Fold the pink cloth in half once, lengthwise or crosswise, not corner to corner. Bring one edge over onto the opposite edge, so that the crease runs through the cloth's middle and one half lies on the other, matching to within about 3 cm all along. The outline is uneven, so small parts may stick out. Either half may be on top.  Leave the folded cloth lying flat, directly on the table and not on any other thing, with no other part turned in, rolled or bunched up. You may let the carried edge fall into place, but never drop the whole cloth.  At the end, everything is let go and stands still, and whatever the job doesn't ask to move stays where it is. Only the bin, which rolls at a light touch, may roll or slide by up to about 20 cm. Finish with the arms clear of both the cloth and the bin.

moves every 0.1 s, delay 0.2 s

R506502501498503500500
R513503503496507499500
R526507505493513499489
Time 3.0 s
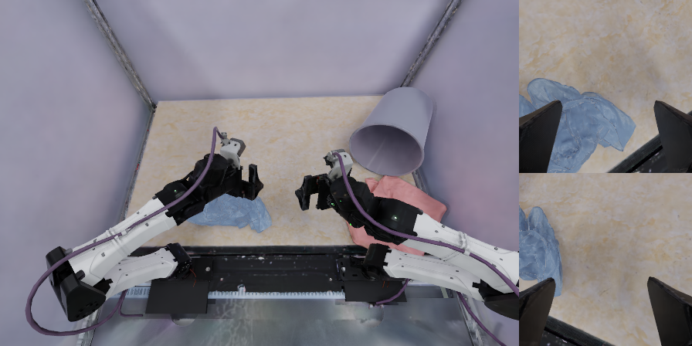C561 R532661333459545579591523534090 L488664341553556564585472454089

R536509508490518499489
R544510509489522499485
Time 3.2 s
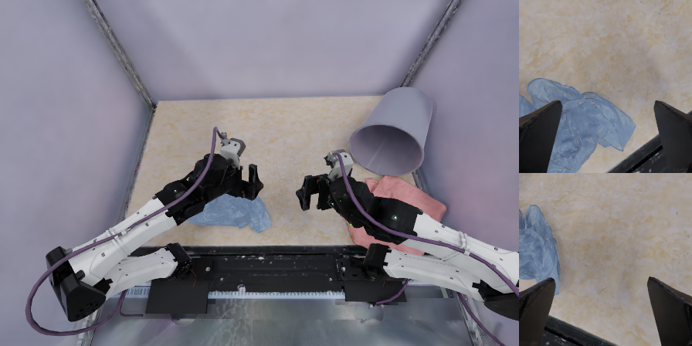C561 R533663333461547579592523532088 L488664341553556564585472454089

R546511509488523499492
R544511507488522500488
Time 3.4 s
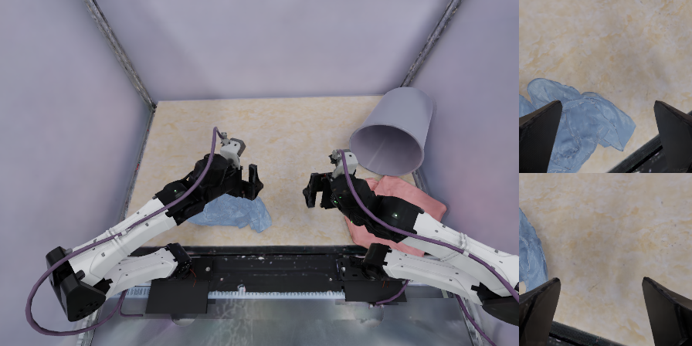C561 R539666335470552580595522522078 L488664341553556564585472454089

R543511507489522501492
R529505504492515502495
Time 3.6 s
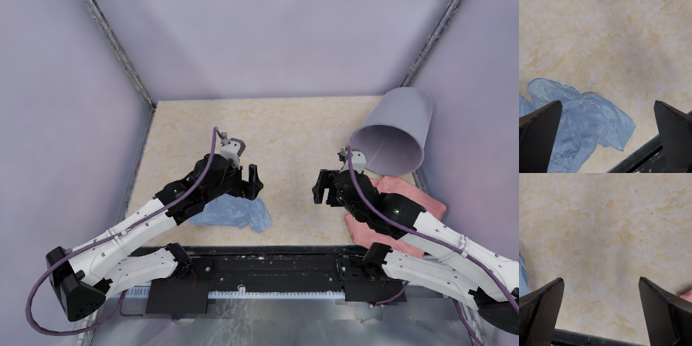C561 R547669336481558579597521508072 L488664341553556564585472454089

R527507504492514502492
R528510505492515501492
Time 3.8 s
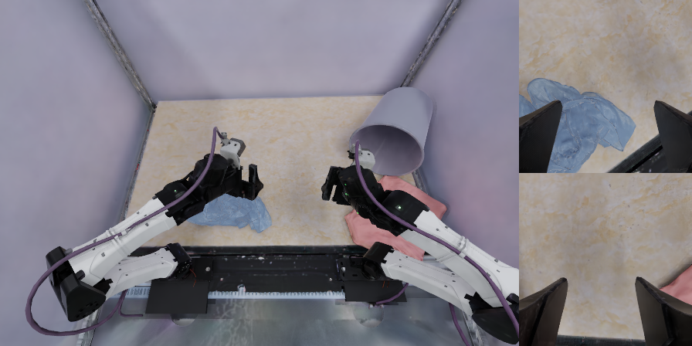C561 R554672337490563577598521495066 L488664341553556564585472454089

R524508505493512501494
R528513506492515500492
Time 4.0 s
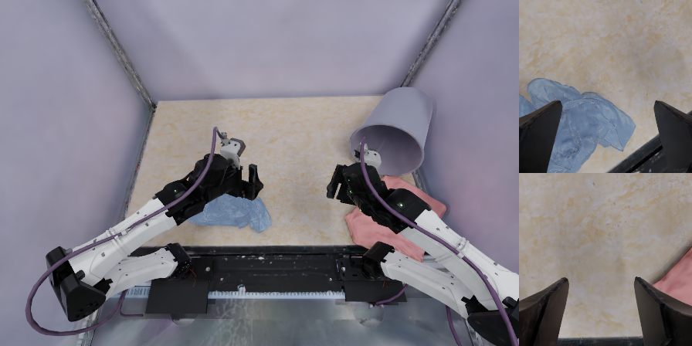C561 R558673338495565576597521488061 L488664341553556564585472454089

R529518505490515500493
R524515504492512500495
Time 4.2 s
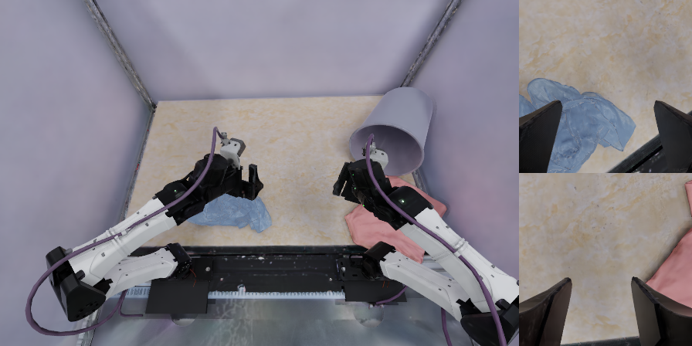C561 R563675339502568573595521478057 L488664341553556564585472454089

R527520503491514499492
R527524502490515499492
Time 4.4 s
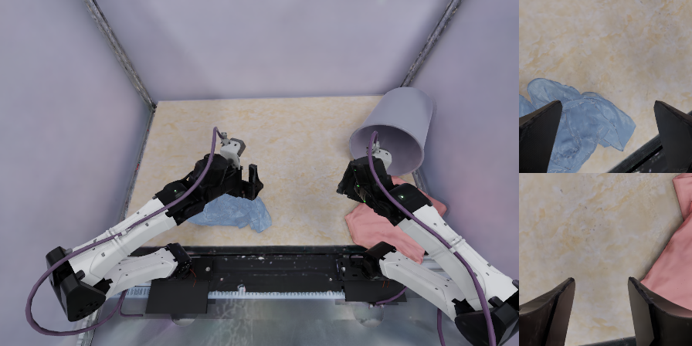C561 R568677340508571570593520470052 L488664341553556564585472454089

R522521501491512499494
R527524503490515499500
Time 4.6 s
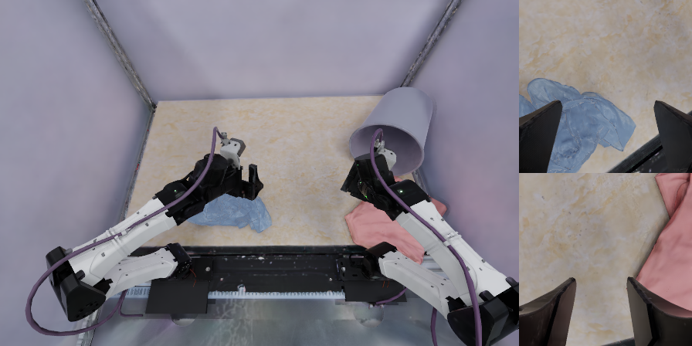C561 R571680340513574567591518463047 L488664341553556564585472454089

R526526504490516499500
R529529505490519499500
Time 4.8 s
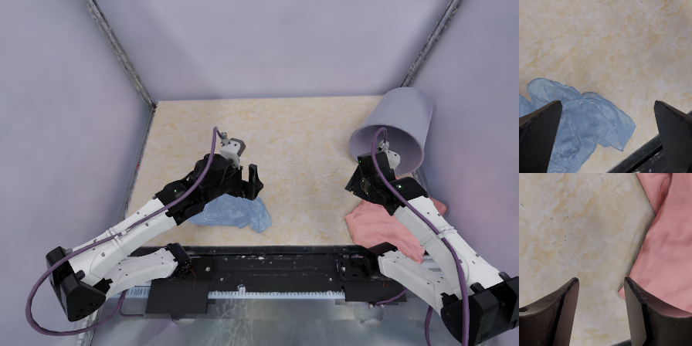C561 R576683341519577561588514455044 L488664341553556564585472454089

R528527505491519499500
R521521505494516499500
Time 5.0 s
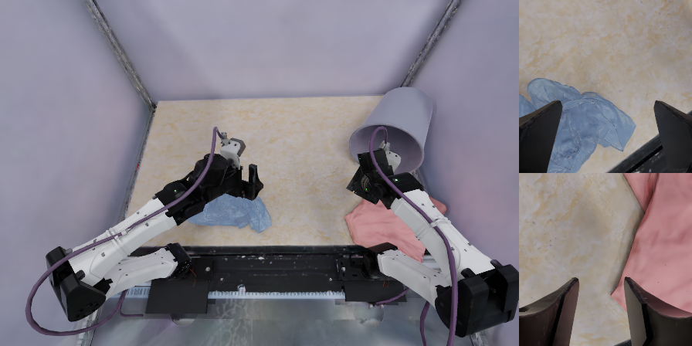C561 R578687341522580556586511450044 L488664341553556564585472454089

R517517505497512499500
R515514506499509499500
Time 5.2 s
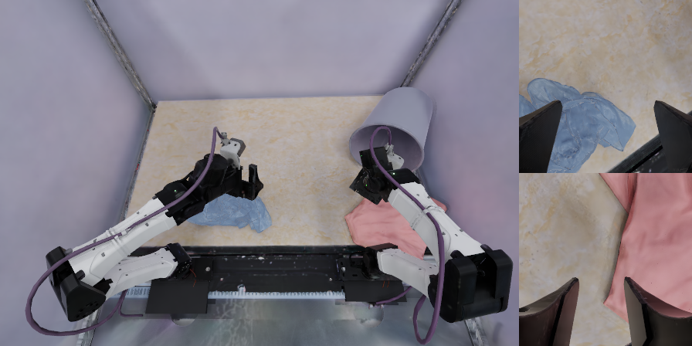C561 R584692341529584546579506439044 L488664341553556564585472454089

R514512505499507498500
R513511504499506498500
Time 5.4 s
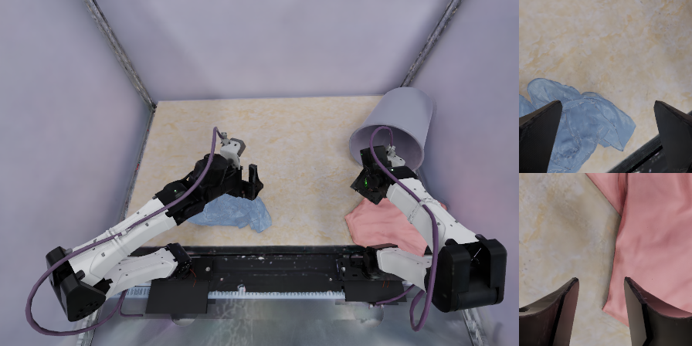C561 R586695341531585542576505435044 L488664341553556564585472454089

R511510504499505498500
R511509503500505498500
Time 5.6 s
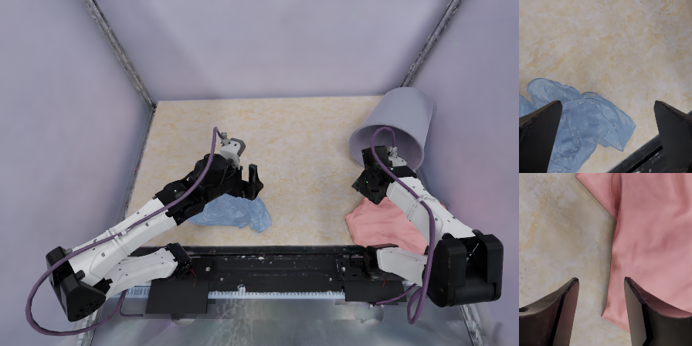C561 R587697342532586540574504433044 L488664341553556564585472454089

R510509502499504498500
R510509502499504498500
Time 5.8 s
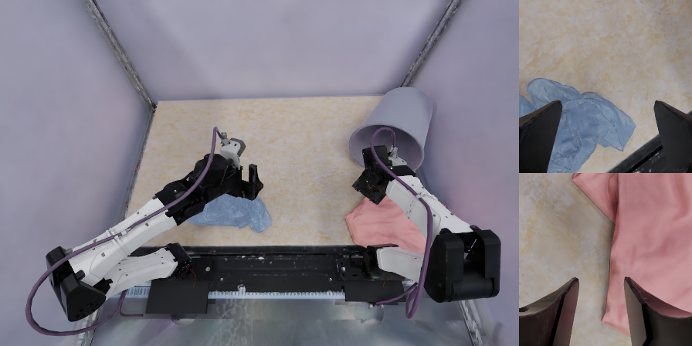C561 R588698342533586539573503431044 L488664341553556564585472454089

R509508502499504498500
R508506501500503498500
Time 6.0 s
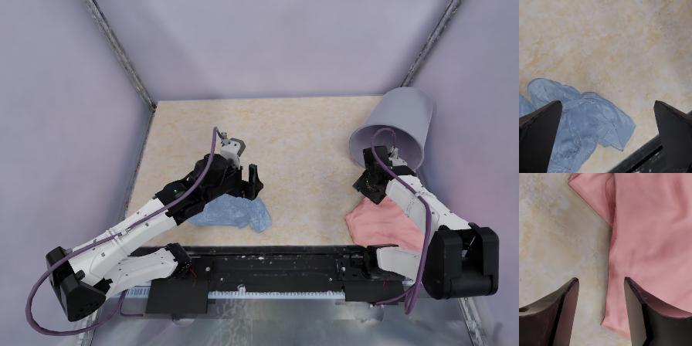C561 R589699342533586538572503430044 L488664341553556564585472454089

R506503500
R505501500
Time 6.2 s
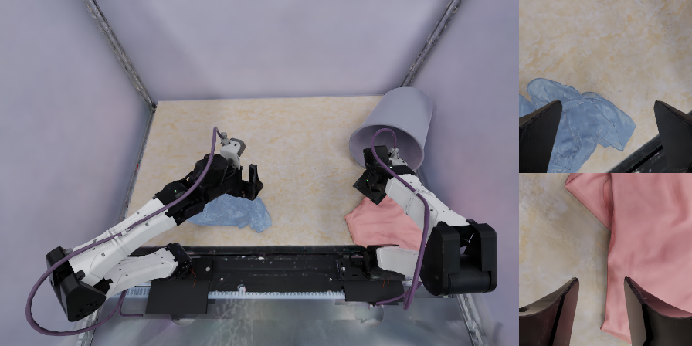C561 R590700342534586537571503429044 L488664341553556564585472454089

R505500500
R505500500
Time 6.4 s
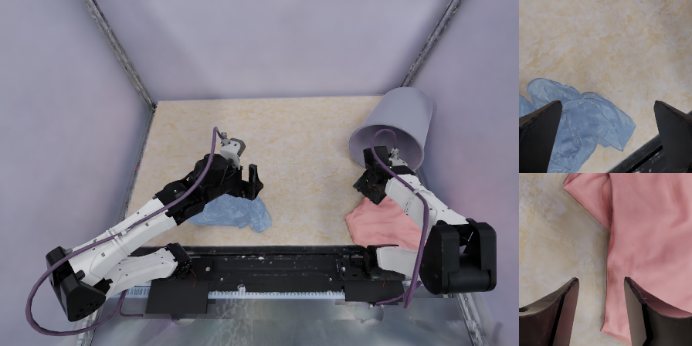C561 R590701342534586537571503429044 L488664341553556564585472454089

R505500500
R504500499
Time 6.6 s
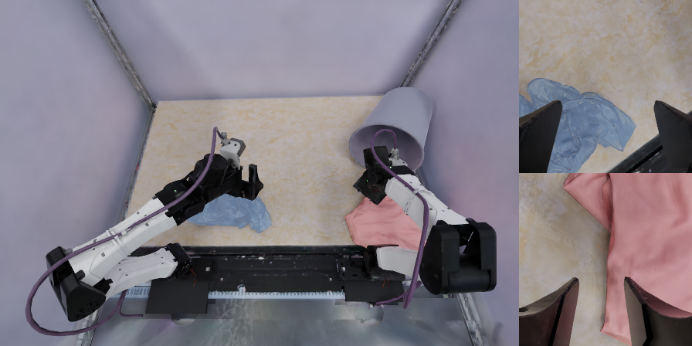C561 R590701343534586537570503429044 L488664341553556564585472454089

R503500499
hold
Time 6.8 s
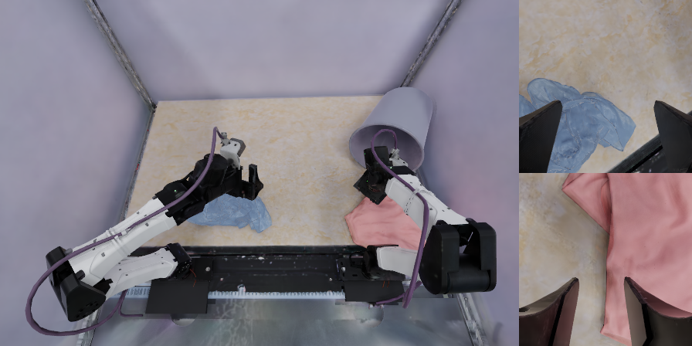C561 R591701343535586537570503429044 L488664341553556564585472454089

hold
hold
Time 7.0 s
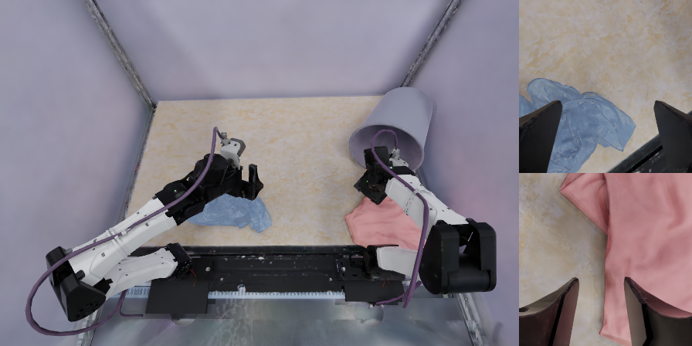C561 R591701342536586537570502428044 L488664341553556564585472454089

hold
hold
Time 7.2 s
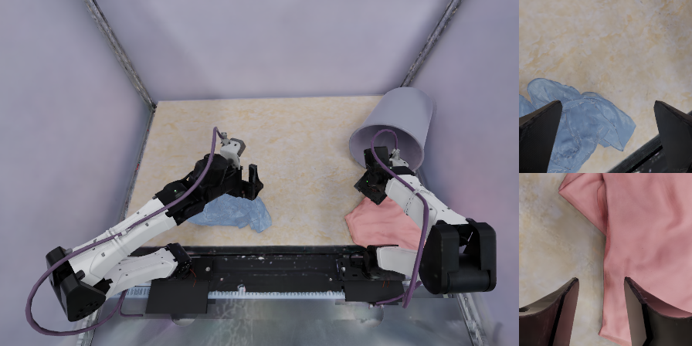C561 R591701342536586537570502428044 L488664341553556564585472454089

R501502501
R503505501
R504508501500501500500
R504509501
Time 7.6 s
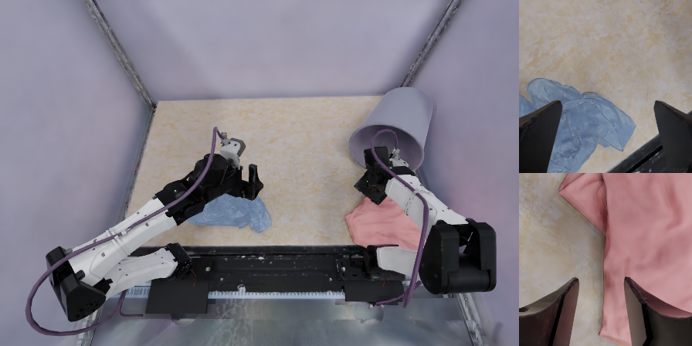C561 R591701342536586537569502428044 L488664341553556564585472454089

R503510502
R504510503
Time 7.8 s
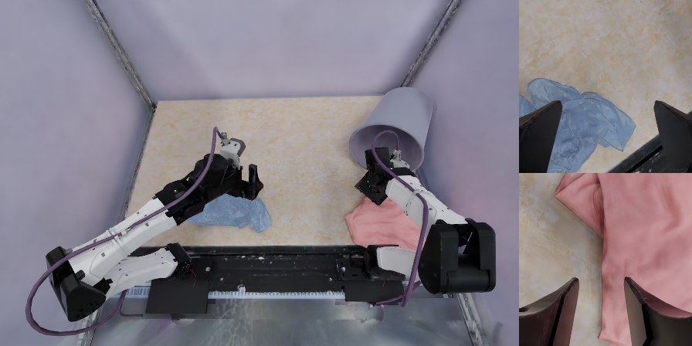C561 R592702342537585537568502427044 L488664341553556564585472454089

R503508503499499500500
R501509502
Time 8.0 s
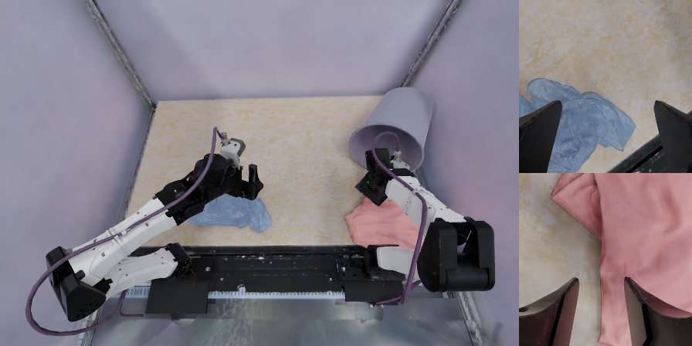C561 R593703342537585536567502426044 L488664341553556564585472454089

R499509502
R499511501
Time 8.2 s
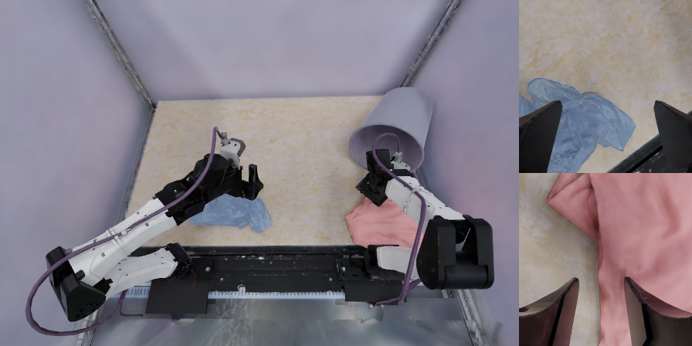C561 R594705343538585536567502425044 L488664341553556564585472454089

R499512501
R499511501
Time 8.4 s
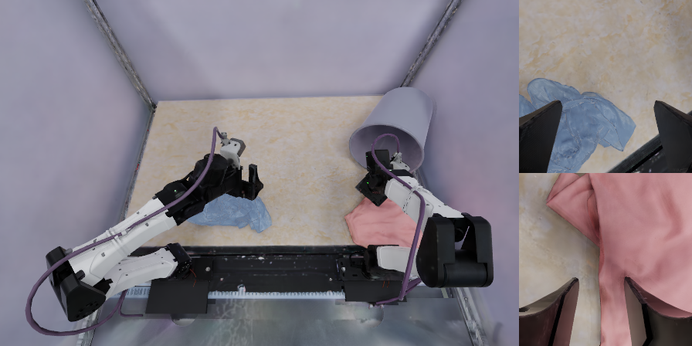C561 R594705343538585536566502425044 L488664341553556564585472454089

R499511502
R499511502
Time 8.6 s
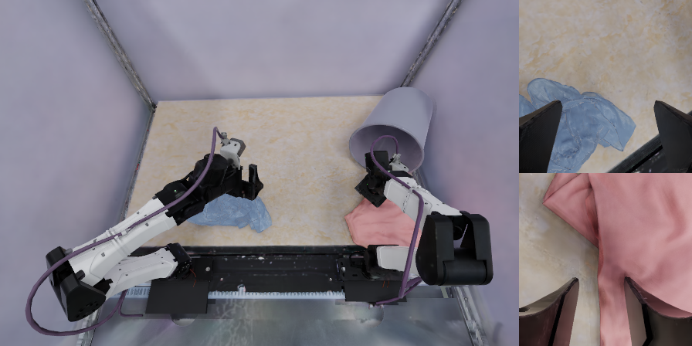C561 R594707343538585536566502425044 L488664341553556564585472454089

R499511502
R499509501
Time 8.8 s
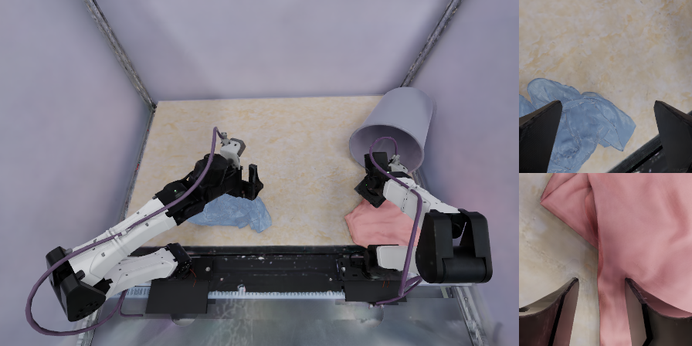C561 R594709343538585536566502425044 L488664341553556564585472454089

R499510501
R500500500500500500500
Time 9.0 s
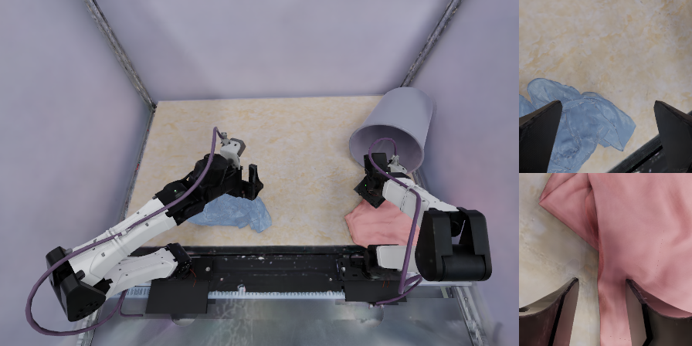C561 R594710343538585536567502425044 L488664341553556564585472454089

R500500500
hold
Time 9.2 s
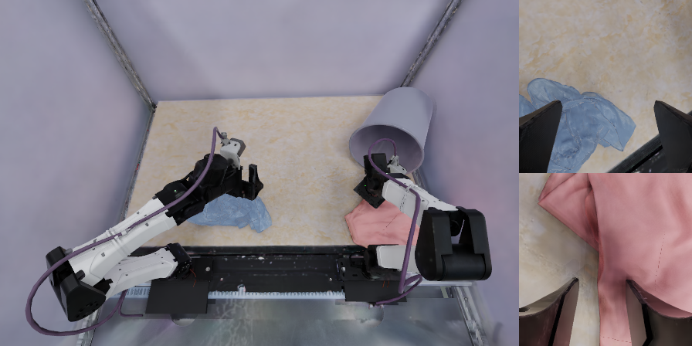C561 R594710343538585536567502425044 L488664341553556564585472454089

hold
R500500500500500500460
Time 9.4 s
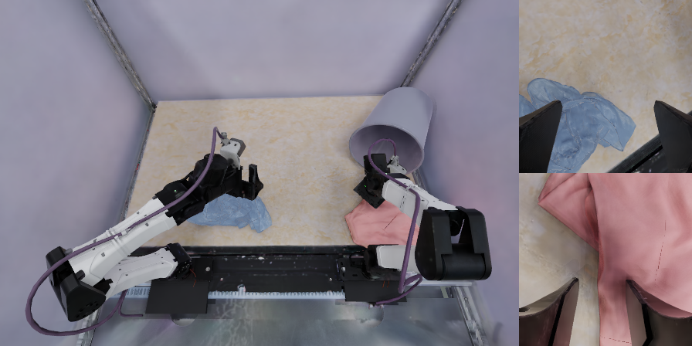C561 R594710343538585536567502425044 L488664341553556564585472454089

R500500499500500500460
R498500500500499501469
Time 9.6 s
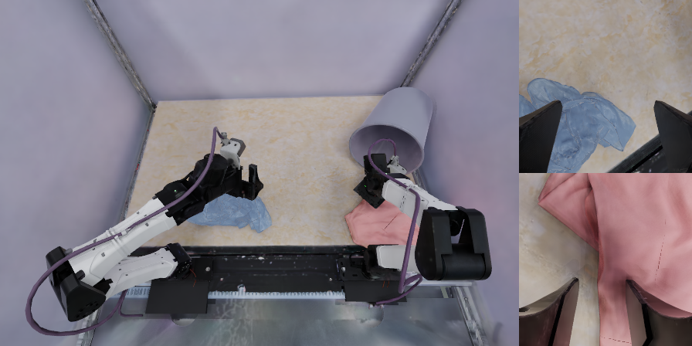C561 R594710343539585536566502425038 L488664341553556564585472454089

R498502497498499501492
R498501497498499501492
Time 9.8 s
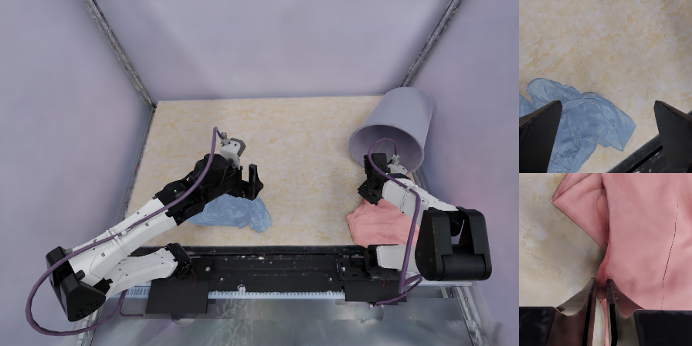C561 R595710344539584537566502425009 L488664341553556564585472454089

R498502497498499501492
R490500496498496501492
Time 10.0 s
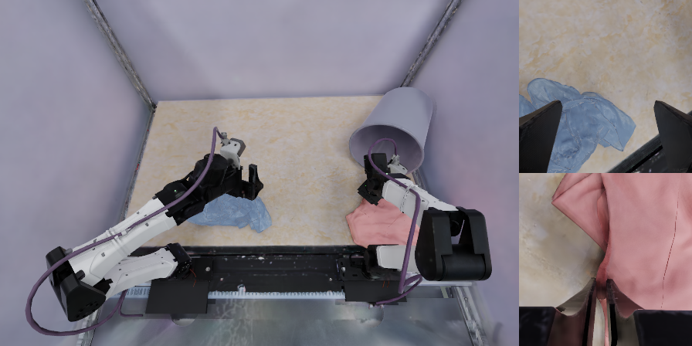C561 R595710344539584537566502425009 L488664341553556564585472454089

R483498495498493501492
R469495494499487501492
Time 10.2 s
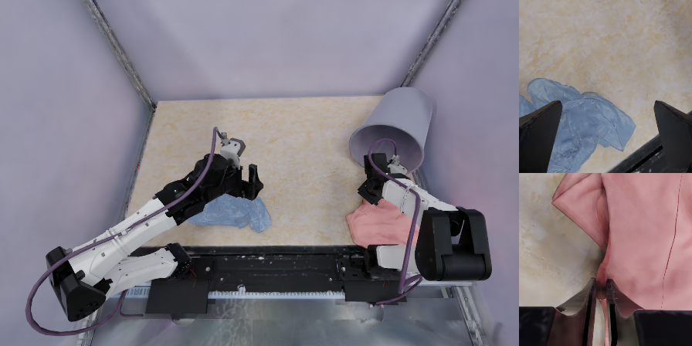C561 R595710343539584537566502425009 L488664341553556564585472454089

R458491493500483501492
R461491494501484501492
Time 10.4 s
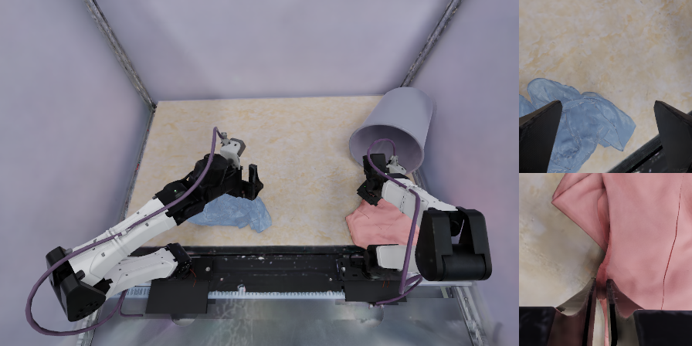C561 R593710343538585537568501427009 L488664341553556564585472454089

R460492494501485501492
R460494495500487500492
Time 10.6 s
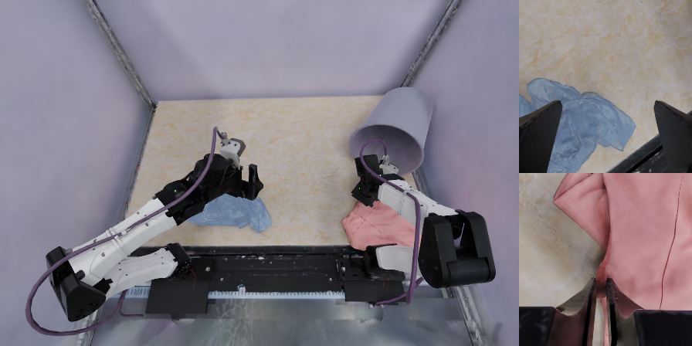C561 R588709342535585539573501432009 L488664341553556564585472454089

R456495494500486500492
R455494497501488500492
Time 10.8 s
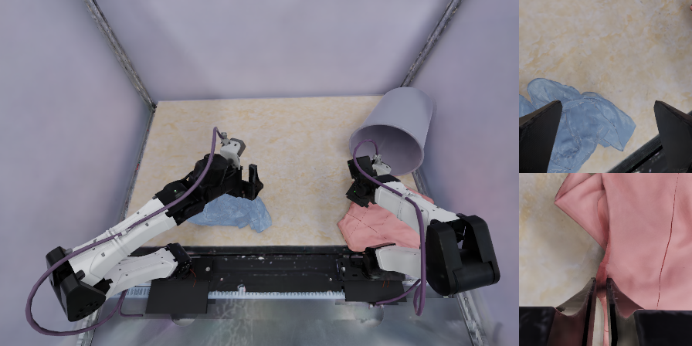C561 R581708341530585542580501441009 L488664341553556564585472454089

R455494501502490500492
R454493505503492500492
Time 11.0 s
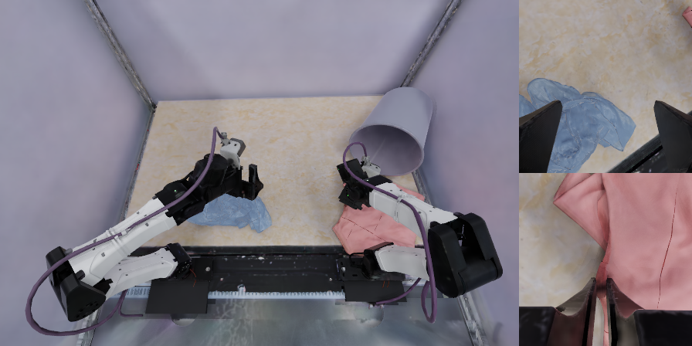C561 R574708338526586544586501448009 L488664341553556564585472454089

R450491509504493501492
R449490511505495502492
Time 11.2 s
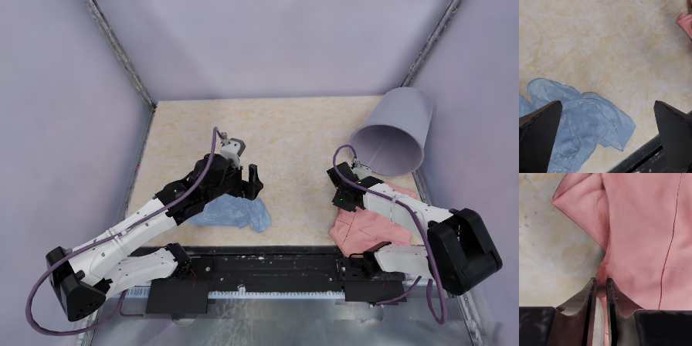C561 R567709337523587544589499455009 L488664341553556564585472454089

R449490511505496502492
R449490513505498501492
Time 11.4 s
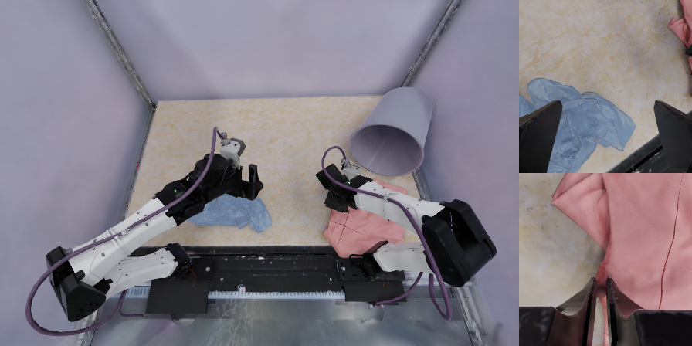C561 R560709336521587545592499460009 L488664341553556564585472454089

R449490515505499501492
R452490516505500501492
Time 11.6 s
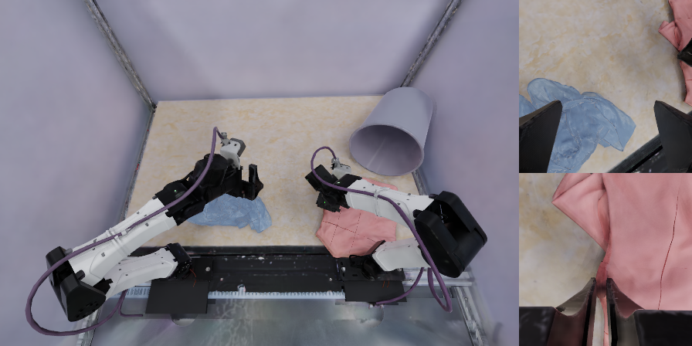C561 R553709337519587545593499463009 L488664341553556564585472454089

R464490514505500502492
R472487514505500501492
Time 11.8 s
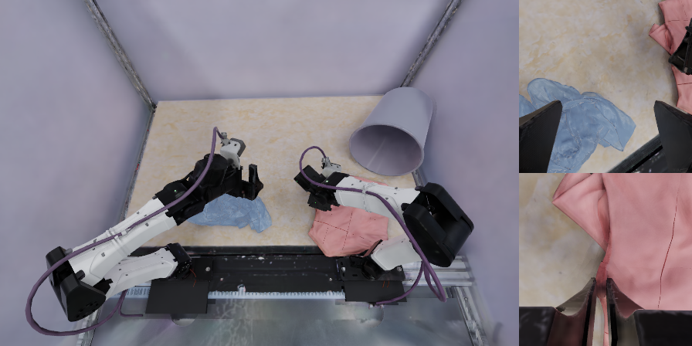C561 R546709338518587546594499465009 L488664341553556564585472454089

R477484514504500501492
R477483516504499501492
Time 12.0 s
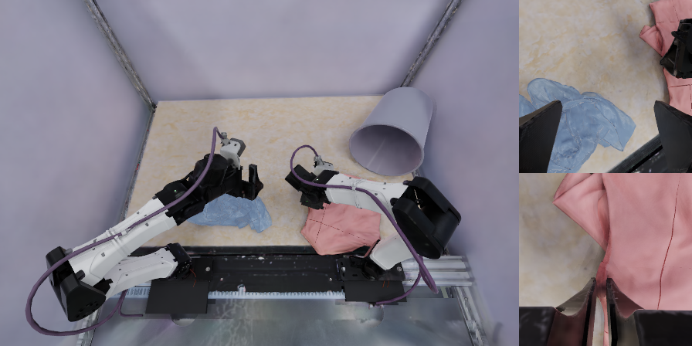C561 R541708339517587547594500466009 L488664341553556564585472454089

R477484515504498501492
R481486512504498500492
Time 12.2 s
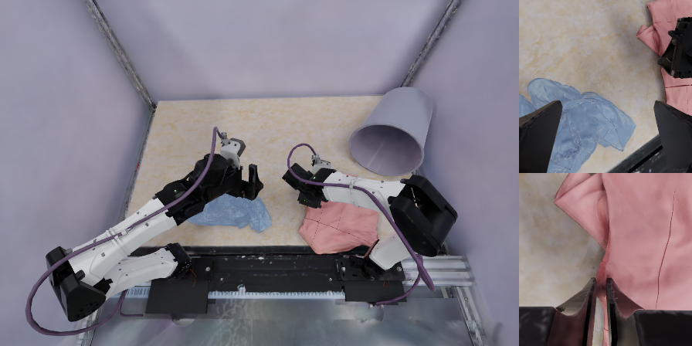C561 R539707340517587547594500465009 L488664341553556564585472454089

R483487510503498500492
R484487510503498500492
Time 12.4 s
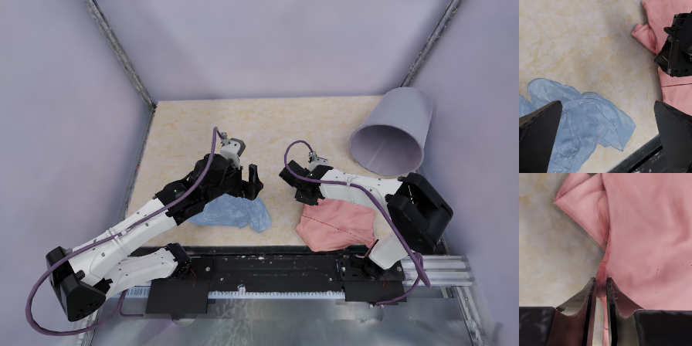C561 R536706342517587547594500466009 L488664341553556564585472454089

R484487510504499500492
R484487510504499501492
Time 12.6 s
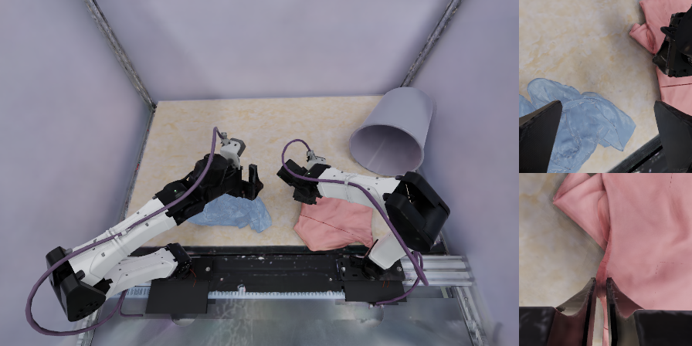C561 R535705342517587547594500467009 L488664341553556564585472454089

R484488509504498500492
R487490509504499501492
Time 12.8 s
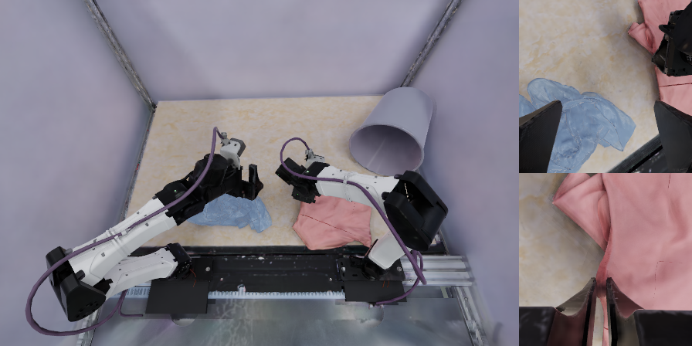C561 R534704343517587547594500467009 L488664341553556564585472454089

R489491508504499501492
R490492507504499501492
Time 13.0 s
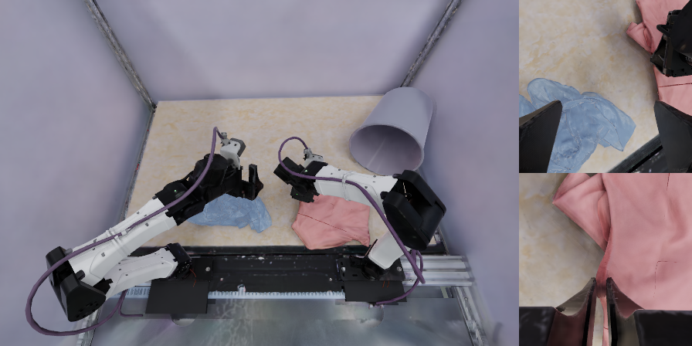C561 R533703343516587547595500467009 L488664341553556564585472454089

R491492507504499501492
R491492507504499501492
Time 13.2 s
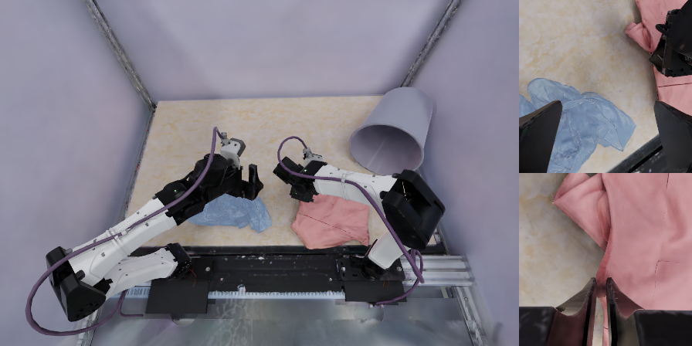C561 R532703344516587547595500468009 L488664341553556564585472454089

R491492507504499501492
R491492507503499500492
R494494505
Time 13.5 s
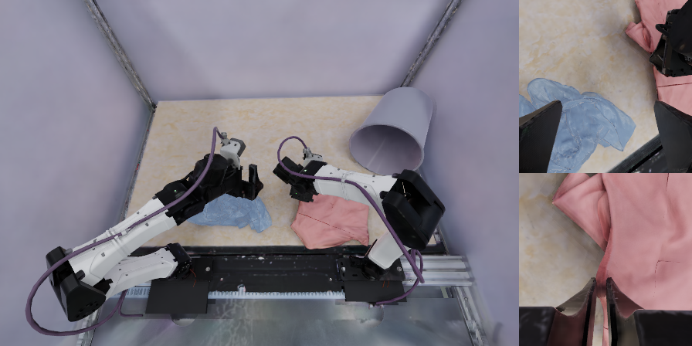C561 R532703344516586548595500468009 L488664341553556564585472454089

R497497503
hold
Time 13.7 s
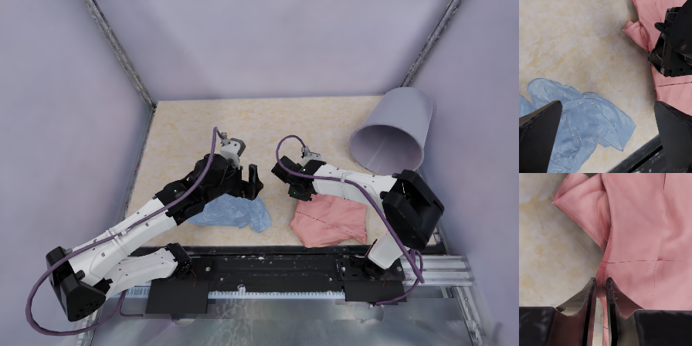C561 R530702345515586549595502468009 L488664341553556564585472454089

R502501499
R502501499
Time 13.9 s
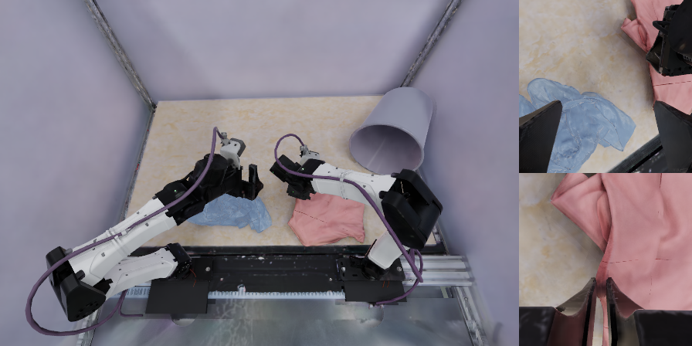C561 R530701346515585550595502469009 L488664341553556564585472454089

hold
hold
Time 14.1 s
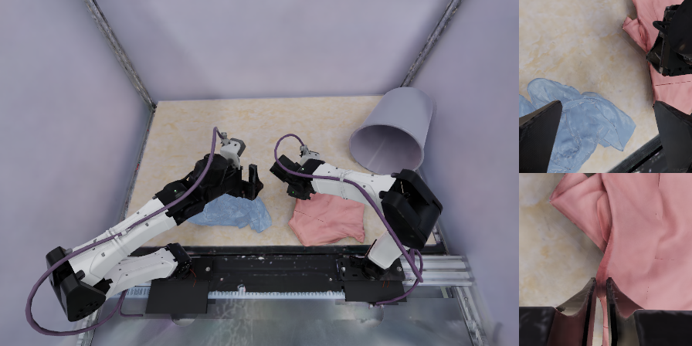C561 R530701346515585550595501469009 L488664341553556564585472454089

hold
R493495508499496500492
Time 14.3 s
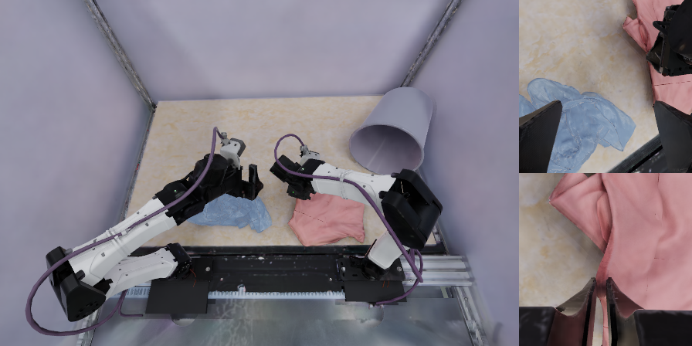C561 R530701346515585550595501469009 L488664341553556564585472454089

R485489517499492500492
R496471513500493503492
R511456506500494506492
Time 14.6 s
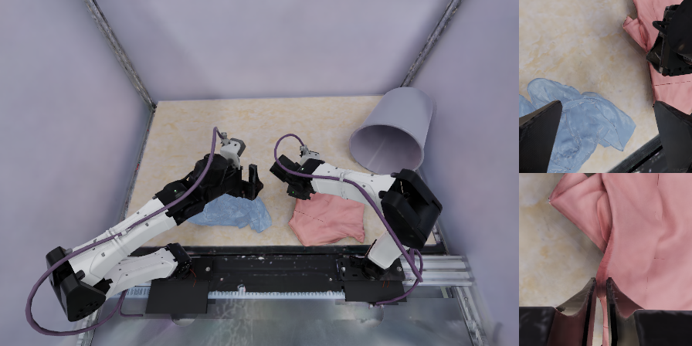C561 R529701346516585550595501469009 L488664341553556564585472454089

R534451493501496511492
R547447487502497516492
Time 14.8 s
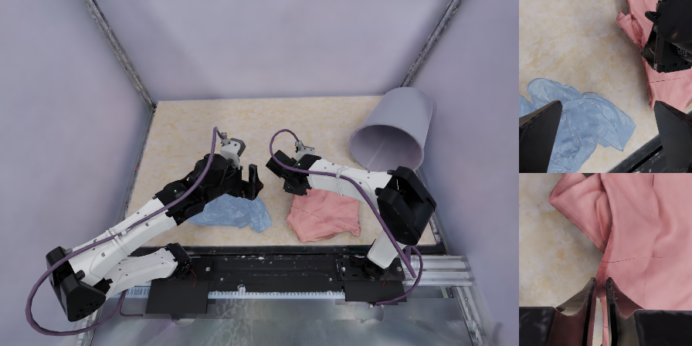C561 R527698349513585551596501472009 L488664341553556564585472454089

R550460483503496519492
R548478479502495518492
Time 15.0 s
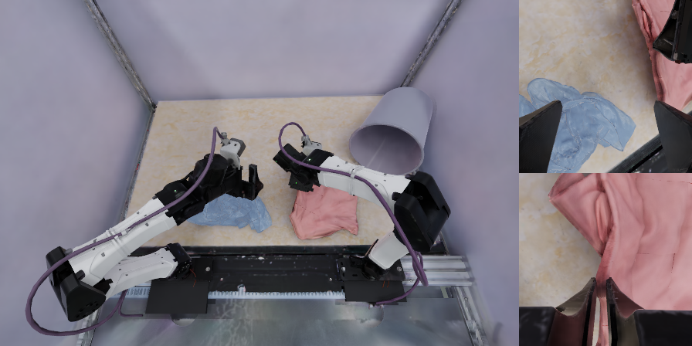C561 R532690349509584553596507472009 L488664341553556564585472454089

R537493481500493516492
R531502483501492517492
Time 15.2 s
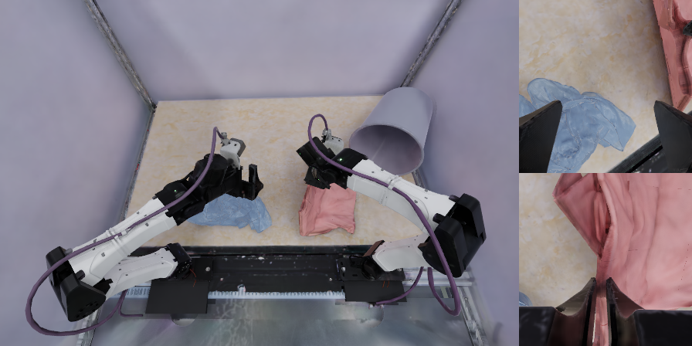C561 R541681348503582557594517470009 L488664341553556564585472454089

R529505485502491519492
R526506486503491519492
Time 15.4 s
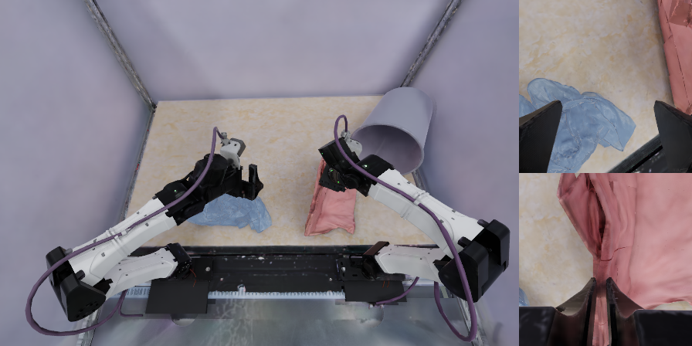C561 R549679345498582558592524470009 L488664341553556564585472454089

R524507487505490520492
R521509489507489520492
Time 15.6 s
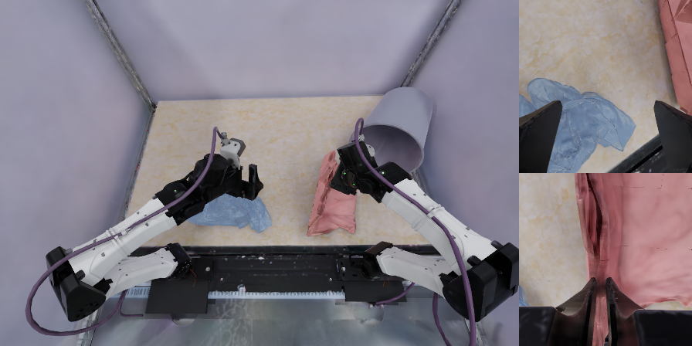C561 R556680343493581558590531468009 L488664341553556564585472454089

R521513490507488519492
R521516491508488517492
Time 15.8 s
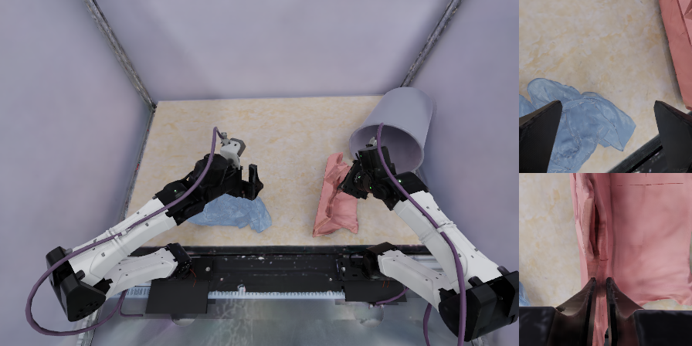C561 R563681340487580559586538467009 L488664341553556564585472454089

R518518493509486516492
R515519494510485514492
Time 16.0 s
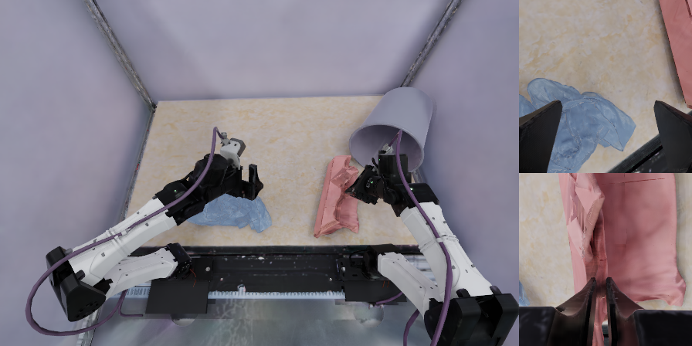C561 R569684338483578560583544465009 L488664341553556564585472454089

R512524495510485511492
R509527497511485509492
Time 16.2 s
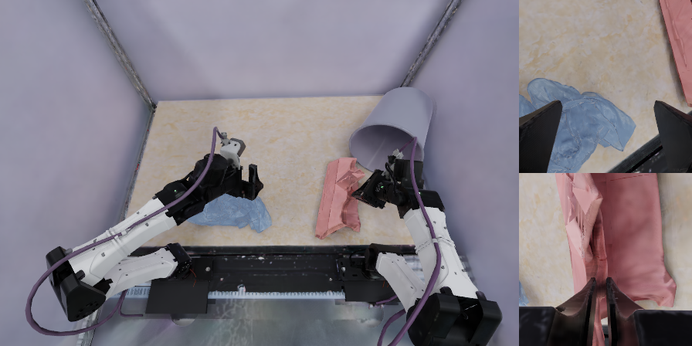C561 R575688336479577560579549464009 L488664341553556564585472454089

R508530498510486506492
R505528500510488505492
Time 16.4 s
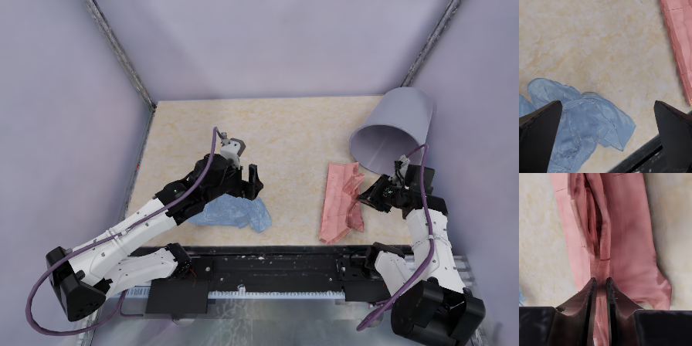C561 R579692335475575561578553466009 L488664341553556564585472454089

R501523502511489503492
R496513504511490503517
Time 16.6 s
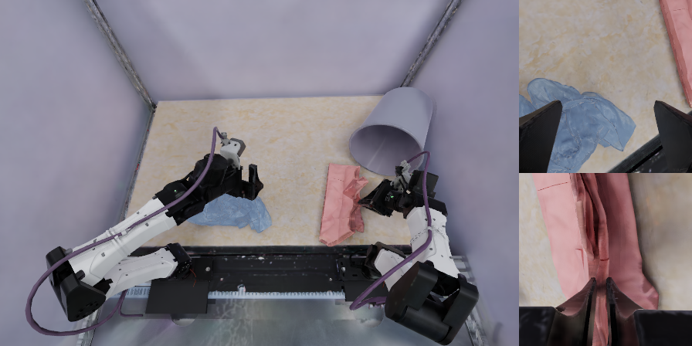C561 R582698334472575560577555467009 L488664341553556564585472454089

R494504505511491502517
R494498506510492503515
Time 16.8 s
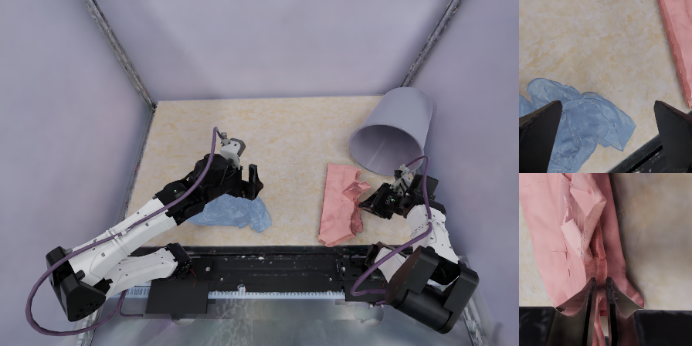C561 R583703333470575559577555469009 L488664341553556564585472454089

R493497505509494503500
R493498504508495503500
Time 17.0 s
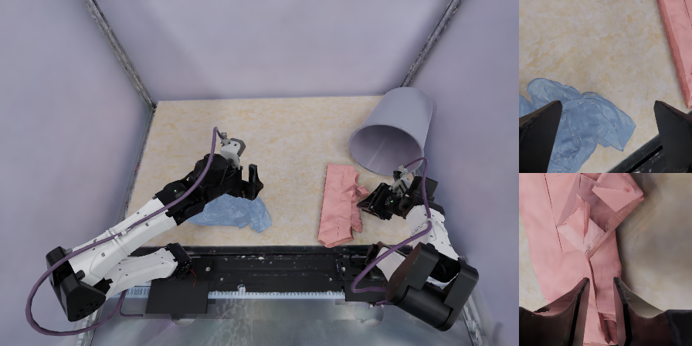C561 R583703333469574560578555471024 L488664341553556564585472454089

R493498503507495503500
R494498503506496503500
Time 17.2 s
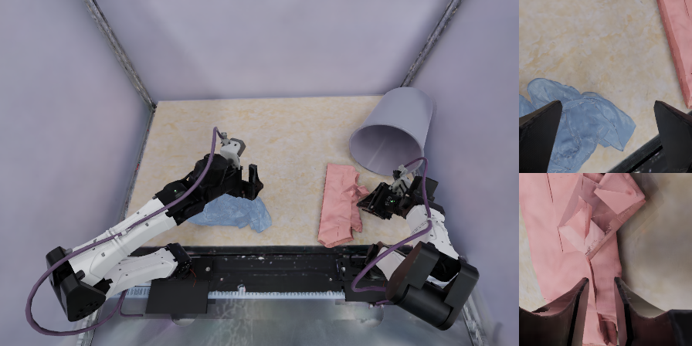C561 R583703333468573560578556473025 L488664341553556564585472454089

R499486501505497498512
R504477499503498493512
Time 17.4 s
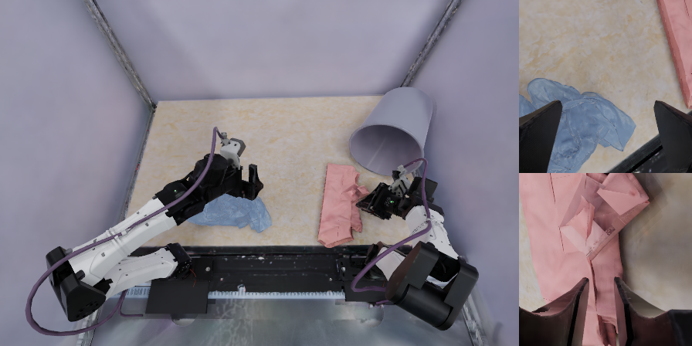C561 R582704334467572561579557475025 L488664341553556564585472454089

R503458496501500485528
R503443495498501479520
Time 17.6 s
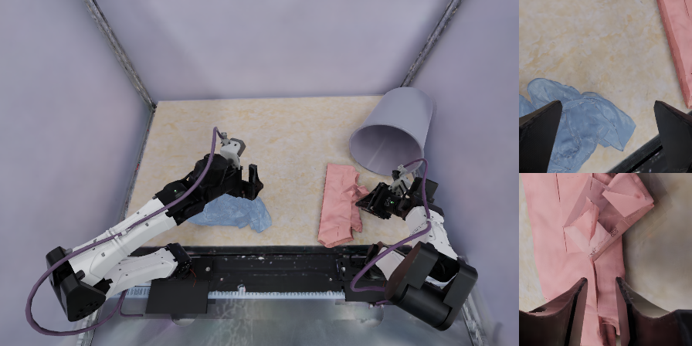C561 R582703334466570563579557478032 L488664341553556564585472454089

R495432495496502475532
R488432491492506475519
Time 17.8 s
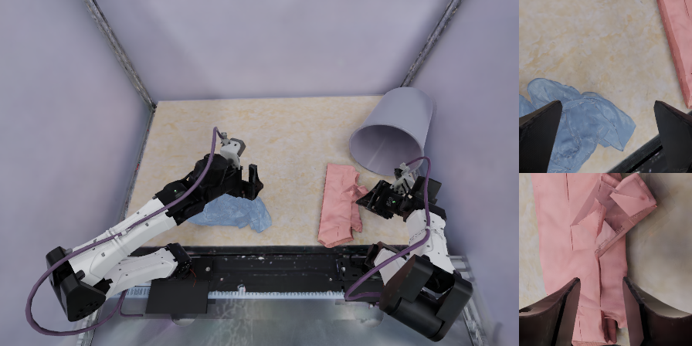C561 R583697334471570565583552481048 L488664341553556564585472454089

R482439487489510477530
R483444487488514477517
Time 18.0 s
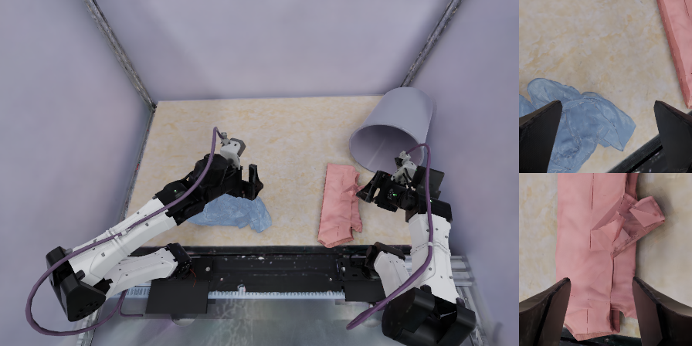C561 R581684336477570568591541489066 L488664341553556564585472454089

R497465489490517482512
R511484492492519487500
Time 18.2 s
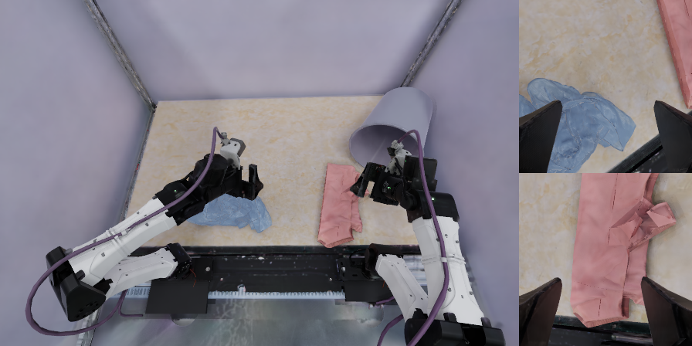C561 R574673335481573566595531493083 L488664341553556564585472454089

R522500493494519491500
R520501493496515494500
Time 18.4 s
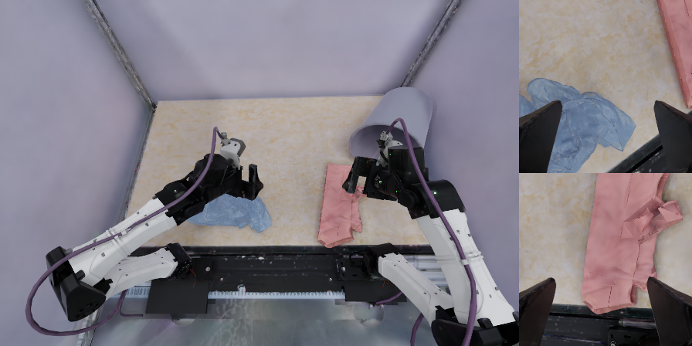C561 R569666334486576564597525492089 L488664341553556564585472454089

R513497497499510496500
R510496499500508497500
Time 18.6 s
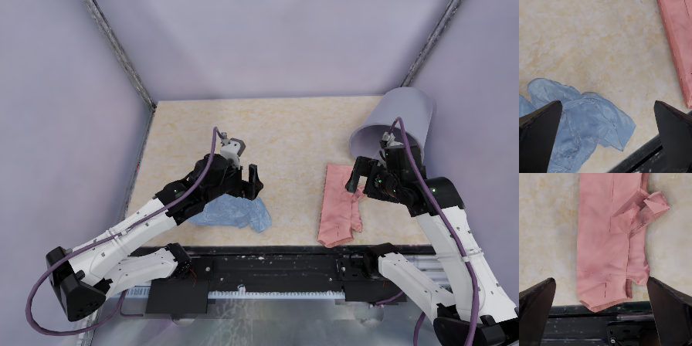C561 R572667333493578562597521484089 L488664341553556564585472454089

R508495500501506497500
R505494501501504498500
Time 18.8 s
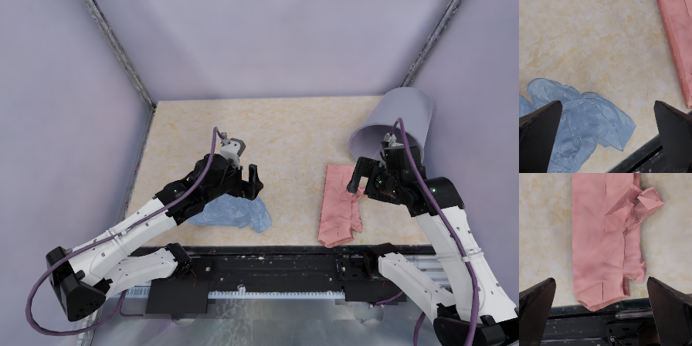C561 R573668332496579561596519481089 L488664341553556564585472454089

R502495502
R500497502
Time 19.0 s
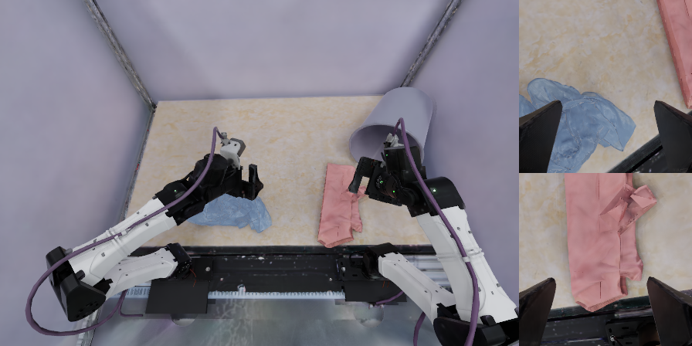C561 R575667332500579561596518477089 L488664341553556564585472454089

hold
R498501500
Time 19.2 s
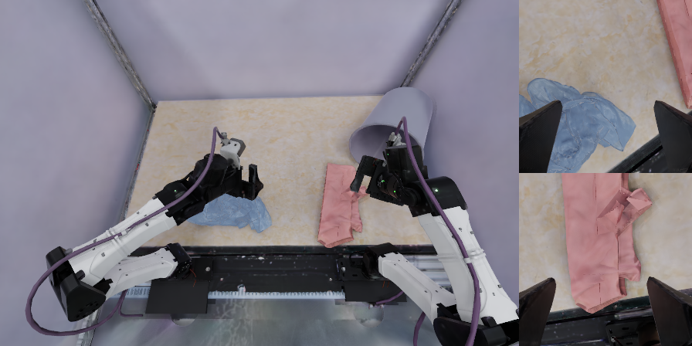C561 R576666332502579562595517475089 L488664341553556564585472454089

hold
hold
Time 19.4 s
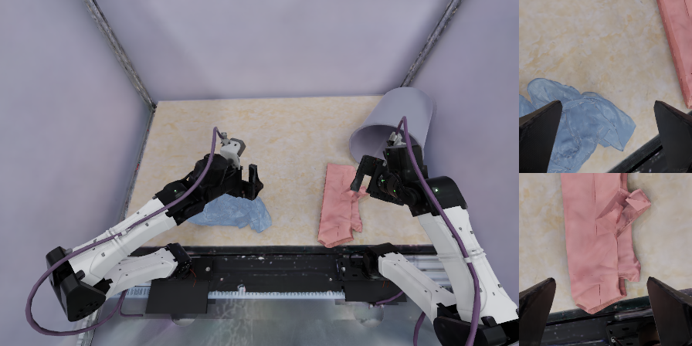C561 R576666333502579562595517475089 L488664341553556564585472454089

hold
hold
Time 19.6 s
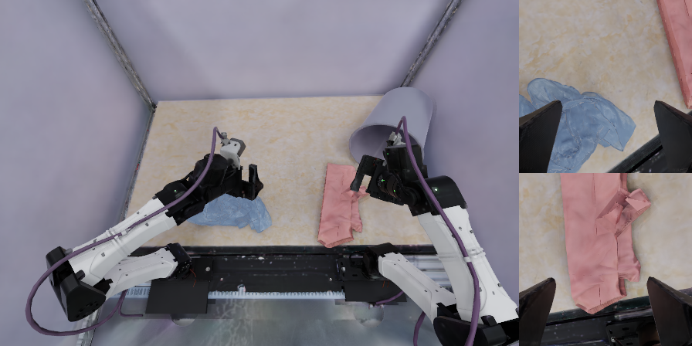C561 R576666333502579561595517475089 L488664341553556564585472454089

hold
hold
hold
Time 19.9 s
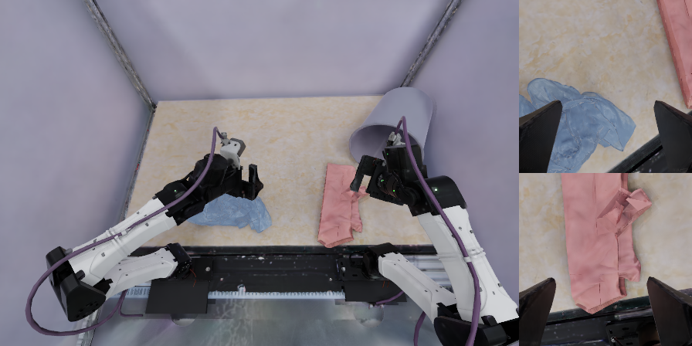C561 R575666333502579561595517475089 L488664341553556564585472454089

hold
hold
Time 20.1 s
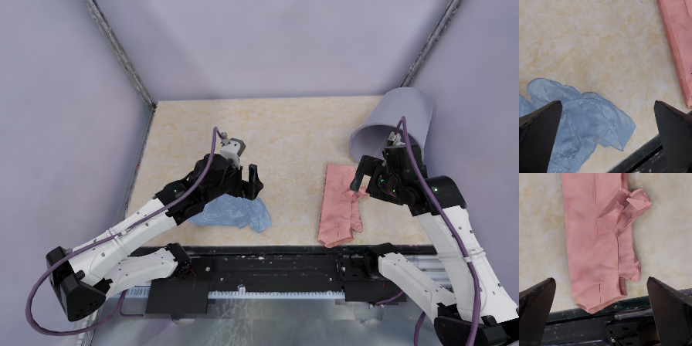C561 R575666333502579561595517475089 L488664341553556564585472454089

hold
hold
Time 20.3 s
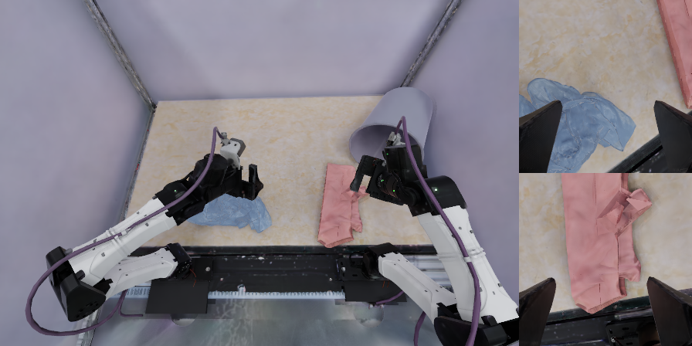C561 R575666333502579561595517475089 L488664341553556564585472454089

hold
hold
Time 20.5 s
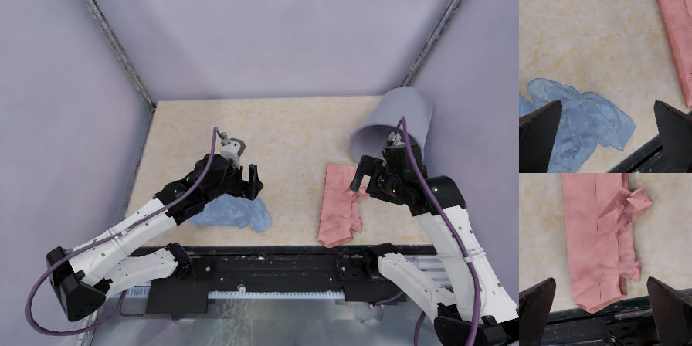C561 R575666333501579561595517476089 L488664341553556564585472454089

done
